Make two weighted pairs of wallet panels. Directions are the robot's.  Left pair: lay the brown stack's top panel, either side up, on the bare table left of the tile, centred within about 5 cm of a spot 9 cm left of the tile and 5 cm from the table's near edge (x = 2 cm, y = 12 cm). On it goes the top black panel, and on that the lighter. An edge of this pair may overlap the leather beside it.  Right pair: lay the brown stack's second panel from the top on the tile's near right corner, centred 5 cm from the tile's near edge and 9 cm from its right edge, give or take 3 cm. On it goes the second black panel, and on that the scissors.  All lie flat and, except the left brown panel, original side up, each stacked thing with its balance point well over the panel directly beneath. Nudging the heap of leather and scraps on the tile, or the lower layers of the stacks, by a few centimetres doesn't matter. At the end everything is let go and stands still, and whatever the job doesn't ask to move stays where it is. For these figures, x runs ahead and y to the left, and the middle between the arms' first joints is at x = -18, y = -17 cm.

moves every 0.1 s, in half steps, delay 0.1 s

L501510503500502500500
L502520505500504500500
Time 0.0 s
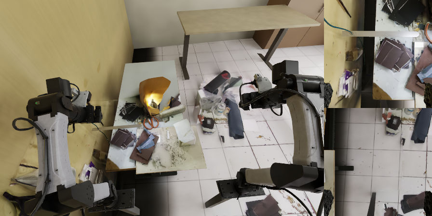C550 R587629359492588547600505507094 L412632347500589546600496506094

L506536508502508501500
L506538513503512503500
L509542516509518505500
L512544521513522507500
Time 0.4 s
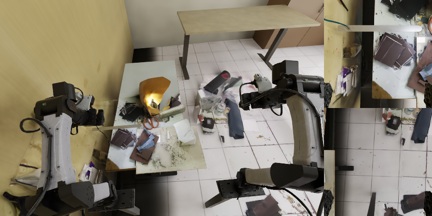C550 R587629359492588547600505507094 L412641347502591542600496504094

L517556525515526505500
L519560530517530506500
L517538529518526504500
L516536531518526504500
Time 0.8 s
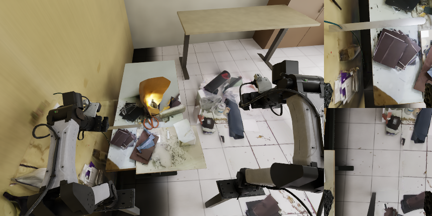C550 R587629359492588547600505507094 L413655349505591541600498494094

L520540535520528503500
L520544526516528502500
L525550526516530503500
L526550528518530504500
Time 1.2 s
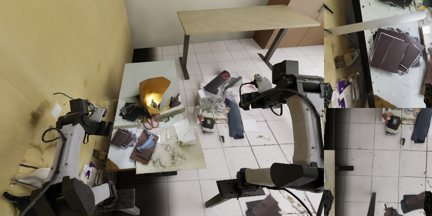C550 R587629359492588547600505507094 L415666351508590542599499483094

L525548526518528502500
L524550523518530502500
L523554525520530503500
L522548521518528502500
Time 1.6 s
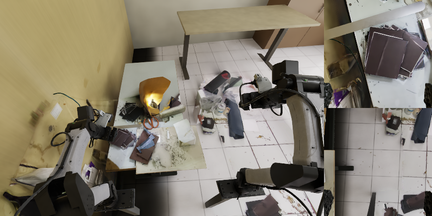C550 R587629359492588547600505507094 L417677352511590543597500474094

L519550519516528502500
L516546521516528502500
L513548517515528501500
L512544513513524500500
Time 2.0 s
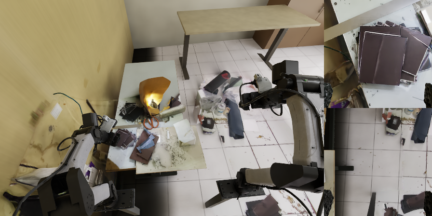C550 R587629359492588547600505507094 L419687352515589544593502464094

L508532513513520498500
L504526512513518498500
L504520512511516498500
L506516508509514499500
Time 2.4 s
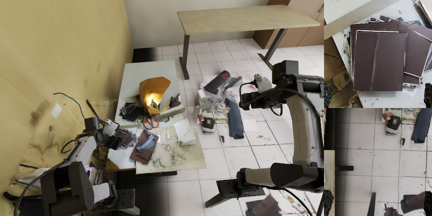C550 R587629359492588547600505507094 L420693353517587545590504458094

L506514506507510498500
L505514504505508498500
L506518502504508495500
L506518500504508495500
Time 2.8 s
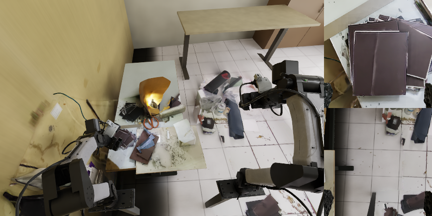C550 R587629359492588547600505507094 L420695353518587546589505455094

L506514500504506495500
L506508500504506495500
L506502502503506497500
L506502502503506497500
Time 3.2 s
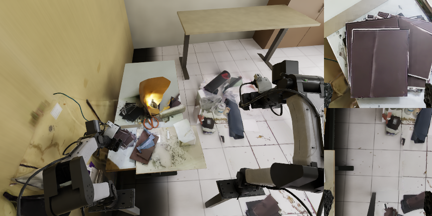C550 R587629359492588547600505507094 L419696354518587547589506455094

L506502500501504496500
L506502500501504496500
L507504498501504496500
L505502498
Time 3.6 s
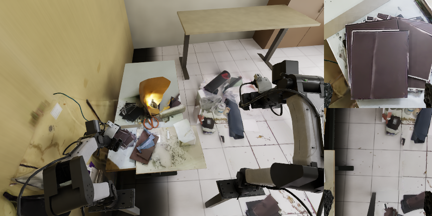C550 R587629359492588547600505507094 L420696354520586547588505453094

hold
hold
hold
hold
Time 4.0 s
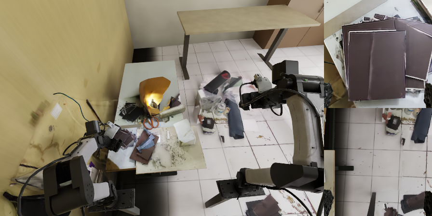C550 R587629359492588547600505507094 L421697354521586547588505453094

hold
L495514502494498498500
L490526503491498497500
L490532505487498495500
L490520511491500497500
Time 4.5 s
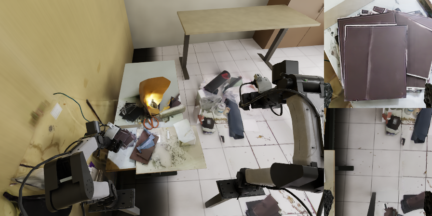C550 R587629359492588547600505507094 L420702352522588541589499454094

L492504516
L491494518502500501500
L495494515502500501500
L495500513498500499500
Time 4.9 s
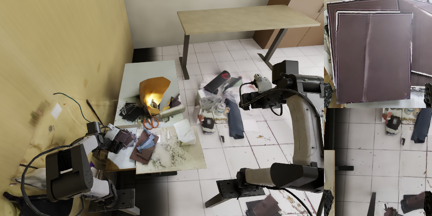C550 R587629359492588547600505507094 L420705351523590538589496454094

L497504509
L497502509498500499500
L496496511
L496494511
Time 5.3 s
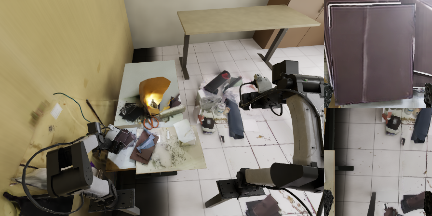C550 R587629359492588547600505507094 L420707351524590536589495454094

L495490513
L495490513
L495490513
L496490511
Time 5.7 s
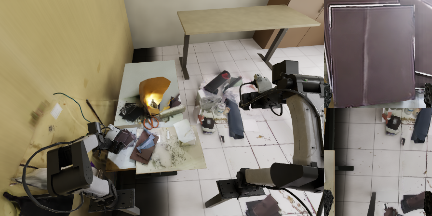C550 R587629359492588547600505507094 L420706352524590536589495454094

L498494506
hold
hold
hold
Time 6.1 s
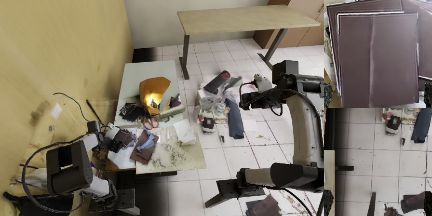C550 R587629359492588547600505507094 L419705353524590537589496454093

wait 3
L501502496
L501502496
L501502496
L501502496
L501500498498500499495
L501500498498500499495
L500500500500500500492
L500500500500500500492
L501500498500500500492
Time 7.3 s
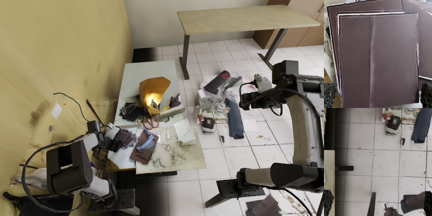C550 R587629359492588547600505507094 L419705353524590537589496454082

L501500498500500500492
L501500498500500500492
L500500500500500500492
L500500500500500500492
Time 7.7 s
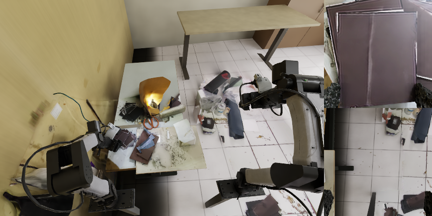C550 R587629359492588547600505507094 L419705353524590537589496454076

L501500498500500500495
L500494500500500500495
L500486500500500500506
L501476498
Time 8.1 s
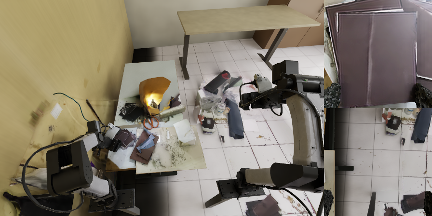C550 R587629359492588547600505507094 L419705353524590537589495454076

L499466496
L498458493504498501500
L500454489508496503500
L500458483509494503500
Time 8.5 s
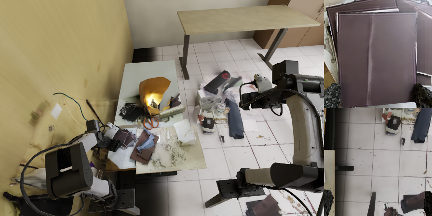C550 R587629359492588547600505507094 L419701352524590537589495454076

L500464475511492504500
L501476460509490503500
L504488448508488503500
L504496442506486502500
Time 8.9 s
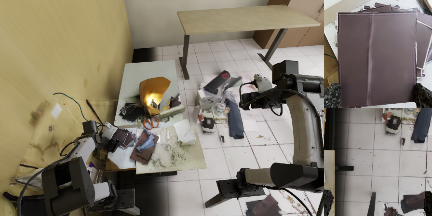C550 R587629359492588547600505507094 L419695348521588543590501456076

L502498441508484503500
L499502442508484503500
L499504444508484503500
L498508446506484502500
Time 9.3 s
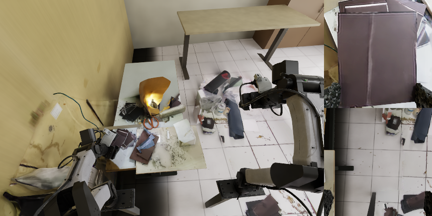C550 R587629359492588547600505507094 L419694340516585550592506461076

L499512444506486502500
L500514447506486502500
L504518448506488502500
L505522455506490502500
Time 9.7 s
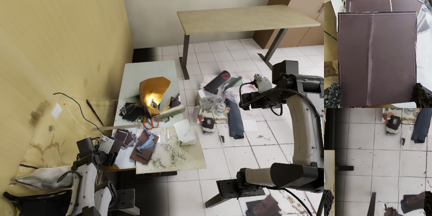C550 R587629359492588547600505507094 L418694332510582556594511468076

L508524460504492501500
L506522472
L506520477
L505518480502498501500
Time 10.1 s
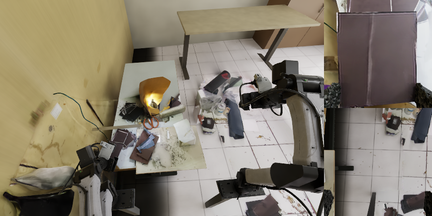C550 R587629359492588547600505507094 L418695328507581558595512471076

L506518483
L508518484502498501500
L505516487504498501500
L505520485
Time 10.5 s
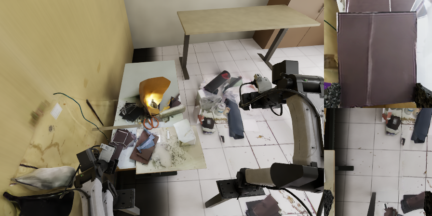C550 R587629359492588547600505507094 L419696326506580560595514472076

L505520485
L503516491
L502512494
L501510496
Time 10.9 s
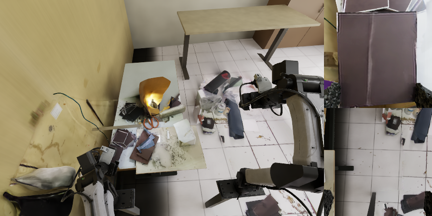C550 R587629359492588547600505507094 L419697324506580560595513473076

L503510499
L503508499
L500508500
L500506500
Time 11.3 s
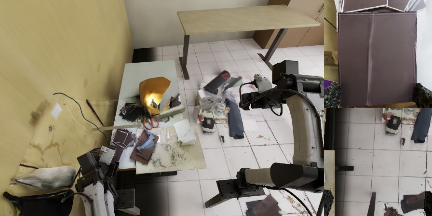C550 R587629359492588547600505507094 L420698324506580559595513473076

hold
hold
L499498504
L499498504
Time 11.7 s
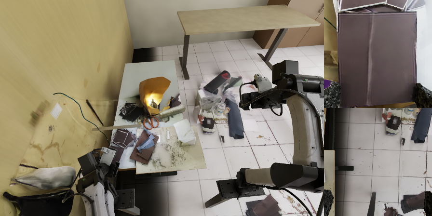C550 R587629359492588547600505507094 L420699324506580559595513473076

L499498504
L499498504
L497498503
L497498503
L497496503
L503512497493498495500
L506524489484498490500
L508532484477498488500
L509530482477498488500
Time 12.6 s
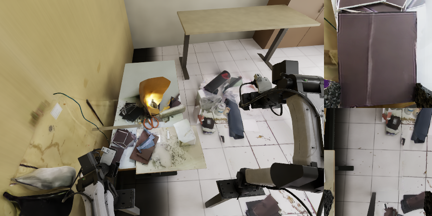C550 R587629359492588547600505507094 L421702322510584554596507472076

L505524485482498491500
L502518488485496495500
L503516486485496495500
L503518484485496495500
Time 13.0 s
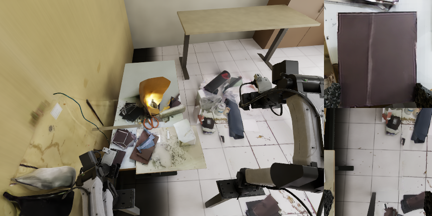C550 R587629359492588547600505507094 L422704321513586549596502471076

L502518484483496494500
L502520482483496494500
L501516485487496495500
L497508490492498499500
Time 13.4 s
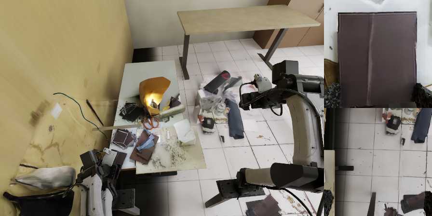C550 R587629359492588547600505507094 L423707319516588545596498471076

L496506492494498500500
L499506491492498499500
L499506491492498499500
L499506491494498500500
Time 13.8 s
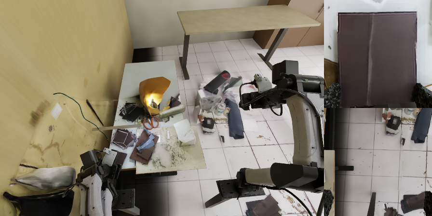C550 R587629359492588547600505507094 L423707319516588544596497472076

L498504493494498500500
L498502495
L499502496
hold
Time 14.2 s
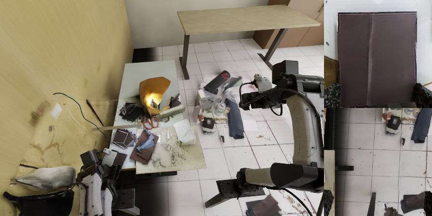C550 R587629359492588547600505507094 L423708318515589542596497472076

hold
hold
hold
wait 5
L500496500500500500519
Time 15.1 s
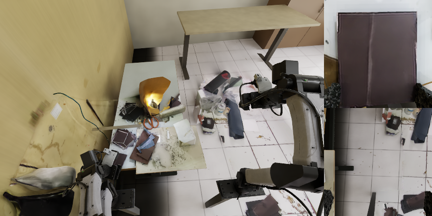C550 R587629359492588547600505507094 L423708318515590542596497472079

L500498500500500500519
L500498500500500500512
hold
hold
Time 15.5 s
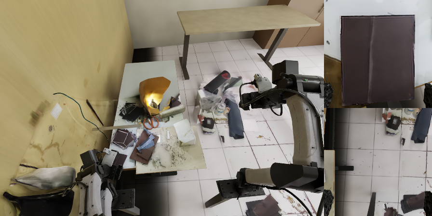C550 R587629359492588547600505507094 L423707318515590542596497472093

hold
L500494500
L500486500
L499480504
L499478504
L500478511
L501478515502502501500
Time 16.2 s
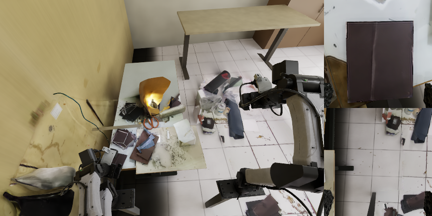C550 R587629359492588547600505507094 L422703320515589543596497472093

L503480522503504499500
L503480529
L504480542503504499500
L502476554506506500500
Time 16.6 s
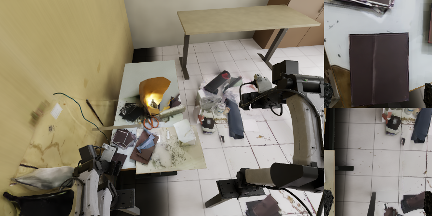C550 R587629359492588547600505507094 L424700322518589541595495469093

L500474572512506502500
L498472584514506503500
L501472598518506504500
L502472607520506505500
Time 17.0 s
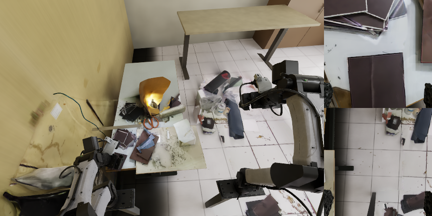C550 R587629359492588547600505507094 L426697333522589539593493463093

L505474612520506503500
L504474614522506504500
L500478591520504503500
L502480590520504503500
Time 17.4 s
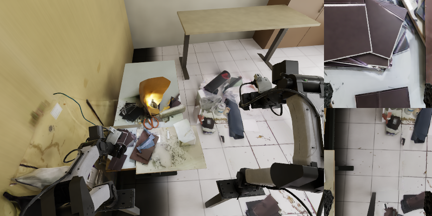C550 R587629359492588547600505507094 L428696345524588541591494459093

L508480592518506502500
L507484583518506502500
L509482588518506502500
L510484593518508502500
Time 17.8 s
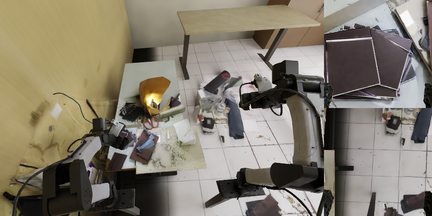C550 R587629359492588547600505507094 L430694357526586544590496456093

L512486587516508502500
L512486591519508500500
L514488592517508500500
L513488588517508500500
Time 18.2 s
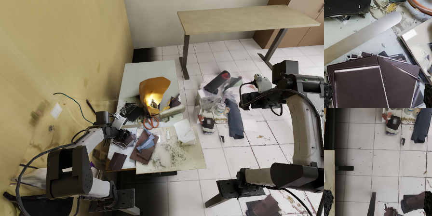C550 R587629359492588547600505507094 L431693367527585546588497453093

L518488591518510498500
L522490595518512498500
L522492588516512497500
L525492590517512495500
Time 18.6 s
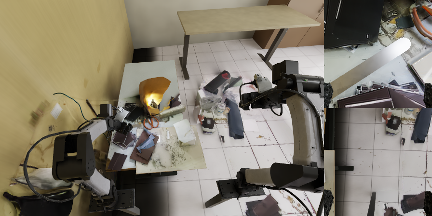C550 R587629359492588547600505507094 L434693381529583548586499449093

L527494590517514493500
L526494581517514495500
L526498581515514495500
L524500574515514495500
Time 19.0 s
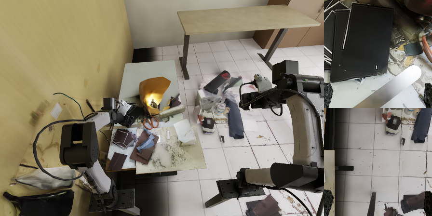C550 R587629359492588547600505507094 L436692393532581550584500446093

L523502566514514496500
L521508554512514496500
L521508550511514498500
L521506550513514498500
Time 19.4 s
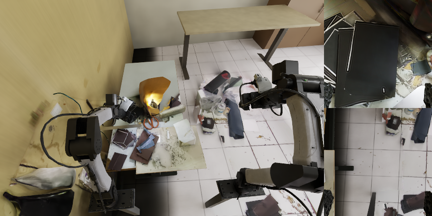C550 R587629359492588547600505507094 L437693400534579550583499444093

L517506536511512498500
L516508531511512498500
L515508531511512498500
L515508535513512498500
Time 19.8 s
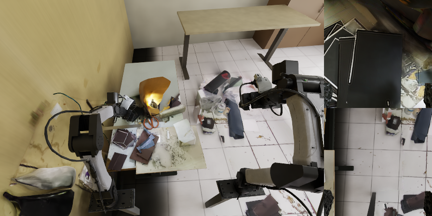C550 R587629359492588547600505507094 L438694403535579550582499443093

L514508533511512498500
L515508531511510498500
L513510530511510498500
L512512526511510500500
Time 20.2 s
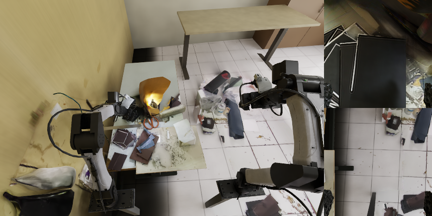C550 R587629359492588547600505507094 L439695405536578550582499442093

L513510524511510500500
L512504521511510500500
L512502519511510500500
L513502517511510500500
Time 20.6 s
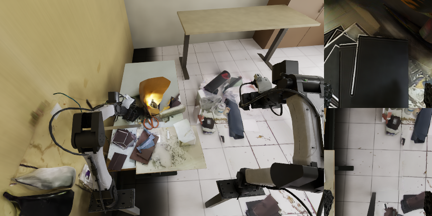C550 R587629359492588547600505507094 L439696406536578550581500442093

L512504515511510500500
L512504515511508500500
L511504512509508499500
L507502509507504498500
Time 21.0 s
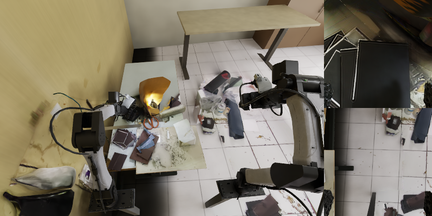C550 R587629359492588547600505507094 L440696408538576552580502440093

L505504504
hold
L499506496
L499510491
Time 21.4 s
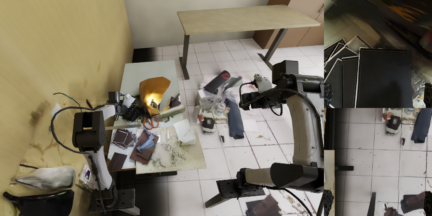C550 R587629359492588547600505507094 L440695410539574554579503439093

L499510491
L499510491
L498506493
L499504496
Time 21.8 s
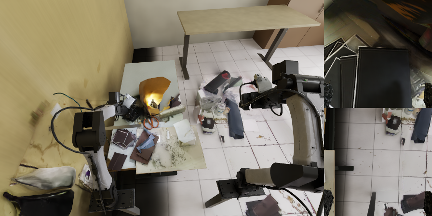C550 R587629359492588547600505507094 L440696409539575553579503439093

hold
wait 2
L503516503494500500500
L506530506491500501500
L509536510489500500500
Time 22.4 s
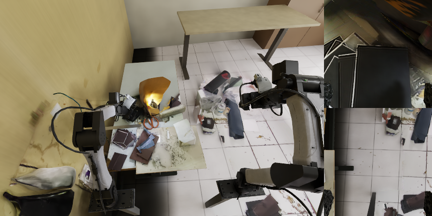C550 R587629359492588547600505507094 L441699408539576552579501438093

L510526514492498499500
L504504514
L500498513
L497500509497496501500
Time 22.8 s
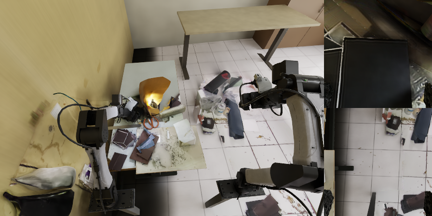C550 R587629359492588547600505507094 L442704408540578548578498437093

L497506509
L497508509496496501500
L497508509
L497510508496496501500
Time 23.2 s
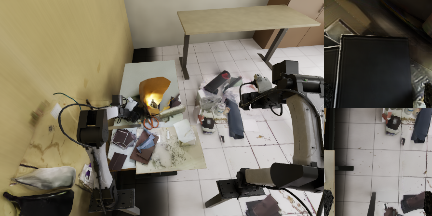C550 R587629359492588547600505507094 L442705408540578548578498437093

L496510505496496501500
L496508505496496501500
L496508505496496501500
L496508505496496501500
L496508505496496501500
L496508505496496501500
L497510503496496501500
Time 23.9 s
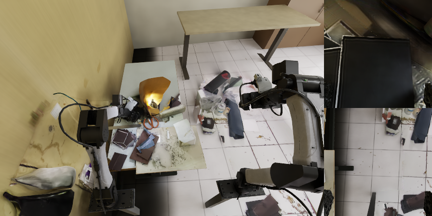C550 R587629359492588547600505507094 L442705409540578548578498438093

L496510499496496501500
L497508497495498502500
L498508495495498502500
L498508495
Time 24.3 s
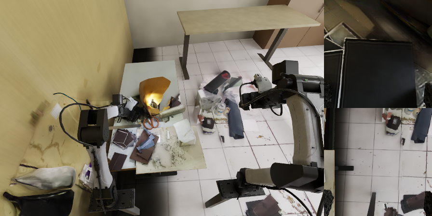C550 R587629359492588547600505507094 L442705410540578548579498438093

L496508492
L496508492
L498508493
L498506495497498501495
L498504495497498501495
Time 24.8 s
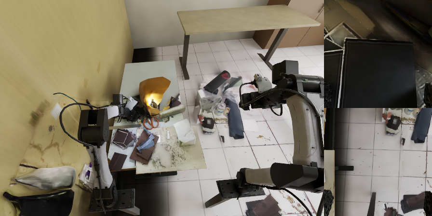C550 R587629359492588547600505507094 L442705410539578548579499438092

L498504495496500499492
L500504494496500499492
L503504492497500497492
L505504491497502497492
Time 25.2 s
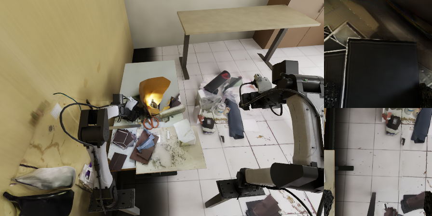C550 R587629359492588547600505507094 L441705410537579549580500439081

L505504491497502497492
L505504491497502497492
L508504490497502497492
L505504491497502497495
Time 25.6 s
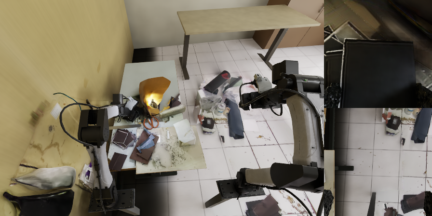C550 R587629359492588547600505507094 L441705410537579549580500440076

L505504491497502497495
L505504491497502497506
L505504491
L505504491
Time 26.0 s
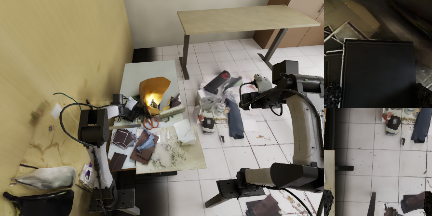C550 R587629359492588547600505507094 L441705410538579549580500439076

L505504491
L505504491
L505504493
L504492501503502499500
L503480510509502499500
L503466516513502500500
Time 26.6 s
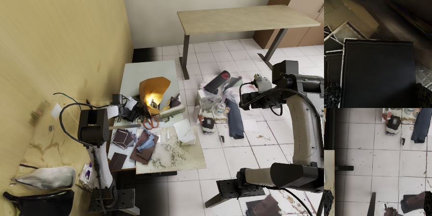C550 R587629359492588547600505507094 L441705410538578549579499439076

L503454522517502500500
L502444520517500500500
L500436519517500500500
L495424515518496502500
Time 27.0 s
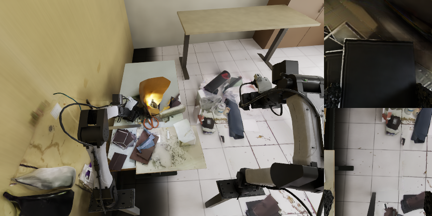C550 R587629359492588547600505507094 L442705409540578548579497439076

L489410513520494503500
L481398506521492505500
L476386507525490507500
L471380504531488507500
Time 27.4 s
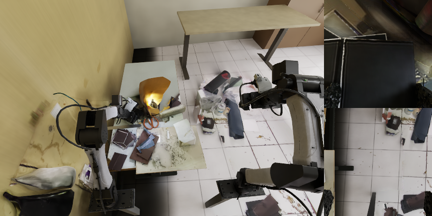C550 R587629359492588547600505507094 L443704402541581543580491440076

L467376503537488509500
L462382495541486510500
L455390490543484511500
L449400488542482513500
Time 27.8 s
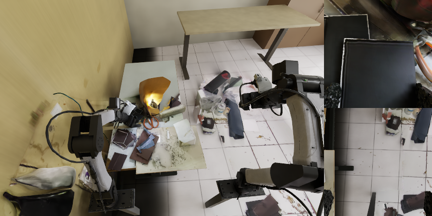C550 R587629359492588547600505507094 L442700386540582541582488444076

L449402495548480515500
L451402523550482516500
L449406524552482516500
L446408521553482517500
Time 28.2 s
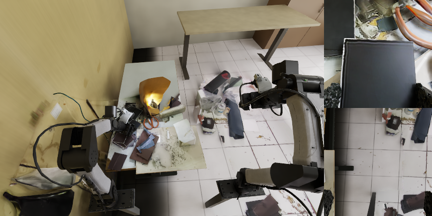C550 R587629359492588547600505507094 L440699376539582543584488447076

L448412526551482518500
L448410522551482518500
L446410521553482519500
L446414527551484518500
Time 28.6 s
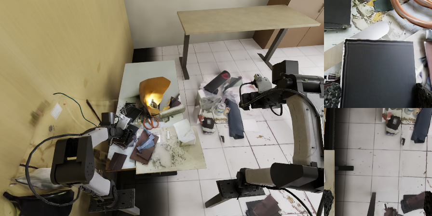C550 R587629359492588547600505507094 L438699365536581546587489451076

L445416523550482520500
L445420519550482520500
L448422526548484519500
L444422525548484521500
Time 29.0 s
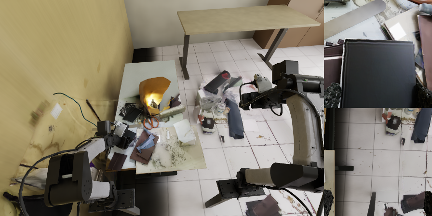C550 R587629359492588547600505507094 L435699355533580550589491456076

L444424520546484520500
L442430503546484520500
L442432496543484522500
L447440494539486520500
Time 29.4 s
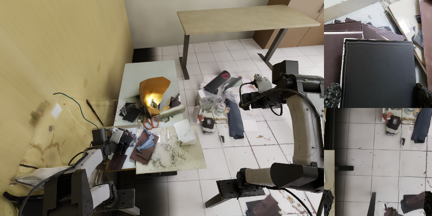C550 R587629359492588547600505507094 L430699346527578557593494463076

L453446490537490522500
L457452489535492521500
L461454490535494521500
L465452509532496522500
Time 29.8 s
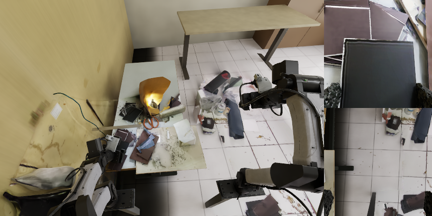C550 R587629359492588547600505507094 L428700337524576560595495469076

L467454514531498521500
L467454516530498523500
L465452520530498523500
L467452520532498524500
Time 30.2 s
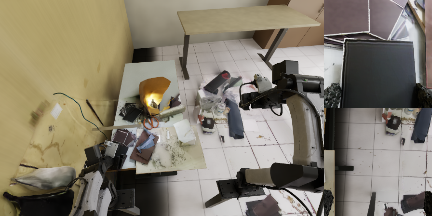C550 R587629359492588547600505507094 L428702333523576561595495470076

L469454523530498523500
L467456522530498523500
L467454528530498523500
L466454530529498525500
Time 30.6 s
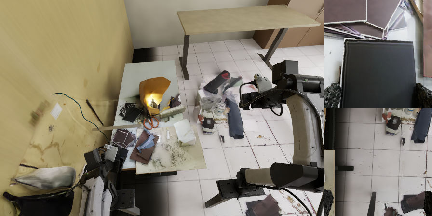C550 R587629359492588547600505507094 L428703330522575562596496471076

L468454531529498525500
L465452532531498526500
L465452534531498526500
L468460529525498524500
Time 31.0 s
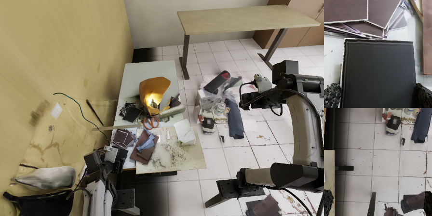C550 R587629359492588547600505507094 L427702330520573565596499472076

L472464526522500521500
L472468524520500520500
L472468524519500519500
L474470525518500521500
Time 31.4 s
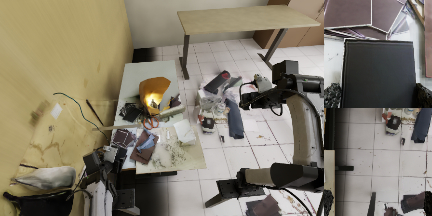C550 R587629359492588547600505507094 L427701331520572566596500472076

L474470525518500521500
L475470523519498519500
L476474521516498516500
L479480518512496513500
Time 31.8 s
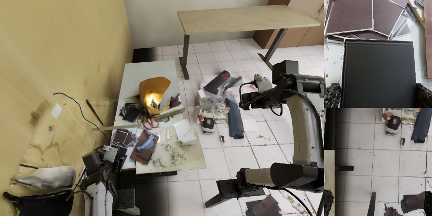C550 R587629359492588547600505507094 L425700332517570569596505471076

L484482516509496510500
L488482515508498507500
L491482514507500505500
L494484511506500502500
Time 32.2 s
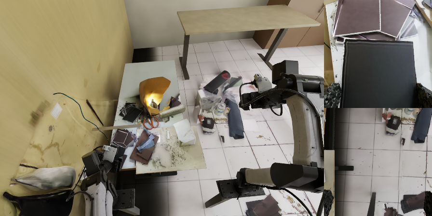C550 R587629359492588547600505507094 L424699332514569571596509473076

L499488508
L500490506
L501492504
L499492504
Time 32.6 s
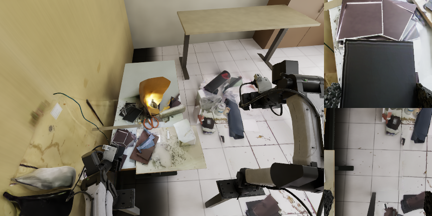C550 R587629359492588547600505507094 L423699333513569571596510473076

L499492504
L501492504
L501492503
L501496503
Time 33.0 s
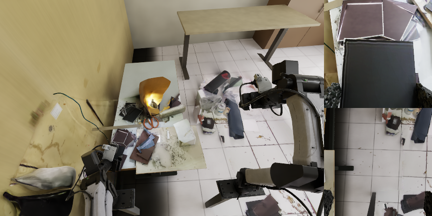C550 R587629359492588547600505507094 L423698334513569571596510473076

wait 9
L506510496492500497500
L509520493483500494500
L510528489475500491500
L505532485475496493500
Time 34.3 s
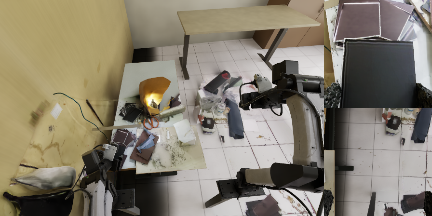C550 R587629359492588547600505507094 L425699333517572567595505470076

L499530485478496496500
L496520488487496502500
L496518488487496502500
L498518487489496500500
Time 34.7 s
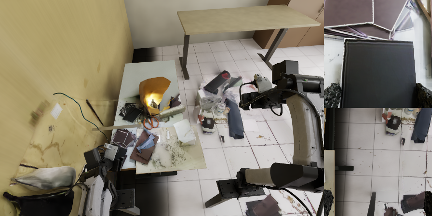C550 R587629359492588547600505507094 L426703331518577561596500471076

L499522485485496499500
L500526483484496498500
L500526481484498498500
L498518487489498500500
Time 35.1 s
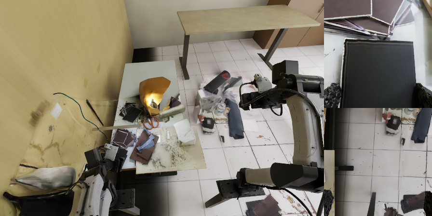C550 R587629359492588547600505507094 L426705330520579557596497471076

L497512490493498502500
L496508492
L496508492
L496508492
L496508492
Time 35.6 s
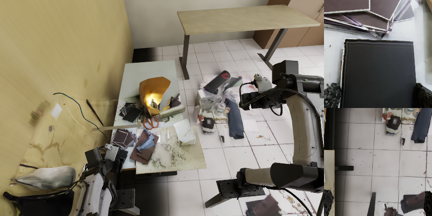C550 R587629359492588547600505507094 L426706330519580557596497472076

L496508492
L498508493
L500506494
L502504494
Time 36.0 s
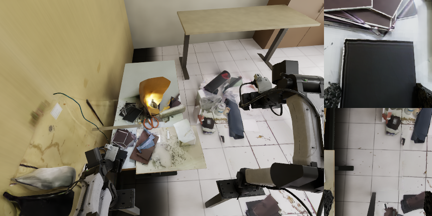C550 R587629359492588547600505507094 L426706329518581556596497472076

L502504494
L502504494
L504504495
L504504495
L504504495
L502504494
L501502496
L501502496
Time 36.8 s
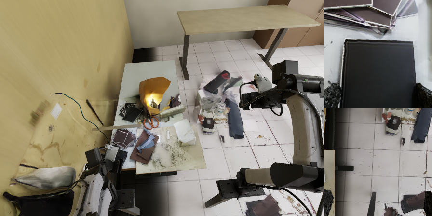C550 R587629359492588547600505507094 L426706329518581555596497472076

hold
hold
hold
hold
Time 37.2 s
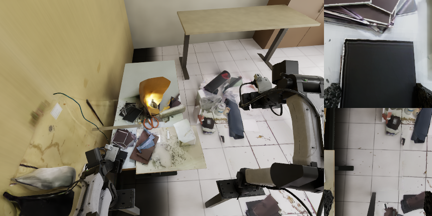C550 R587629359492588547600505507094 L426707328519582555596497472076

L502500501500500500518
L502500501500500500518
L500500500500500500511
hold
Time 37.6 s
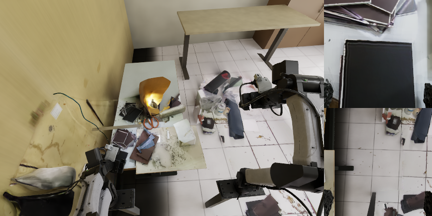C550 R587629359492588547600505507094 L426707328519582555596496472093

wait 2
L500494500
L500486500
L497478501
L494470504
L490464509
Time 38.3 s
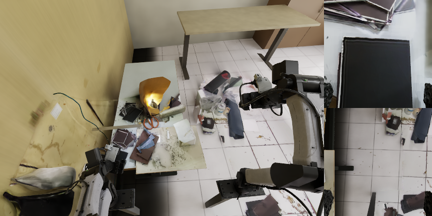C550 R587629359492588547600505507094 L426705328519582554596496472093

L490464511
L488464515
L489462519
L491464526500502500500
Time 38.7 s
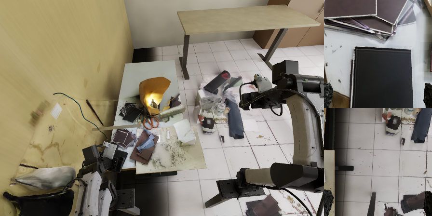C550 R587629359492588547600505507094 L424700330518582555596497473093

L491468531
L490472539497500501500
L490474547
L489474560
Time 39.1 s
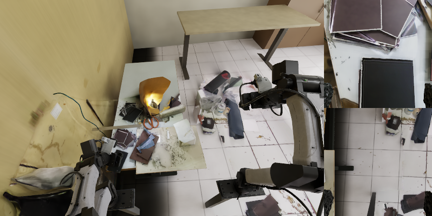C550 R587629359492588547600505507094 L424696335520584551596495472093

L483472572503494503500
L480468586506492506500
L477466596508492507500
L476468598510492508500
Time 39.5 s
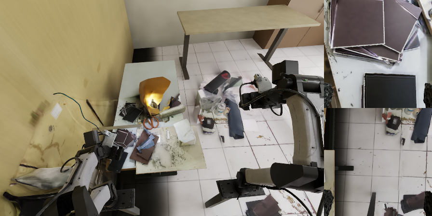C550 R587629359492588547600505507094 L423695342520586547596493472093

L474470597510492508500
L479478571511492506500
L483482566511492506500
L486488563509494505500
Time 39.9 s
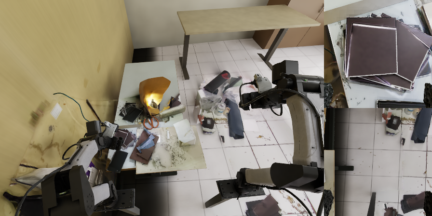C550 R587629359492588547600505507094 L421694352517586548596495474093

L488488557507496505500
L489492555509496505500
L491494550509494503500
L494498547509496503500
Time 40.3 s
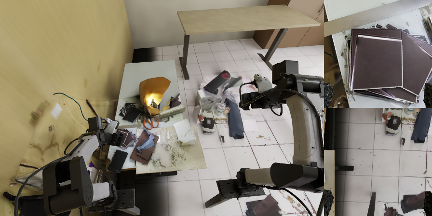C550 R587629359492588547600505507094 L421694357517587547597495475093

L495498543509496503500
L496498541509496503500
L496498541509496505500
L494496536509496503500
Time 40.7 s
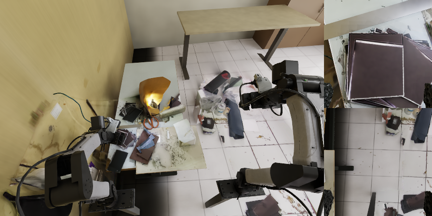C550 R587629359492588547600505507094 L422697359516587546597495475093

L494496534509496503500
L495500532509496503500
L496500530509496503500
L495498526509496503500
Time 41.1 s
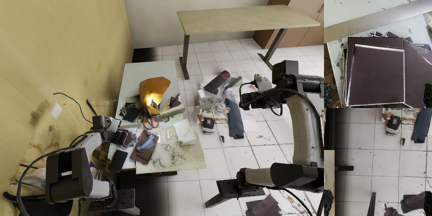C550 R587629359492588547600505507094 L423698361516587547597496475093

L494496523508496503500
L493496519508496503500
L494498517506496502500
L493498519506498502500
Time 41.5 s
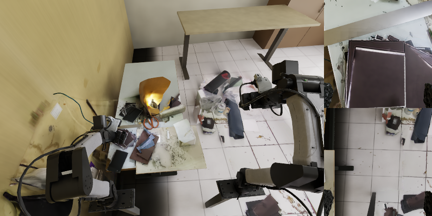C550 R587629359492588547600505507094 L422697362515586549597497476093

L495498515
L496498511
L497494509
L498494506
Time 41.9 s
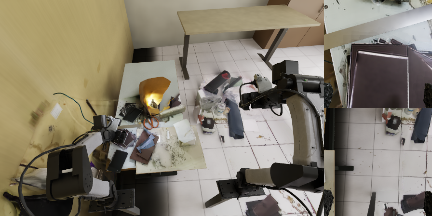C550 R587629359492588547600505507094 L422697363514586550597497476093

L499496504
L499496502
hold
hold
hold
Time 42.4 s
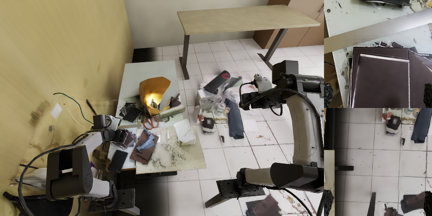C550 R587629359492588547600505507094 L422697364514585551597498476093

hold
L502516505494498500500
L506528508490498499500
L507536511487498500500
L506532508489498500500
L504518508
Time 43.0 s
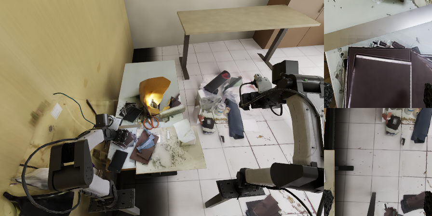C550 R587629359492588547600505507094 L423702365514588545597496477093

L501514504496498501500
L500514500
L501518496494498498500
L502520494494500498500
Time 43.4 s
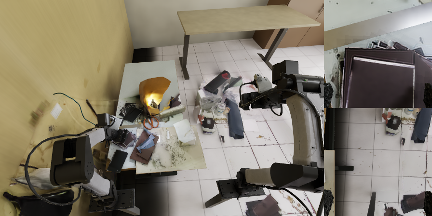C550 R587629359492588547600505507094 L423704365514589543597495478093

L503522492492500499500
L502516494
L501510496
L501506496
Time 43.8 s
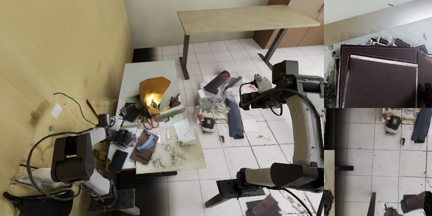C550 R587629359492588547600505507094 L423706365514590541597495478093

L502506494
L502506494
L502506494
L502506494
L502506494
L502506494
L501506496
L501506496
L501506496
L501506496
L501506496
L501504496498500499495
L499504496498500499495
L499504496498500499492
L498502495498500499492
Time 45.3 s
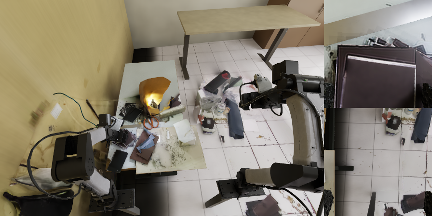C550 R587629359492588547600505507094 L424706365516590541597493477085

L497502497500498500492
L495502496499498502492
L495502496499498502492
L493502495499498502492
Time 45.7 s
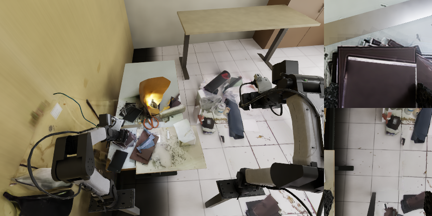C550 R587629359492588547600505507094 L425706365517590541597492477078

L493502495499498502495
L493502495499498502495
L493502495499498502506
L493502495
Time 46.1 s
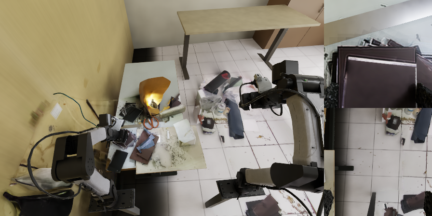C550 R587629359492588547600505507094 L424706365516590541597493477078

L493502495
L493502495
L495502496
L495490496
L495478496
L499460497
L504442499
L528424499500506500500
L551408501506514496500
L577410493508522494500
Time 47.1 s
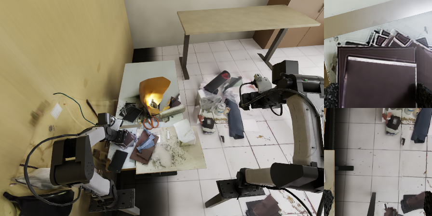C550 R587629359492588547600505507094 L423701362511592538598497479078

L593418482507528492500
L578438483505522491500
L578448477504522489500
L584454473506522489500
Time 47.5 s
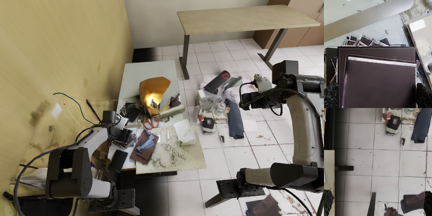C550 R587629359492588547600505507094 L434694359515591538594498467078

L587458471506522489500
L594466461504526489500
L593474452501524490500
L589478453501524490500
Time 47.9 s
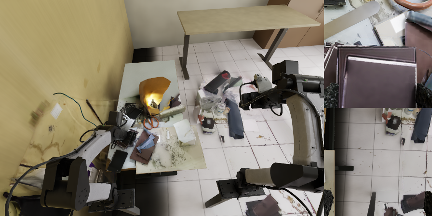C550 R587629359492588547600505507094 L444691355519591538591499458078

L590478451501524490500
L590480451502524488500
L584482455502522488500
L584482454502522488500
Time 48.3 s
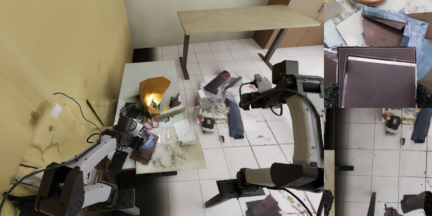C550 R587629359492588547600505507094 L457692347524590535584498446078

L588482455502522488500
L580480460504520489500
L582480461504520489500
L586478461505520487500
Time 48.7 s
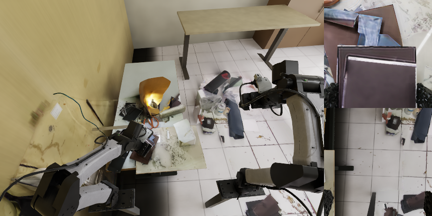C550 R587629359492588547600505507094 L467693340527591531578499437078

L577476468505518487500
L584476466505520485500
L588478468505520485500
L582478472505518485500
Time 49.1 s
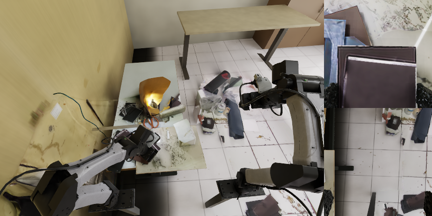C550 R587629359492588547600505507094 L477693334530591529571499429078

L589480470503520484500
L594482470503520484500
L590480475503518484500
L601474472504522482500
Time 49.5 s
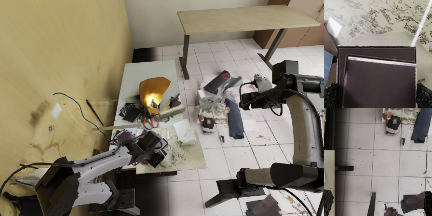C550 R587629359492588547600505507094 L485695327532591526563500423078

L609468475505522480500
L607462481505520480500
L616460479505522479500
L618462478505522479500
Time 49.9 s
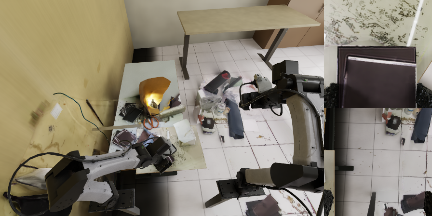C550 R587629359492588547600505507094 L494696324534591523557500418078

L604464482503520480500
L606464482501520479500
L611464486501522479500
L619468487501524479500
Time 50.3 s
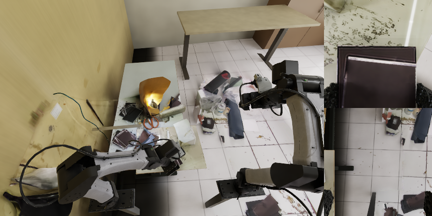C550 R587629359492588547600505507094 L504697322536591521550500413078

L617472486501526479500
L593470489500522481500
L585470494500522481500
L580472496500522481500
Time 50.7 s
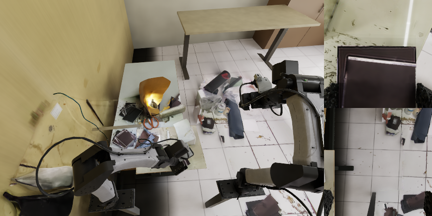C550 R587629359492588547600505507094 L514698323538590521545501411078

L580474496500524481500
L568472492498522482500
L565470491497520480500
L564468493497520480500
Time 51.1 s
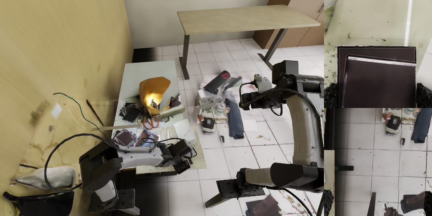C550 R587629359492588547600505507094 L517699324539590520542502409078

L563472495496520482500
L560472498496520482500
L558472499498518482500
L557472501498518480500
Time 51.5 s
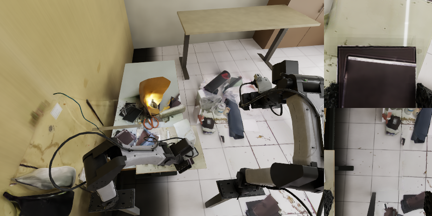C550 R587629359492588547600505507094 L519701325539590518539502408078

L556472499497516480500
L554468496496516482500
L553466493496514482500
L552464491496514482500
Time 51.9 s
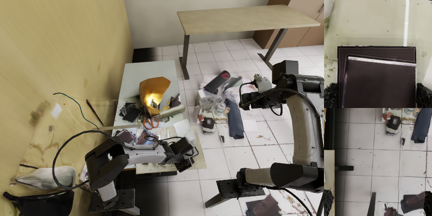C550 R587629359492588547600505507094 L520701326540590518538502408078

L547466487496514482500
L547468487496514482500
L540472489497512484500
L529480489498510489500
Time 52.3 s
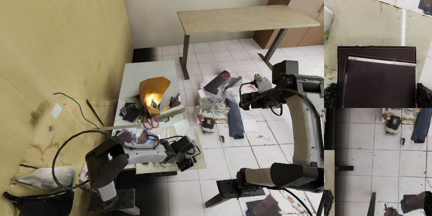C550 R587629359492588547600505507094 L524698326546587516535499406078

L517490489498506495500
L507496492
L503500497
hold
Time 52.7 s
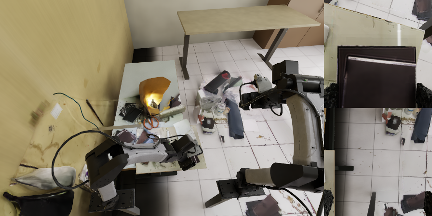C550 R587629359492588547600505507094 L526697326548587514533497406078

hold
L495516496499500504500
L493526495497500508500
L491532495497500509500
L491532495497500508500
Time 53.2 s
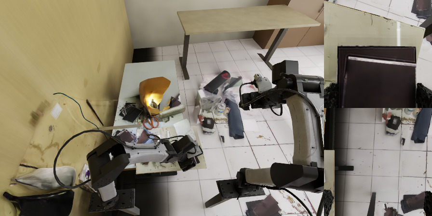C550 R587629359492588547600505507094 L525700325546588513533497406078

L492520497
L492516499499500504500
L490518499498500506500
L489524496497500508500
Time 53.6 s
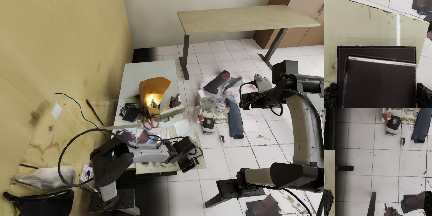C550 R587629359492588547600505507094 L525702325544589512533497406078

L489526496497500508500
L489524496497498508500
L490518499
L492512499
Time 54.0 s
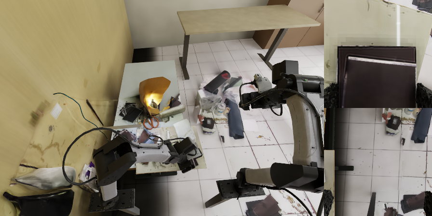C550 R587629359492588547600505507094 L524705324542590511533496406078

L492508499
L494506500
L492506499
L492506499
L494506500
L492506499
L492506499
L494506500
L494506500
L494506500
L494504498
L494504498
L494504498
L494504498499500502517
L496504499499500502517
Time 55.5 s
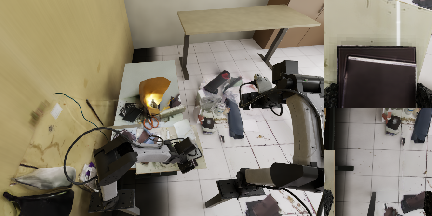C550 R587629359492588547600505507094 L524705324542590511533496406084

L496502499500500500510
hold
hold
hold
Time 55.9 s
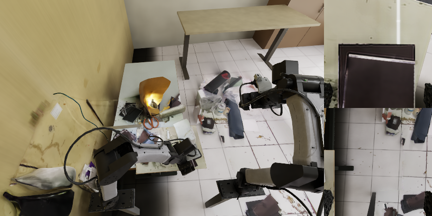C550 R587629359492588547600505507094 L523706324541591510533496406093

L502486501
L502474501
L492460504497488497492
L485444505495476496492
L468436512491464495485
L459430519493456491489
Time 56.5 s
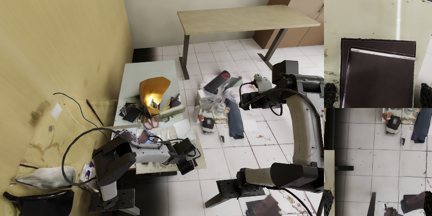C550 R587629359492588547600505507094 L521702323540591512542493409079

L448440526491450490483
L431458533490444492488
L428472536490444492483
L430474537490444492488
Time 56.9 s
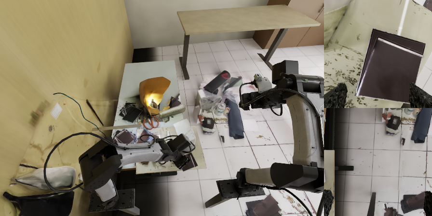C550 R587629359492588547600505507094 L512698327540590517563487423056

L442470543493446489484
L449468548494448487490
L455470554496448488485
L460472558496450488490
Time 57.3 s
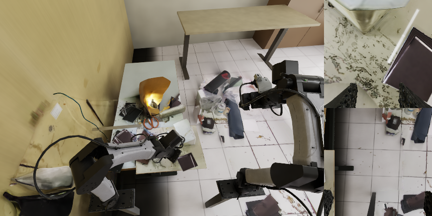C550 R587629359492588547600505507094 L506696333538589523578482440039

L469472563496448486494
L476470568498448487500
L481472576499446485500
L488472583502446484500
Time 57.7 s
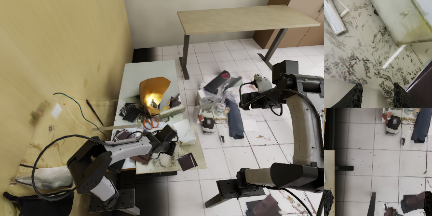C550 R587629359492588547600505507094 L500696342535589530591476465034

L496478566503458486500
L498482561504466489500
L500480559507474487500
L502478566508476488500
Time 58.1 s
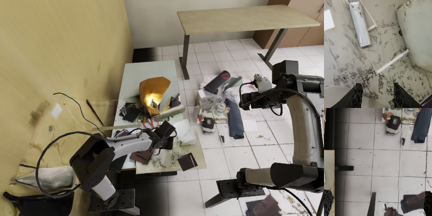C550 R587629359492588547600505507094 L497697348532589533594474481034

L501478562510480489500
L509474552510486489500
L509474546510490491500
L509474546510494491500
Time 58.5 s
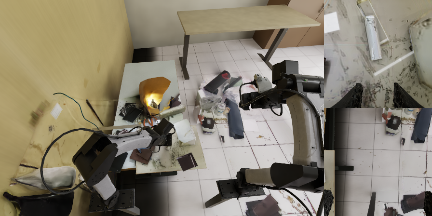C550 R587629359492588547600505507094 L496698351531589535595472486034

L509476548511494493500
L507478547509496493500
L509478548509498493500
L510476544511498493500
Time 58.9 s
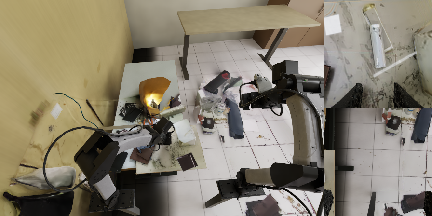C550 R587629359492588547600505507094 L495699354530588536595472489034

L513476536511500493500
L516474531511502493500
L515474529509502493500
L515474529509504493500
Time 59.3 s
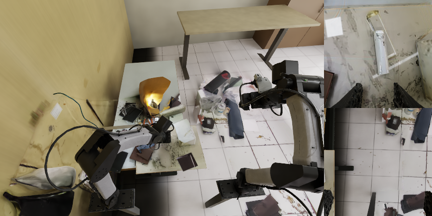C550 R587629359492588547600505507094 L495699356530588537595472490034

L513474528509502493500
L513478524508504494500
L511486512505504498500
L507494505
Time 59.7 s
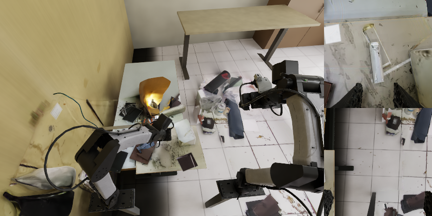C550 R587629359492588547600505507094 L497696359532586540595470488034

hold
hold
hold
hold
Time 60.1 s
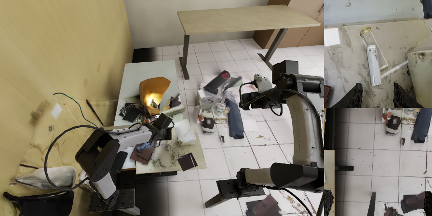C550 R587629359492588547600505507094 L497696359532586540595470487034

hold
L504512512
L507520524
L506526530
L504522529501502498500
L505510521
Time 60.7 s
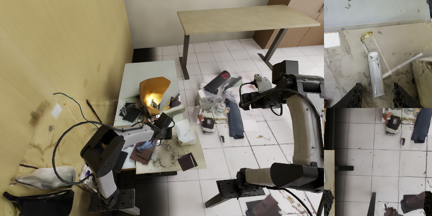C550 R587629359492588547600505507094 L497700363531587539595472488034

L510508514
L510508508
L509514505
L508516503
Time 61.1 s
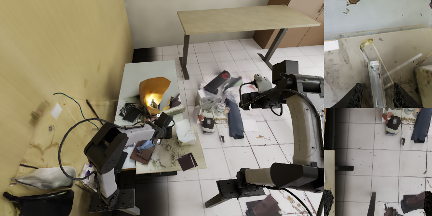C550 R587629359492588547600505507094 L498702365532586539595471487034

L508516501
L507516498
L505512498
L504508495
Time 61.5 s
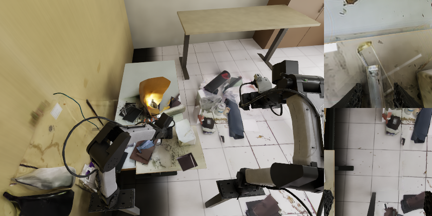C550 R587629359492588547600505507094 L499704365533586540595470486034

L502506494
L503506492
L501508492
L501508492
L501508492
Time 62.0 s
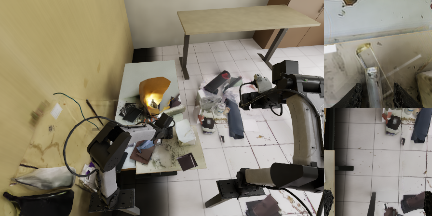C550 R587629359492588547600505507094 L499703366533585540594470486034

L499508491
L496508492
L496508494
L496508494
L498506495
L497504497
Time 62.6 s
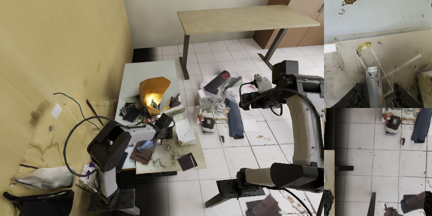C550 R587629359492588547600505507094 L499704366533585540594470486034

L497504497
L497504497
L498504495
L498504495
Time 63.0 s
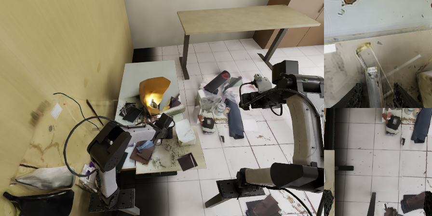C550 R587629359492588547600505507094 L499704366533585540594470486034

L497504497
L497504497
L497502497
L497502497
L497504497
L497502497497500501495
L498502495497500501495
L499502496497500501492
L499502496498500499492
L499500497498500499492
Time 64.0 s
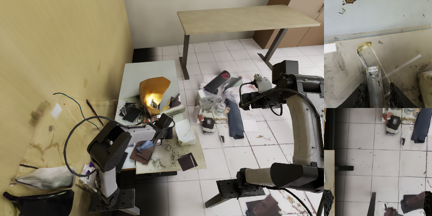C550 R587629359492588547600505507094 L499704365533586540594470486022

L501500498498500499492
L501498498500500500492
L500498500500500500492
L499498502500500500493
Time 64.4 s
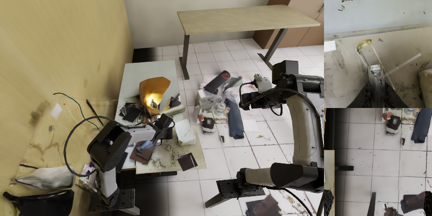C550 R587629359492588547600505507094 L499704365533586539594470486016

L499498502500500500495
L503484503503500499495
L504472506506500496506
L506456508509500493500
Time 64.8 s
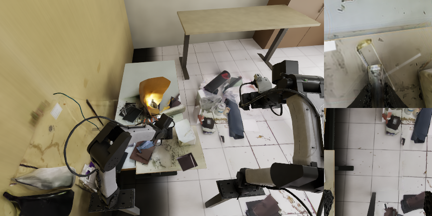C550 R587629359492588547600505507094 L499704365533586539594470486015

L507442511512500491500
L509438503512500491500
L511438498513500492500
L512442485513500494500
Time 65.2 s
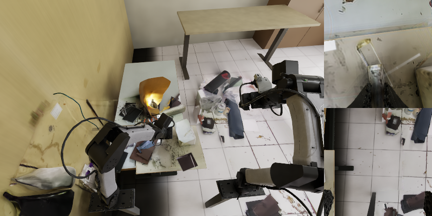C550 R587629359492588547600505507094 L499701364535585540594469485015

L509446475511498498500
L502442469511498498500
L494438470513496500500
L477434469515494501500
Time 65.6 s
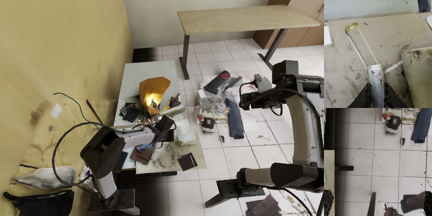C550 R587629359492588547600505507094 L500697356535585539593469483015

L467434467516492503500
L448436467515492505500
L436438471517492506500
L421442476517492506500
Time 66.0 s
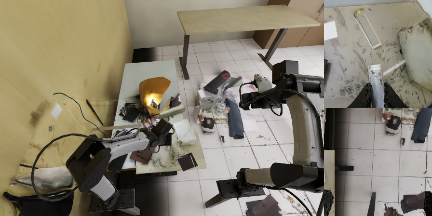C550 R587629359492588547600505507094 L493691348533585542594471483015

L416448479516494508500
L437458492514496507500
L430466499514496509500
L421474495514498509500
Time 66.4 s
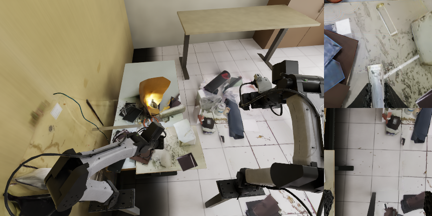C550 R587629359492588547600505507094 L483687344531585544595473485015

L429476496514498509500
L427474497516500508500
L427478497516502508500
L431484497514502507500
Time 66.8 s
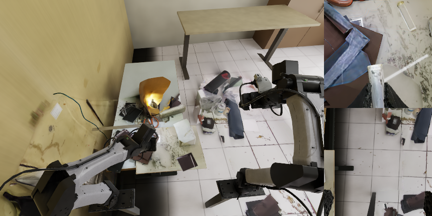C550 R587629359492588547600505507094 L473687342527584546596477486015

L431484497514504507500
L429488496514506507500
L436490496513506507500
L434492494513508507500
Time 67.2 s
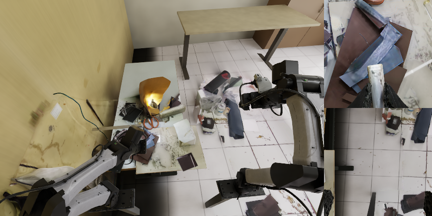C550 R587629359492588547600505507094 L459688340522584549597481488015

L434494496513510507500
L448492496511508506500
L452494498513510507500
L450496497513512507500
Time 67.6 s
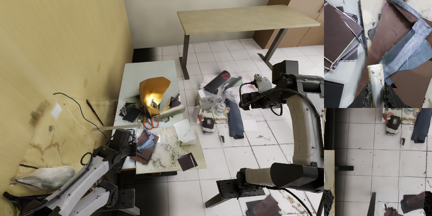C550 R587629359492588547600505507094 L450689338521584550598483488015

L434502494514510507500
L434500494514510509500
L445500493514514509500
L449502495514516509500
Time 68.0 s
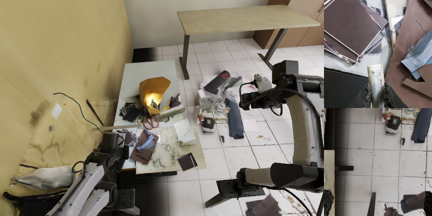C550 R587629359492588547600505507094 L436693336516584552599486491015

L453504494514516509500
L460500494514516507500
L478494501514518507500
L484492503514516507500
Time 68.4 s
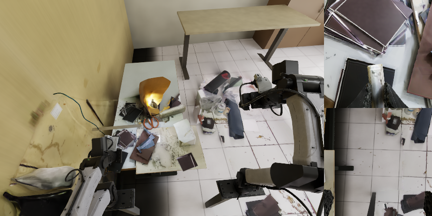C550 R587629359492588547600505507094 L429696333516584552599488489015

L486494504513516507500
L480494503513510507500
L483494505513510505500
L490494505513510505500
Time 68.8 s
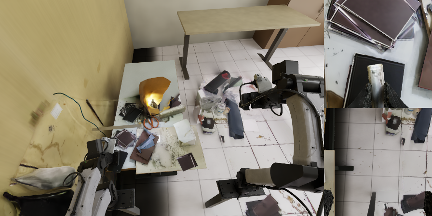C550 R587629359492588547600505507094 L426698331516584552599489488015

L490492505513510505500
L492488510515510505500
L492488510515508505500
L492490510515508505500
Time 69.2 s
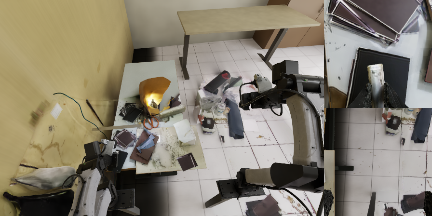C550 R587629359492588547600505507094 L425700330517584552598488487015

L493486513515508505500
L494482517514506507500
L496480518514506507500
L495480520514506507500
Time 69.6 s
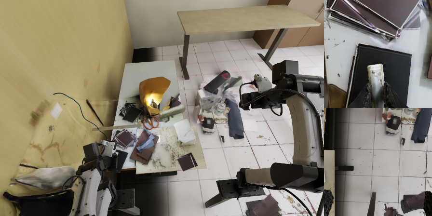C550 R587629359492588547600505507094 L425700329517584552598488486015

L493480519515506505500
L496480518515506505500
L496482518513504505500
L495484515511502504500
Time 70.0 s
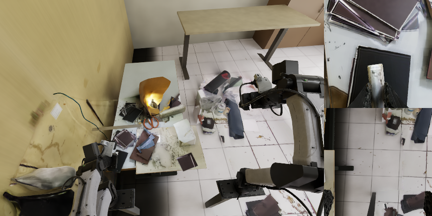C550 R587629359492588547600505507094 L425699330517582554598490484015

L496492511506502502500
L497494508
L499496504
L497496501
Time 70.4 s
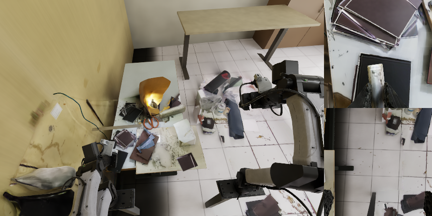C550 R587629359492588547600505507094 L424698332517581557598492482015

hold
hold
hold
L504512495492500497500
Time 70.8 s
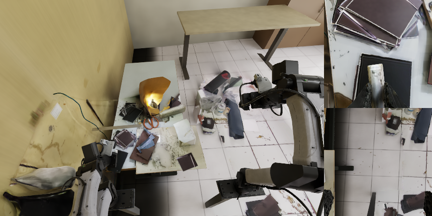C550 R587629359492588547600505507094 L424698332517581557598492483015

L506524489485500495500
L507530487481500493500
L507528487481498493500
L504520489487498495500
L501516492488498498500
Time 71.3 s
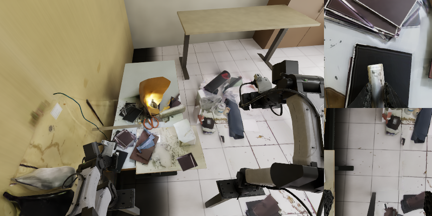C550 R587629359492588547600505507094 L425702329520585549598486484015

L501516492488498498500
L503520491486498497500
L501518490488498498500
L501514492490498499500
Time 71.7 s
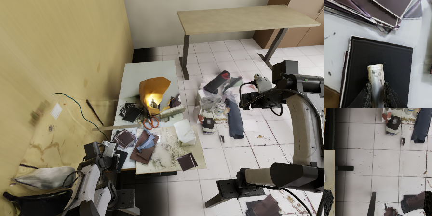C550 R587629359492588547600505507094 L426705328522587545597483484015

L500508494492498499500
L499506496
L499504497
L499502497
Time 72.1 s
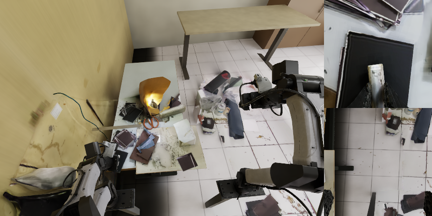C550 R587629359492588547600505507094 L426706327523588543597482485015

hold
hold
hold
L496500499
hold
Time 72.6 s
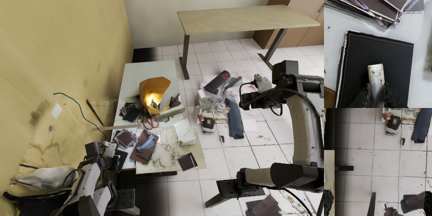C550 R587629359492588547600505507094 L426706327522588542597483485015

hold
hold
hold
hold
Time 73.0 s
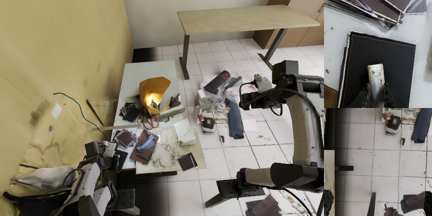C550 R587629359492588547600505507094 L426706327522588542597483486015

hold
L501502498500500500518
L501502498500500500518
L501502498500500500511
L501502496
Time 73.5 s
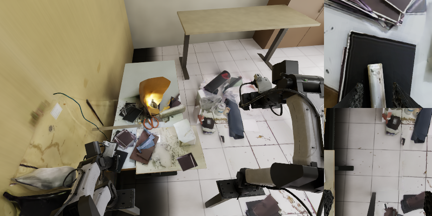C550 R587629359492588547600505507094 L426706327522588542597483486032

L501502496
L501502496
L501498496
L499492496
L499486497
L499478504
L498474512
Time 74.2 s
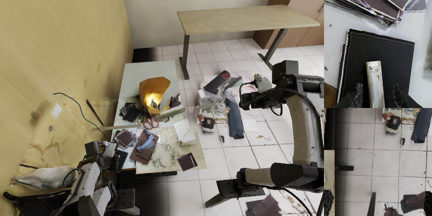C550 R587629359492588547600505507094 L426704327522589541597482486032

L498474516502504501500
L498476525501504503507
L501478528499506502507
L500480536501506503509
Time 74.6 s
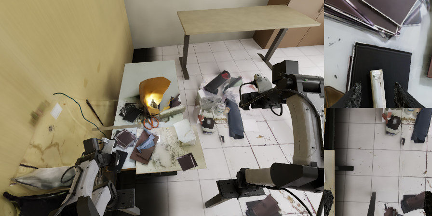C550 R587629359492588547600505507094 L425701331522588542597484484039

L500478542501504503505
L500478555504506506509
L498472571508506507507
L497472586510508508512
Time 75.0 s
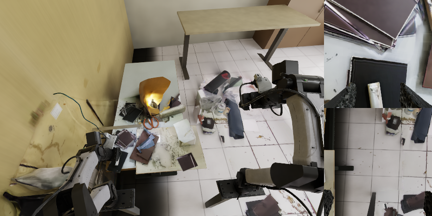C550 R587629359492588547600505507094 L427699337524590537596483479052

L497470597512508508509
L499470606514508509514
L500472608514508509510
L498478584514506507505
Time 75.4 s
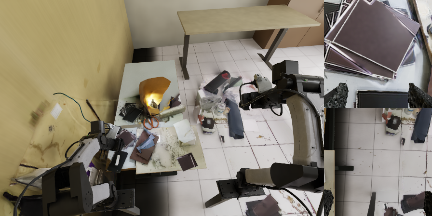C550 R587629359492588547600505507094 L427696351523590537595486474067

L498478582514506507510
L500478585513506507510
L501480581513506507505
L501480587513508507510
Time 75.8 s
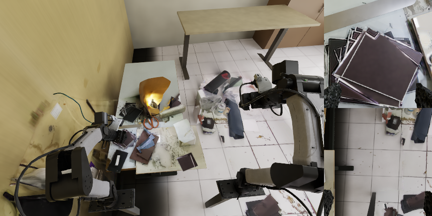C550 R587629359492588547600505507094 L428694361523590538595488470077

L503480588513510507510
L504482584511510506506
L506482585510510508508
L508482586510512508508
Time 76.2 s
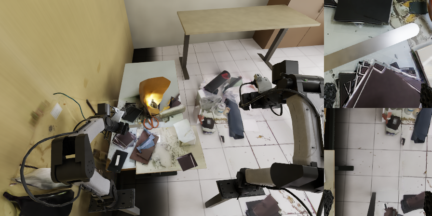C550 R587629359492588547600505507094 L429692375523589540594491467092

L505484576510512508500
L506488574507514509500
L507490575506514508500
L507494558504512508500
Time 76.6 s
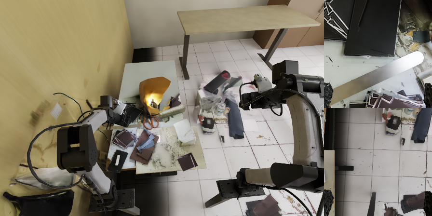C550 R587629359492588547600505507094 L430689389523587543592495462093

L508498549502512507500
L509502546500512506500
L510508555502512507500
L513516553502512507500
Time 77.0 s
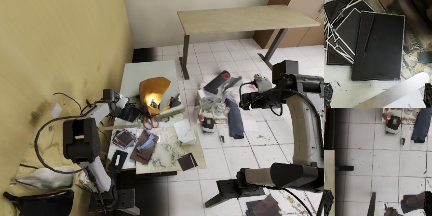C550 R587629359492588547600505507094 L431688397523587544591497459093

L515526541499512508500
L513530534502512507500
L511526523502510507500
L508524520502508505500
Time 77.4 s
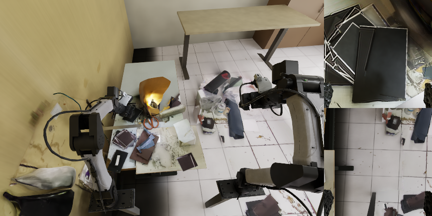C550 R587629359492588547600505507094 L433693401523588541590497456093

L507518524504508506500
L506516525507508505500
L507514524509508505500
L507512524509506505500
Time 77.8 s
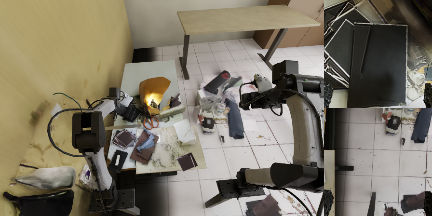C550 R587629359492588547600505507094 L434695402523589540589497455093

L507514524509506505500
L507520524509506505500
L505516521509506503500
L502512520509504503500
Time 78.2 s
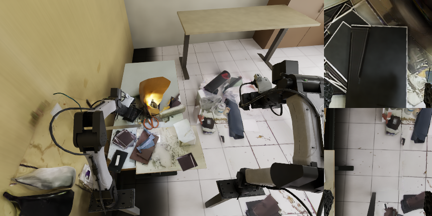C550 R587629359492588547600505507094 L435697403523588541589498454093

L501508515508504503500
L502510513505504504500
L500510511505504504500
L500510511505504504500
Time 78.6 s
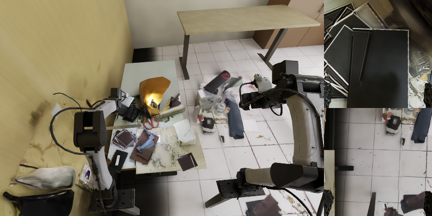C550 R587629359492588547600505507094 L435697404523588542589499454093

L501508509505504504500
L502506505
L502506501
L501506498
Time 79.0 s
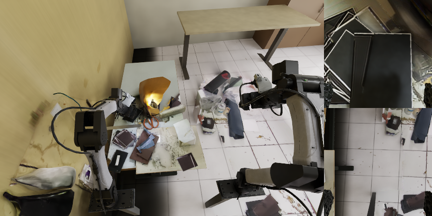C550 R587629359492588547600505507094 L435697406522587544588502452093

L499508496
L498506493
L499504496
hold
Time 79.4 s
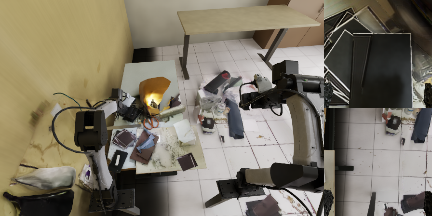C550 R587629359492588547600505507094 L435698405522587543588501452093

hold
hold
L502514505496500499500
L506526508492498497500
L508532513492498499500
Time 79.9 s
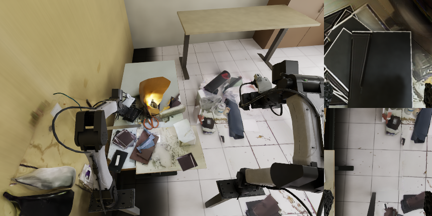C550 R587629359492588547600505507094 L435702404522589540588500452093

L510520519494498498500
L509504518
L504498512498496499500
L501500509
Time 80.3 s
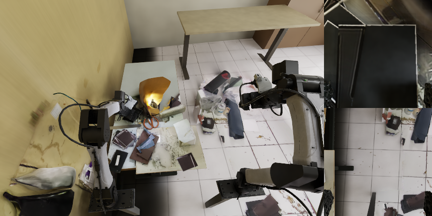C550 R587629359492588547600505507094 L436706405522590538587499451093

L502504507496496499500
L502506505496496499500
L501508504495496496500
L501508503495496496500
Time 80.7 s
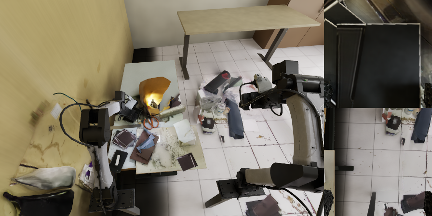C550 R587629359492588547600505507094 L436706406522590538587499452093

L502506501495496496500
L502506501495496496500
L502506501495496496500
L502506501495496496500
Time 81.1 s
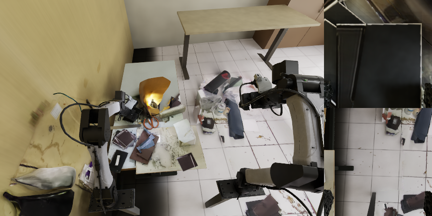C550 R587629359492588547600505507094 L436706406522590538588499452093

L503508497494496498500
L503508492494498498500
L501508490494498498500
L501508490
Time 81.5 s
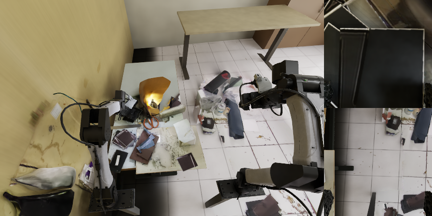C550 R587629359492588547600505507094 L436706407522590539588499453093

L501508490
L503506492
L503506492
L502506494
L502504494496502499495
L502504494496502499495
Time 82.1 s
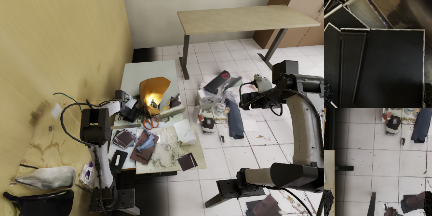C550 R587629359492588547600505507094 L436706407521590539589499454091

L503504492496502499492
L505504491496502499492
L505504491496502499492
L503504492498502499492
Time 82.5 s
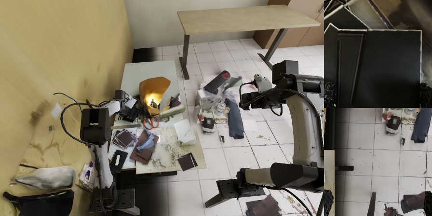C550 R587629359492588547600505507094 L436706407522590538589498454083

L501506492498502499492
L501506492498500499495
L501506492498500499495
L501506492498500499506
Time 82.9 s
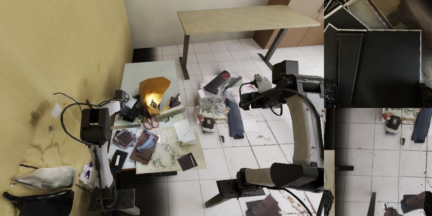C550 R587629359492588547600505507094 L436706407522590538589498453083

L501506492
L501506492
L500504494
L501504492
L501506492
L501492504504500499500
L501480515511500500500
L501468522515500501500
L501454528519500500500
L495444520519502500500
L492434512517504500500
L484418503517508500500
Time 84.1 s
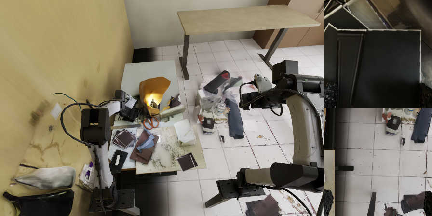C550 R587629359492588547600505507094 L437706406523589538588498453083

L482404498517510500500
L472382488519512500500
L467360486523514502500
L472342477527518503500
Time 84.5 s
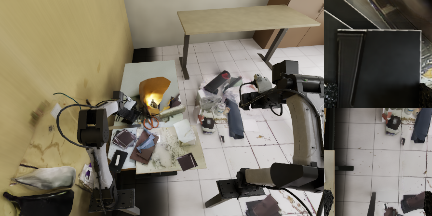C550 R587629359492588547600505507094 L435703399527591532586493450083

L480338467528520504500
L493354455527520503500
L501372449524520504500
L505392457524518504500
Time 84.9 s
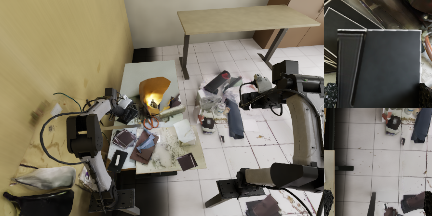C550 R587629359492588547600505507094 L435687388531590531581492442083

L513404458524518504500
L520412454524518504500
L525414458524516504500
L534418459527518503500
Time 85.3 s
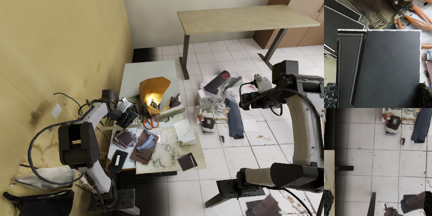C550 R587629359492588547600505507094 L437683378533590528578491438083

L544426458527518503500
L546434459527518503500
L549438462528518504500
L551440465529516502500
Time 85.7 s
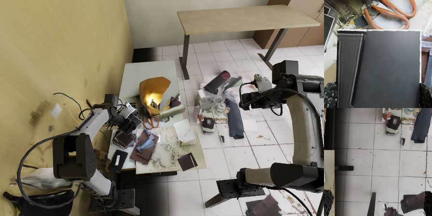C550 R587629359492588547600505507094 L446681366536590525572490431083

L550444467527514501500
L551446469527512501500
L552448472527510501500
L543448481527508501500
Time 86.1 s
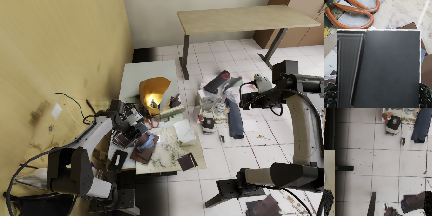C550 R587629359492588547600505507094 L456681354539590520564490424083

L544450484527506501500
L546452484528504499500
L538454494526502499500
L543450498528502499500
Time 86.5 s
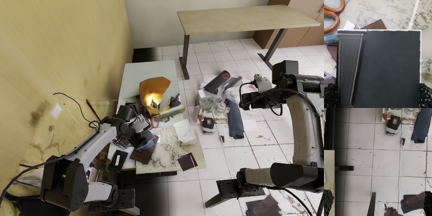C550 R587629359492588547600505507094 L465682344540590516557489419083

L549450500529502497500
L540452508529500497500
L547450506529500496500
L555450507530500494500
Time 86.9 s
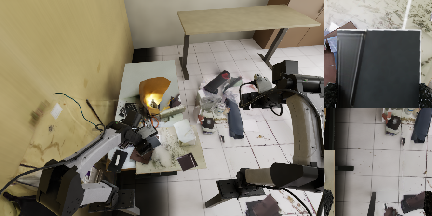C550 R587629359492588547600505507094 L471682338539591512553488416083

L546448514532498494500
L556446516533500491500
L563446520534498489500
L582446514533502486500
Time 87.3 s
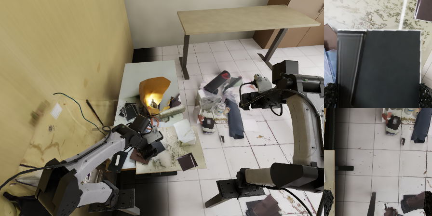C550 R587629359492588547600505507094 L479683331537592509548489413083

L591446513531504484500
L595448519531502484500
L602450523529500483500
L584444538530496481500
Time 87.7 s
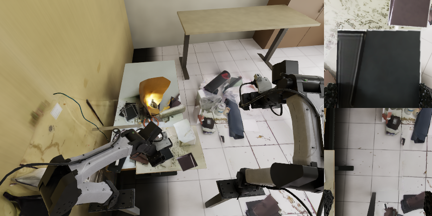C550 R587629359492588547600505507094 L489686323536593505540489409083

L593436544531496477500
L604434543532498475500
L604434541532500475500
L612442538529502472500
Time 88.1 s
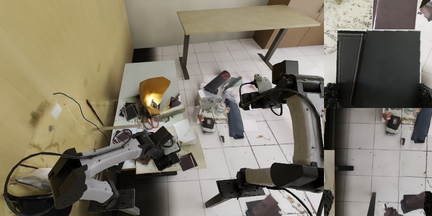C550 R587629359492588547600505507094 L499688319534594503536490407083

L616446539529502472500
L612446542527502471500
L619456540528500470500
L616460545528498470500
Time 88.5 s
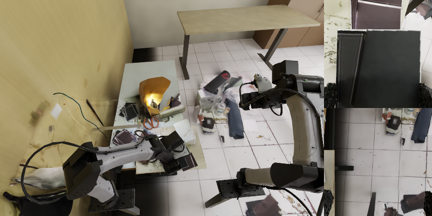C550 R587629359492588547600505507094 L508692317534594501532490406083

L604456548528496470500
L598456552528494468500
L593454556528492468500
L592456558527492467500
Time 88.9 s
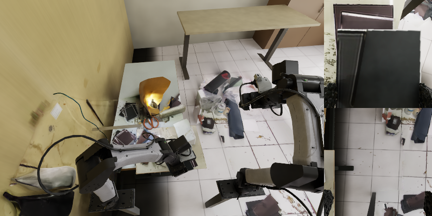C550 R587629359492588547600505507094 L513697316534594501531490405083

L586456558526494469500
L581450559527494467500
L579444558527494467500
L575442556527494467500
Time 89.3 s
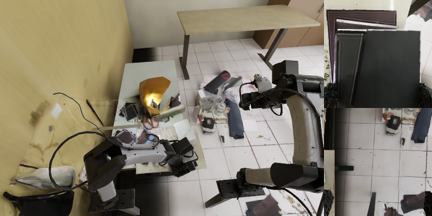C550 R587629359492588547600505507094 L516702317534594502531490405083

L570440554526494469500
L568442554525494471500
L566446553525494473500
L563450554525494473500
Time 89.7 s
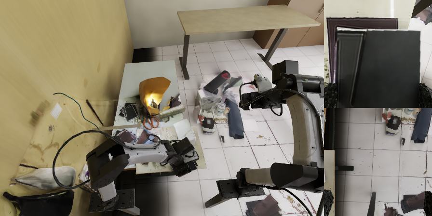C550 R587629359492588547600505507094 L518703318535594502531491405083

L564444552525494473500
L564438552525494471500
L562436552525494471500
L560436551525494473500
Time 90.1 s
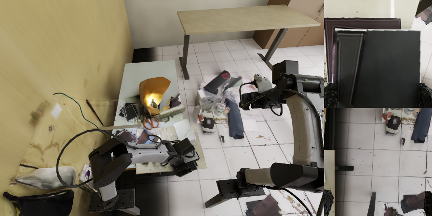C550 R587629359492588547600505507094 L518704318536593503531491405083

L558436550525494473500
L557438550524494475500
L554440545521496476500
L543450534516496478500
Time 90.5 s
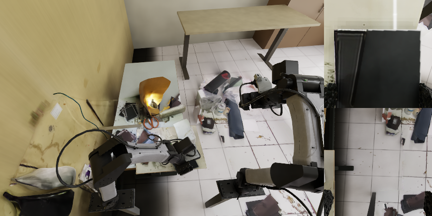C550 R587629359492588547600505507094 L523700323541591509532495405083

L529464521510498482500
L515476512506500489500
L509480505503500492500
L504484501
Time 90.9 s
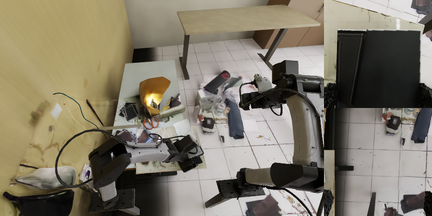C550 R587629359492588547600505507094 L526698325544589512532497405083

L503486499
L501492498
hold
L499504497
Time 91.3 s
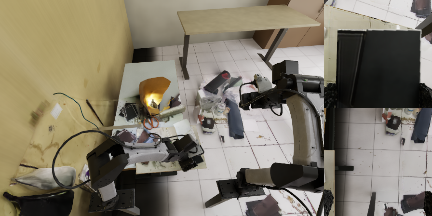C550 R587629359492588547600505507094 L526696325546588513532497405083

L499504497
L499504497
hold
L498504499
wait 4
L496518499498500506500
L494528498497500508500
L492536497497500509500
L491544497496500511500
L491542495494500511500
L491542495494500511500
L491540495494500511500
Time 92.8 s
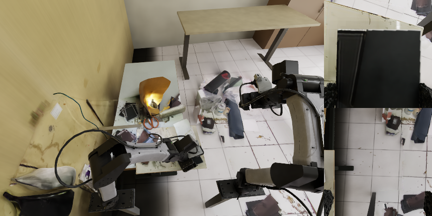C550 R587629359492588547600505507094 L526698325545589512532497405083

L489544494494500511500
L489546494494500511500
L489544496494500511500
L491538497497500509500
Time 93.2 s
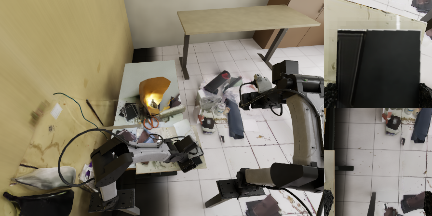C550 R587629359492588547600505507094 L525701324542590511532496405083

L491534497497500509500
L493528495497500508500
L492528497497500508500
L493528495495500507500
L492528497495500507500
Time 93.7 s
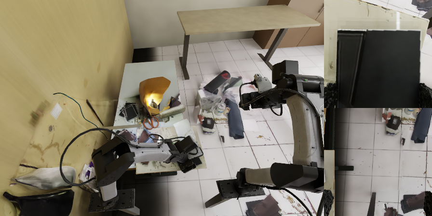C550 R587629359492588547600505507094 L525702324542590511533496406083

L492524497498500506500
L497512497
L499506497
L498504499
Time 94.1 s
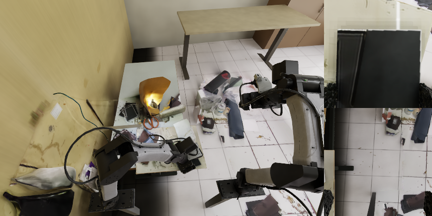C550 R587629359492588547600505507094 L524705324540591510533496406083

L497504501
L496504501
L496504499
L496504499
L496504499
L496504499
L496504499
L496504499
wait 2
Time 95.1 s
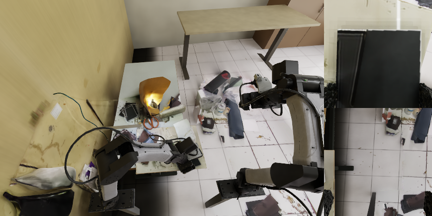C550 R587629359492588547600505507094 L524705324539591510533496406083

hold
hold
L500500500500500500514
L500500500500500500512
L500500500500500500508
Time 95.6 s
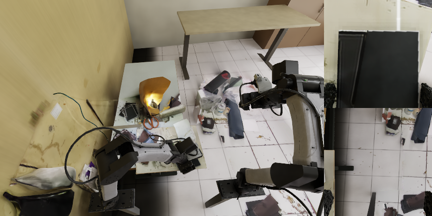C550 R587629359492588547600505507094 L524705324539591510533496406093

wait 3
L500492500
L501484498
L499472497
L494460498
L485444499496494499496
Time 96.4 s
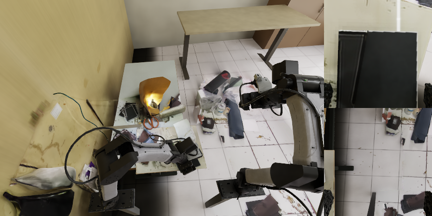C550 R587629359492588547600505507094 L523705324539592510533496406093

L478428503497488497500
L466414507497482490492
L452414515495478490494
L430430524493474491489
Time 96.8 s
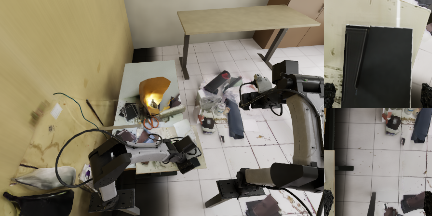C550 R587629359492588547600505507094 L520696325542590513540494408083

L409450523489472494491
L426470510490478499495
L430472507489480494491
L429472509488480492491
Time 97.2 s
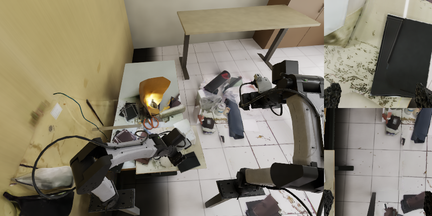C550 R587629359492588547600505507094 L508693330541590516551492415070

L426474512489480490495
L426470516491478488491
L427474514489478488492
L442480507491484488500
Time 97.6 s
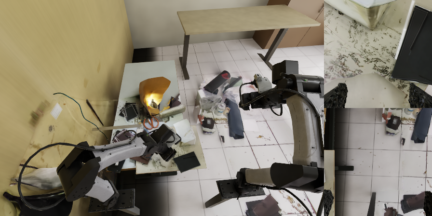C550 R587629359492588547600505507094 L497691334541589519561488422060

L439480510491482488493
L437482510492482487493
L427480521492478487489
L427478525493478485492
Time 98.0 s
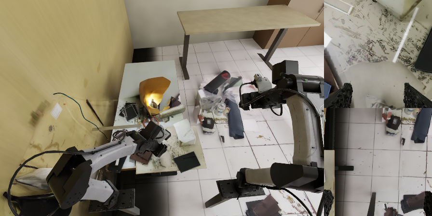C550 R587629359492588547600505507094 L484691340542588524573483433049

L434478525493482485489
L434482523495484485493
L438482525495486485490
L440480525497486484493
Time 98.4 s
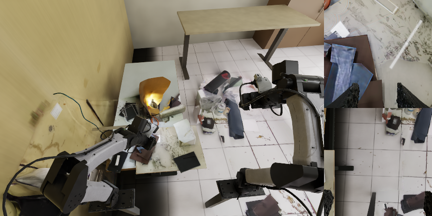C550 R587629359492588547600505507094 L472690348542586528581478446036

L445478529499486485490
L450480533499486485493
L453480543500486483500
L455480556500484483500
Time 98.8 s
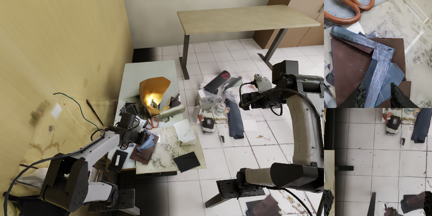C550 R587629359492588547600505507094 L461691353542585532587472459028

L474476548503492484500
L482466564510492484500
L482462574512488483500
L483464571512488485500
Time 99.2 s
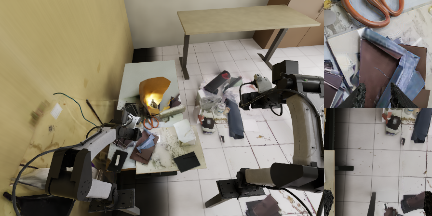C550 R587629359492588547600505507094 L456692360542584534589469467028

L481466578512484485500
L483466579510482482500
L487468574510484484500
L492470571512486485500
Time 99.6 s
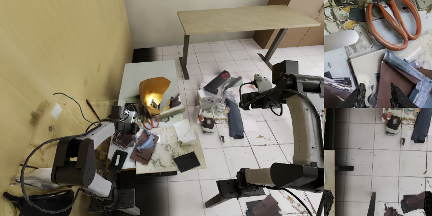C550 R587629359492588547600505507094 L451692369541583539591466476028

L501472564512488485500
L501474564511488487500
L501470551510490489500
L505470546510492489500
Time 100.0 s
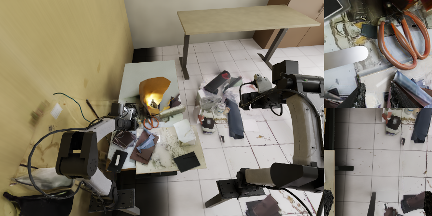C550 R587629359492588547600505507094 L451693376541581542591463481028

L505470544510492489500
L505474544510492491500
L506476543510494491500
L506472536511496493500
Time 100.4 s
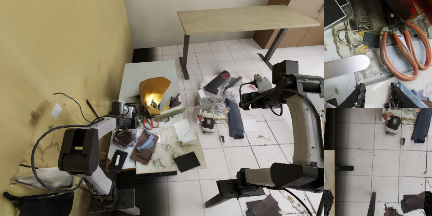C550 R587629359492588547600505507094 L451694379541580543591461485028

L509474535511496493500
L511474536510496495500
L513478536510496495500
L509476533510498497500
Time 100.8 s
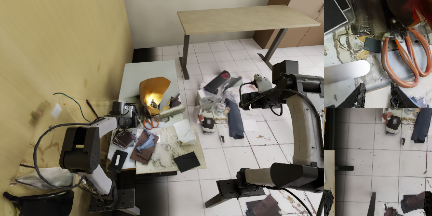C550 R587629359492588547600505507094 L451695381541579545591460487028

L509472529510498497500
L508470526510500497500
L506470525510500497500
L507470524510500497500
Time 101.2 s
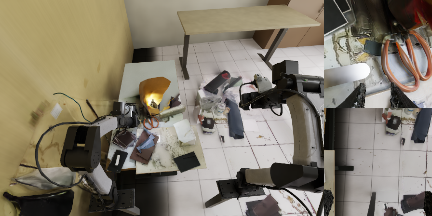C550 R587629359492588547600505507094 L452695381541579545591460488028

L507470524510500497500
L506476519509502499500
L505484510505502498500
L503492503
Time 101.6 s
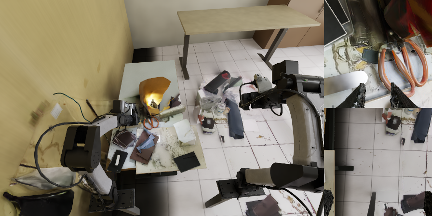C550 R587629359492588547600505507094 L452692384541577548591460487028

L502496501
L502496501
L502496501
L502496501
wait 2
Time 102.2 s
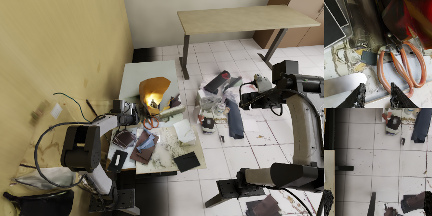C550 R587629359492588547600505507094 L452692384542577548590459486028

hold
hold
hold
L513522511
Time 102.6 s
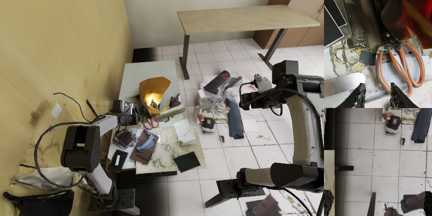C550 R587629359492588547600505507094 L453691384543577548590459486028

L524540523502498501500
L524542523
L522546521
L513538522501492503500
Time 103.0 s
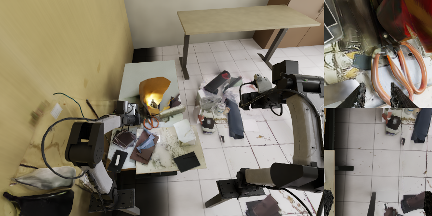C550 R587629359492588547600505507094 L457697387544576547589458484028

L509540522501490504500
L508540520501492504500
L502530518502492505500
L499522515502492505500
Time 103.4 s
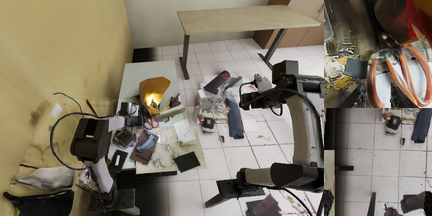C550 R587629359492588547600505507094 L460702388544576547589457485028

L498520512502492505500
L499524508501494504500
L499530504498494506500
L499532502498494506500
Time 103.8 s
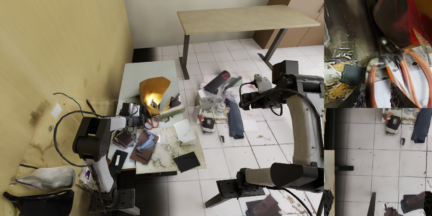C550 R587629359492588547600505507094 L461704390544576549589458486028

L497528501498494506500
L496524501500494506500
L492520499498494506500
L492518497498494506500
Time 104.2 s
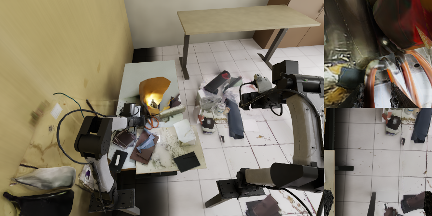C550 R587629359492588547600505507094 L462704391543575549590458486028

L491520495496496505500
L491520495496496505500
L494520494496496505500
L494514494
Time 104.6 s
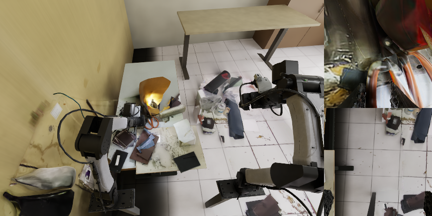C550 R587629359492588547600505507094 L461706391541576550590459487028

L496510494
L498508493
L498508493
L500506494
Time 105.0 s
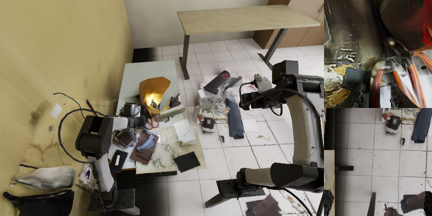C550 R587629359492588547600505507094 L460706391540577550591460488028

L499504496
L499504496
L499504496
L499504496
L499504496
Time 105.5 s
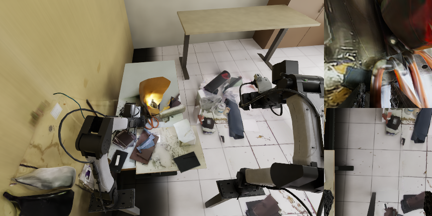C550 R587629359492588547600505507094 L460706391540577550591460488028

L499504496
L501502496
L499502496
L499502496
L499502496
L499502496498500499473
L499502496498500499473
L501500498500500500487
L501500498500502500487
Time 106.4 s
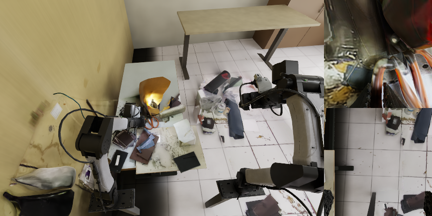C550 R587629359492588547600505507094 L460707390540577550591459489013

L501500498500502500488
hold
L501490503503502499490
L502482507504502499490
L503472510507502498490
L505464510509502499490
L504460512511502500490
L504456512511502498490
L502456511511502498490
L502458511511502498490
L504458512511502498490
L504458512511502498490
L504458512511502498490
L502460511511502500490
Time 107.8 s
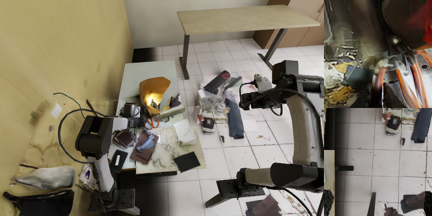C550 R587629359492588547600505507094 L460705391540576551591459488012

L503470510509502499490
L504478512507502498490
L504482512507500498490
L504484512507500498490
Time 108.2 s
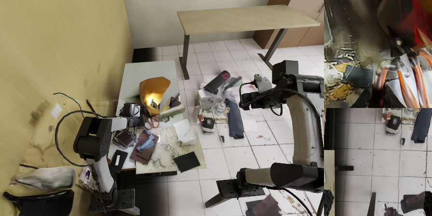C550 R587629359492588547600505507094 L460704390540576551591460487012

L504484512507500498490
L502486511505500498490
L502488511
L502490511
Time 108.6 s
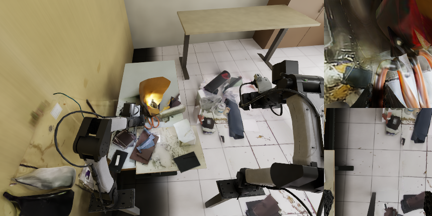C550 R587629359492588547600505507094 L461703390541575551591460487012

L505490510
L503490510
L502490511
L502490511
L503492510
L502494507
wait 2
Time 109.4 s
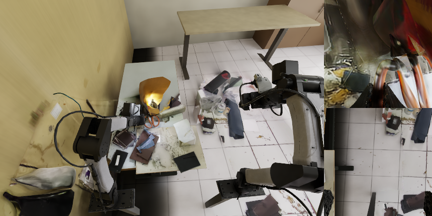C550 R587629359492588547600505507094 L461702392541574552590460486012

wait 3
L499494497
L498488495
L495476490
L493466483
L489456473
L484456460493500502490
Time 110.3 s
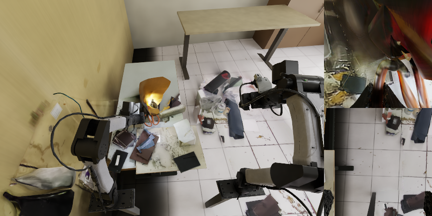C550 R587629359492588547600505507094 L461696390541574553590459486012

L482448455496496501490
L482440455501494498490
L489444447505490498490
L502446441506490494490
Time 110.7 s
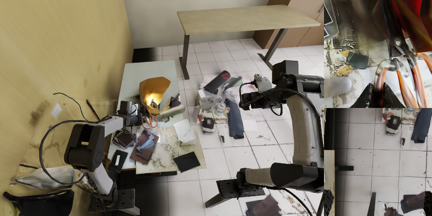C550 R587629359492588547600505507094 L458692382539577550591460491012

L513456434508488494490
L519472424506486496490
L518488443503490497490
L515500440501488498490
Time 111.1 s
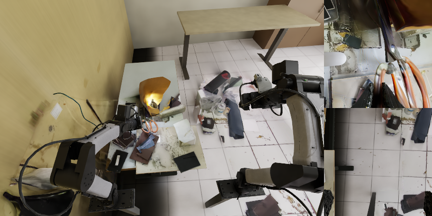C550 R587629359492588547600505507094 L461685372539574555590457494010

L515506435498484499490
L509510439498486499491
L508512435496482501491
L508514431496480501491
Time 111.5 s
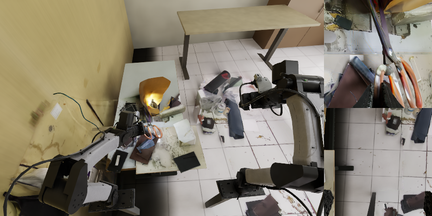C550 R587629359492588547600505507094 L464683363538573557589455498010

L504518440495484502491
L503520437496484501491
L501520439495480502491
L506522430495480502491
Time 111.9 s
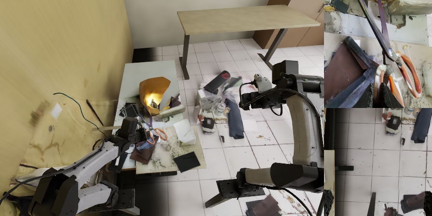C550 R587629359492588547600505507094 L470682352538572558588452502010

L503524431494478504491
L494526439494476506491
L483540441490472509491
L477550439487470512491
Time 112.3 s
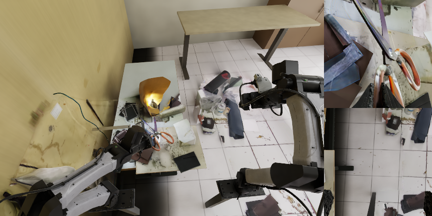C550 R587629359492588547600505507094 L477679343542568560585447501010

L475552440486470514491
L476548443488470515491
L474546448490470516491
L472546452494470517491
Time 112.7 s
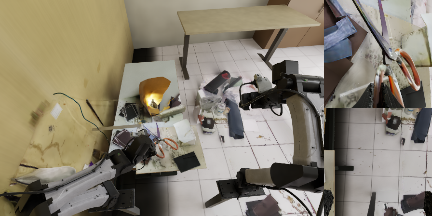C550 R587629359492588547600505507094 L482680332541570559583445508010

L470544458496468518491
L472540465498468518491
L472538471499468521491
L476536477499468521491
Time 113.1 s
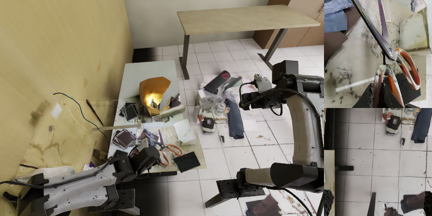C550 R587629359492588547600505507094 L486682324540571558582444513010

L483528481502468520491
L495518485507468517491
L499516485509470516491
L504518489509470516491
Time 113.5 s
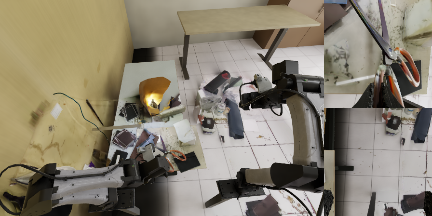C550 R587629359492588547600505507094 L493684316536574557580444521010

L504518495510468519491
L511518504512468519491
L516518510514470520491
L515520512517470519491
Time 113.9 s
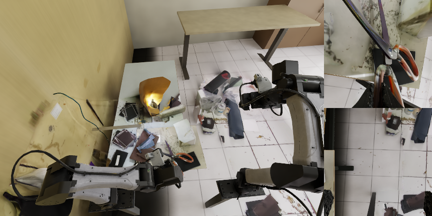C550 R587629359492588547600505507094 L504685313533575557577444529010

L514522514516472521491
L507526515518474521491
L500528517517476523491
L478526520518480526491
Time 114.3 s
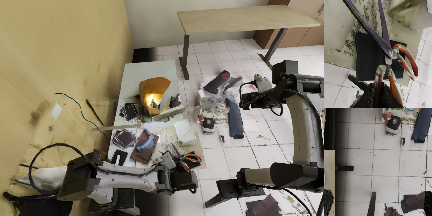C550 R587629359492588547600505507094 L515687311531575558573442536010

L471528522520484526491
L467528522520488528491
L470530523522490529491
L471530522522492529491
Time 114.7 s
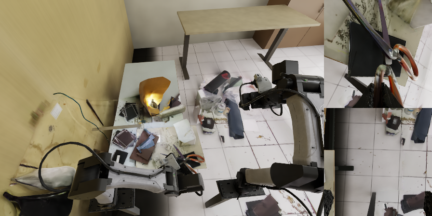C550 R587629359492588547600505507094 L517689311529575559572442538010

L467534520520492528491
L465536520518492528491
L465534520517492525491
L464536517515492524491
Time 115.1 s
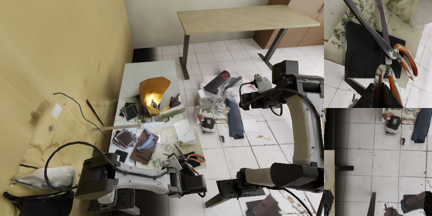C550 R587629359492588547600505507094 L518690311528574561573442537009

L464540517515494524491
L462538516515494524491
L460536516515494524491
L459534515512494526492
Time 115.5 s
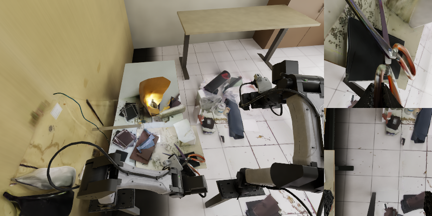C550 R587629359492588547600505507094 L519691311528574562572441537009

L457534514512494526492
L457534514512494526492
L457534514512494526492
L457532512510496525492
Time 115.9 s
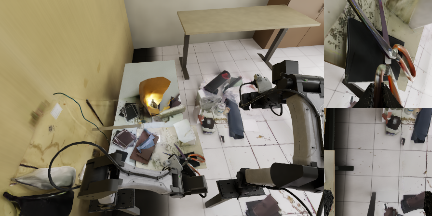C550 R587629359492588547600505507094 L518692313526572565572441537009

L461526507507498524492
L466522501503500520492
L468520499502502520492
L470518496498502516492
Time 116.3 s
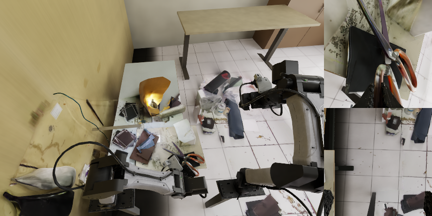C550 R587629359492588547600505507094 L517693314523570567572441536009

L472516494498502516492
L475516493497502514492
L479514493495504513492
L484514492494504511492
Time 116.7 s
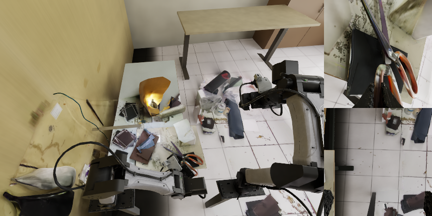C550 R587629359492588547600505507094 L516693315521570568574442536009

L486514493494504511492
L486512493495502509492
L487510493495502509492
L487510493495502509492
L487510493495502509492
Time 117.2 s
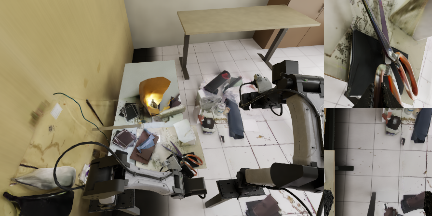C550 R587629359492588547600505507094 L515693315521570569574443536009

L489510494495502507492
L489510494495502507492
L489510494495502507492
L489510494495502507492
L489510494495502507492
L491510495495502507492
L489510494495502507492
L491508495495502507492
L491508495495502507492
L491508495495502507492
L491508495496502505492
L491508495496502505492
L491508495498502506492
L491508495498502506492
L491508495498502506492
L491506495498502506492
L491506495498502506492
L491506495498502506492
L491506495498502506492
L495522496496502511492
L499534496497502514492
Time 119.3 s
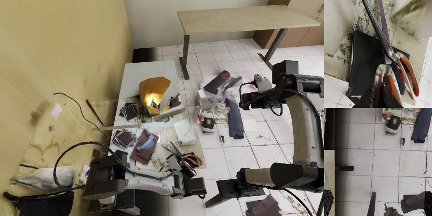C550 R587629359492588547600505507094 L515694315520570568575444536009

L502542494496502518492
L504544495496502518491
L508530494496502511491
L507526492495502507490
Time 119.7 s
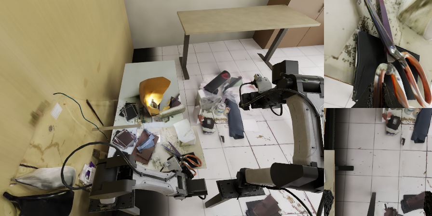C550 R587629359492588547600505507094 L514698315515571569579449535010

L505528491494502506490
L503532491493502508490
L503536491493502508490
L501538490492502510490
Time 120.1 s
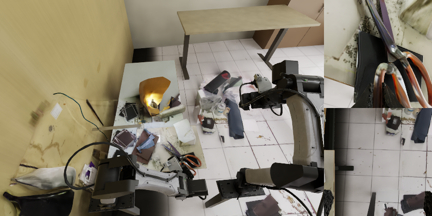C550 R587629359492588547600505507094 L514699315514571569580451535011

L501534490491500507490
L503530491492500506490
L503526491492500504490
L503522491491500501490
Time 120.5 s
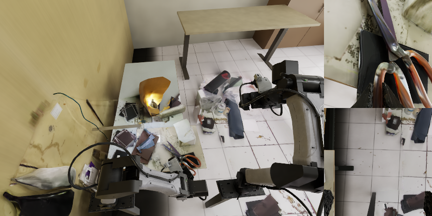C550 R587629359492588547600505507094 L514701315512571569582453534011

L503520491491498501490
L503520492492498499490
L503520492492498499490
L503518492492498499490
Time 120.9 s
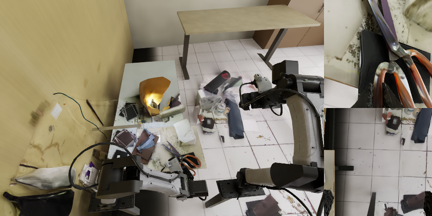C550 R587629359492588547600505507094 L513701315512572569582454533011

L505518493492498499490
L505518493492496499490
L505518493492496497490
L505518493492496497490
L505518493492496497490
L505518493492496497490
L505518493492496497490
L505518493492496497490
L505518493492496497515
L505518493492496497515
L509510499498496495512
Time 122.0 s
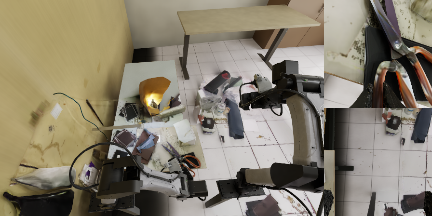C550 R587629359492588547600505507094 L511706312508577563586462535025

L525486513508494484500
L525486513510494484500
L525486513510494484500
L520466505508494484500
L515444495508494484500
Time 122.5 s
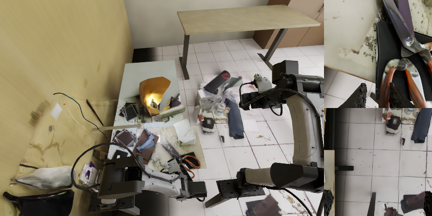C550 R587629359492588547600505507094 L510706311508577563586463535025

L511408487510494484500
L515372488511492481500
L532348505518490473540
L557356525525486460540
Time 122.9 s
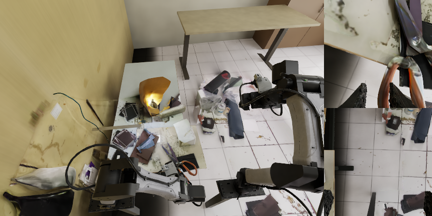C550 R587629359492588547600505507094 L503700304499584554591478535054

L566356536529490455520
L566384541531490454500
L572394543533490450500
L576404544533490448500
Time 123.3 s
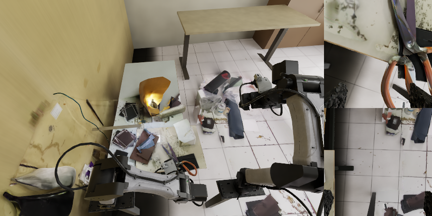C550 R587629359492588547600505507094 L501695303496585553592482536064

L578408543534490446500
L582408544534490446500
L585408543535490444500
L578416543533492448500
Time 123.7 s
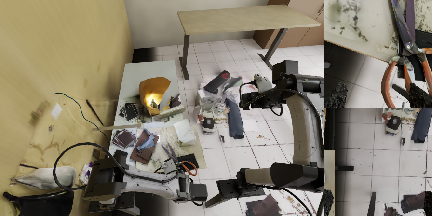C550 R587629359492588547600505507094 L503691303500585553590477537064

L561434543534494459500
L548458538530494470500
L539470533526496480500
L532476528523498483500
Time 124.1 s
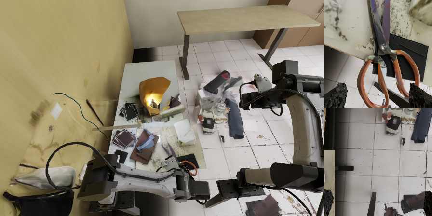C550 R587629359492588547600505507094 L509685306509580559585463537064

L523482525519498488500
L514488520515498493500
L506492513511500498500
L501498509506500500500
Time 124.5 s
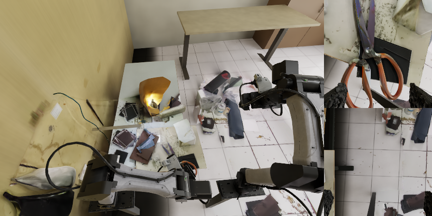C550 R587629359492588547600505507094 L512683308513576564582456535065

L499502504
L497504501
L496506499
L496506499
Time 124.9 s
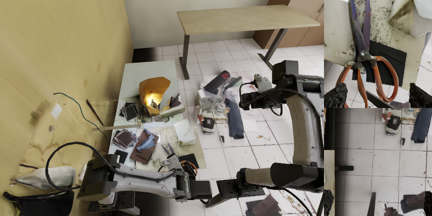C550 R587629359492588547600505507094 L512682309514575565582455535065

L496506499
L496506499
L496506499
L496506499
L496506499
L491516497490510511488
L486528493481520519488
L482540490472528526481
L481544489467532528487
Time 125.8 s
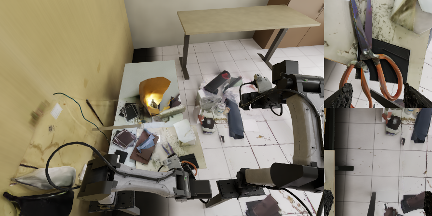C550 R587629359492588547600505507094 L510686309511580559588465531044

L483542488465534528480
L483542483465534528486
L487532483472526520493
L487532483474524520500
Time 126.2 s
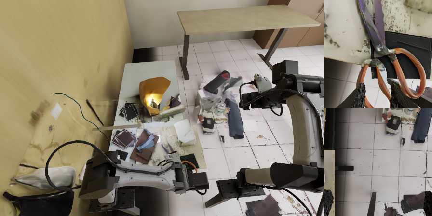C550 R587629359492588547600505507094 L508690308509587548594477524028

L484534484475524523500
L483534488477522524500
L485526488480516520500
L485520488483514517500
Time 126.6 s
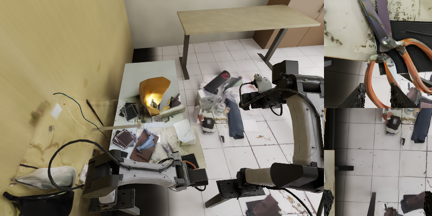C550 R587629359492588547600505507094 L507694306505592539598488516028

L485518488484512516500
L484516490484512516500
L484518490483512517500
L486512491486508514500
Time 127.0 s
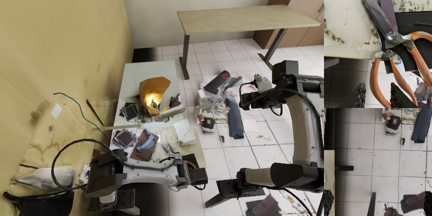C550 R587629359492588547600505507094 L505697305501594535599494512028

L488506492488506511500
L492500493492504506500
L493498495492502504500
L493498495492500504500
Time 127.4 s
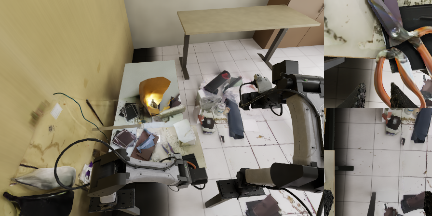C550 R587629359492588547600505507094 L505698305500594534599496510028

L493498495492500504500
L495498496494500504500
L497498497
hold
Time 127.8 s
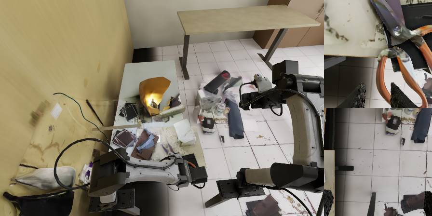C550 R587629359492588547600505507094 L504697304499595531599498510028

hold
hold
hold
hold
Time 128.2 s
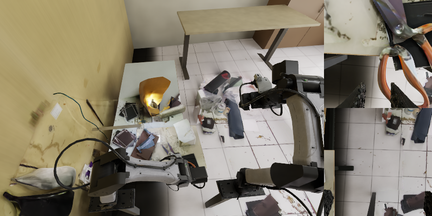C550 R587629359492588547600505507094 L504698304497595531599499511028

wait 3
L502514505501500498500
L505526510
L507534511501500496500
L507538511502502494500
L506532506503502492500
L507530505502502494500
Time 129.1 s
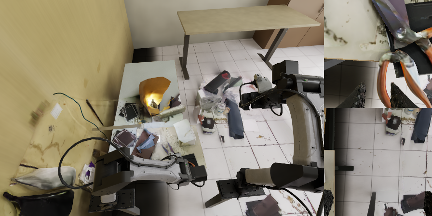C550 R587629359492588547600505507094 L504701306498595531599499511028

L508528503502502494500
L506530502
L501530503
L503530503
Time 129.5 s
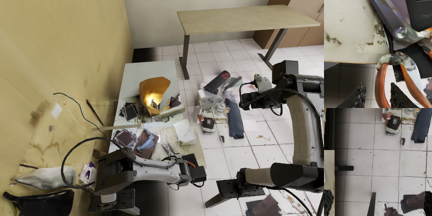C550 R587629359492588547600505507094 L504704306498595531599499510028

L503524503
L504518501
L502514501
L500512500
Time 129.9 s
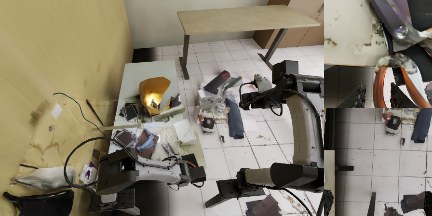C550 R587629359492588547600505507094 L505705306499595531599498510028

L498512499
L498512499
L500508500
L504504501
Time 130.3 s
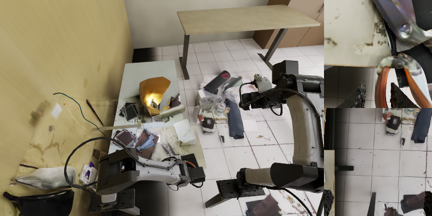C550 R587629359492588547600505507094 L504707306499595531599498510028

L504500501
hold
hold
hold
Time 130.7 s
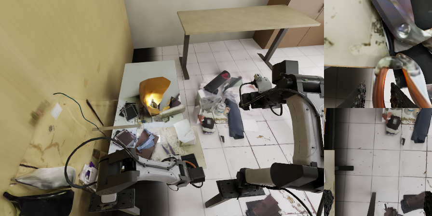C550 R587629359492588547600505507094 L505707306500595531599497510028

L499498502502500501473
L499498502501500498473
L500498500500500500490
L500498500500500500490
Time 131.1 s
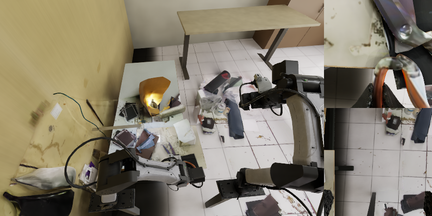C550 R587629359492588547600505507094 L505707306500595531599497510011

L500498500500500500490
hold
L500486500
L500474500
L509468503500498500490
L519462507500494500490
L532464511501492498490
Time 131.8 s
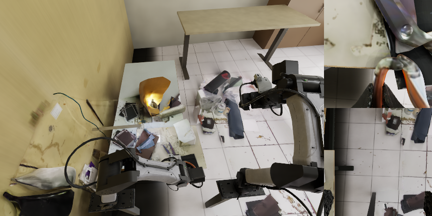C550 R587629359492588547600505507094 L506705307500595531599497510011

L540472514501488498490
L526486511500488500490
L516496510499488502490
L511498510499488502490
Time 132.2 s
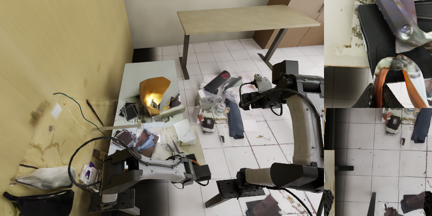C550 R587629359492588547600505507094 L510704307500595531599497511011

L517498512500486500490
L518496510501488498490
L512498508501488498490
L510502508501490498490
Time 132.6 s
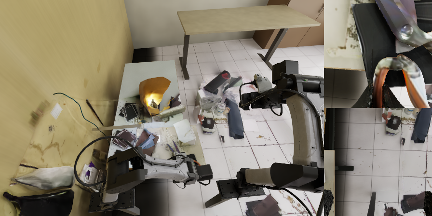C550 R587629359492588547600505507094 L511706308498595531599498513011

L510504508501490498490
L510500508501492496490
L512498508501492496490
L512498508501492496490
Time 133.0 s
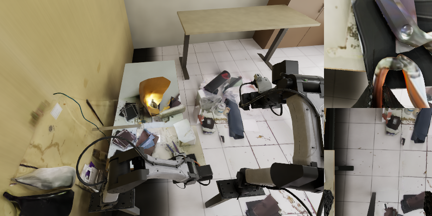C550 R587629359492588547600505507094 L511706308497595531599499514011

L512496508501492496490
L512496508501492496490
L512496508501492496490
L510498508501492496490
L506498506501494496490
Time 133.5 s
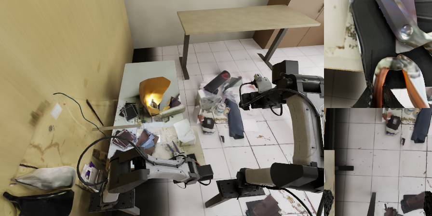C550 R587629359492588547600505507094 L512706308497595531599498516011

L505498504
L503498503
L503498503
hold
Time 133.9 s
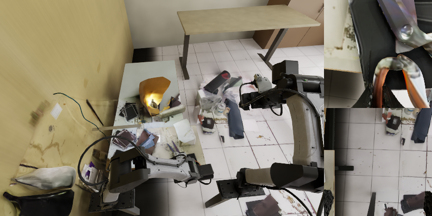C550 R587629359492588547600505507094 L512706309497595531598497518011

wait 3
L502498501500502500514
L502498501500502500514
L502498501500502500512
L497502497
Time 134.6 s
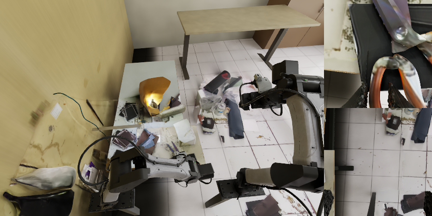C550 R587629359492588547600505507094 L513706309498595532598496518023

L495504496
L495504496
L495486496
L495472496
L496436492
L494402487
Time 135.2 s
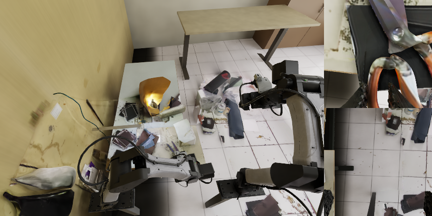C550 R587629359492588547600505507094 L515703310499595532598495518023

L490370480499502504540
L485350471499500504540
L474388472498500506522
L464436475497500509500
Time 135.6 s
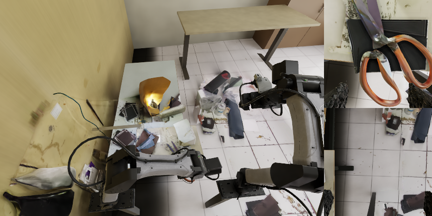C550 R587629359492588547600505507094 L518685309503594533598491517064

L456476480495500513500
L465488485496500511500
L475486487497500508500
L478486486498500506500
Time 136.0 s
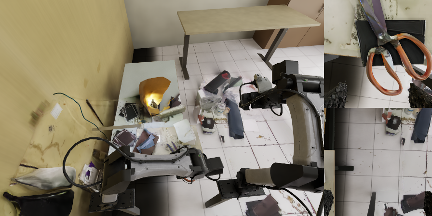C550 R587629359492588547600505507094 L515684308498595532598496518064

L483488488
L491488490
L493492495
L497498497
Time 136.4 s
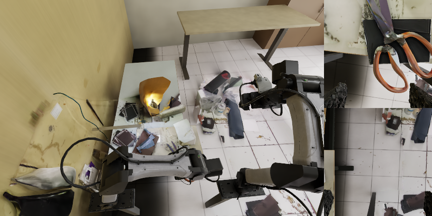C550 R587629359492588547600505507094 L513682307497595532598497518064

hold
L501504498
hold
hold
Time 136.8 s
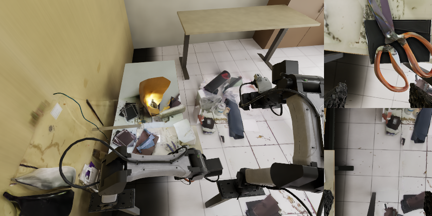C550 R587629359492588547600505507094 L513682307497595532598497518064

hold
hold
hold
hold
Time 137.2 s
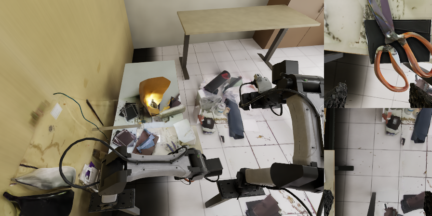C550 R587629359492588547600505507094 L513682307497595532598497518064

hold
hold
hold
hold
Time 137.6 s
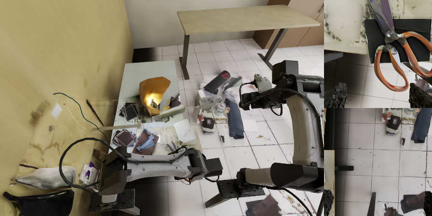C550 R587629359492588547600505507094 L513682307497595532598497518064

hold
hold
hold
hold
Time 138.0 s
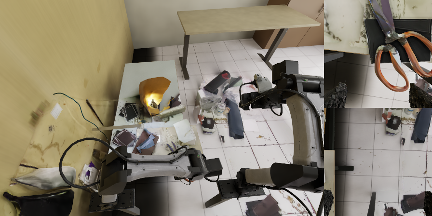C550 R587629359492588547600505507094 L513682307497595532598497518064

done
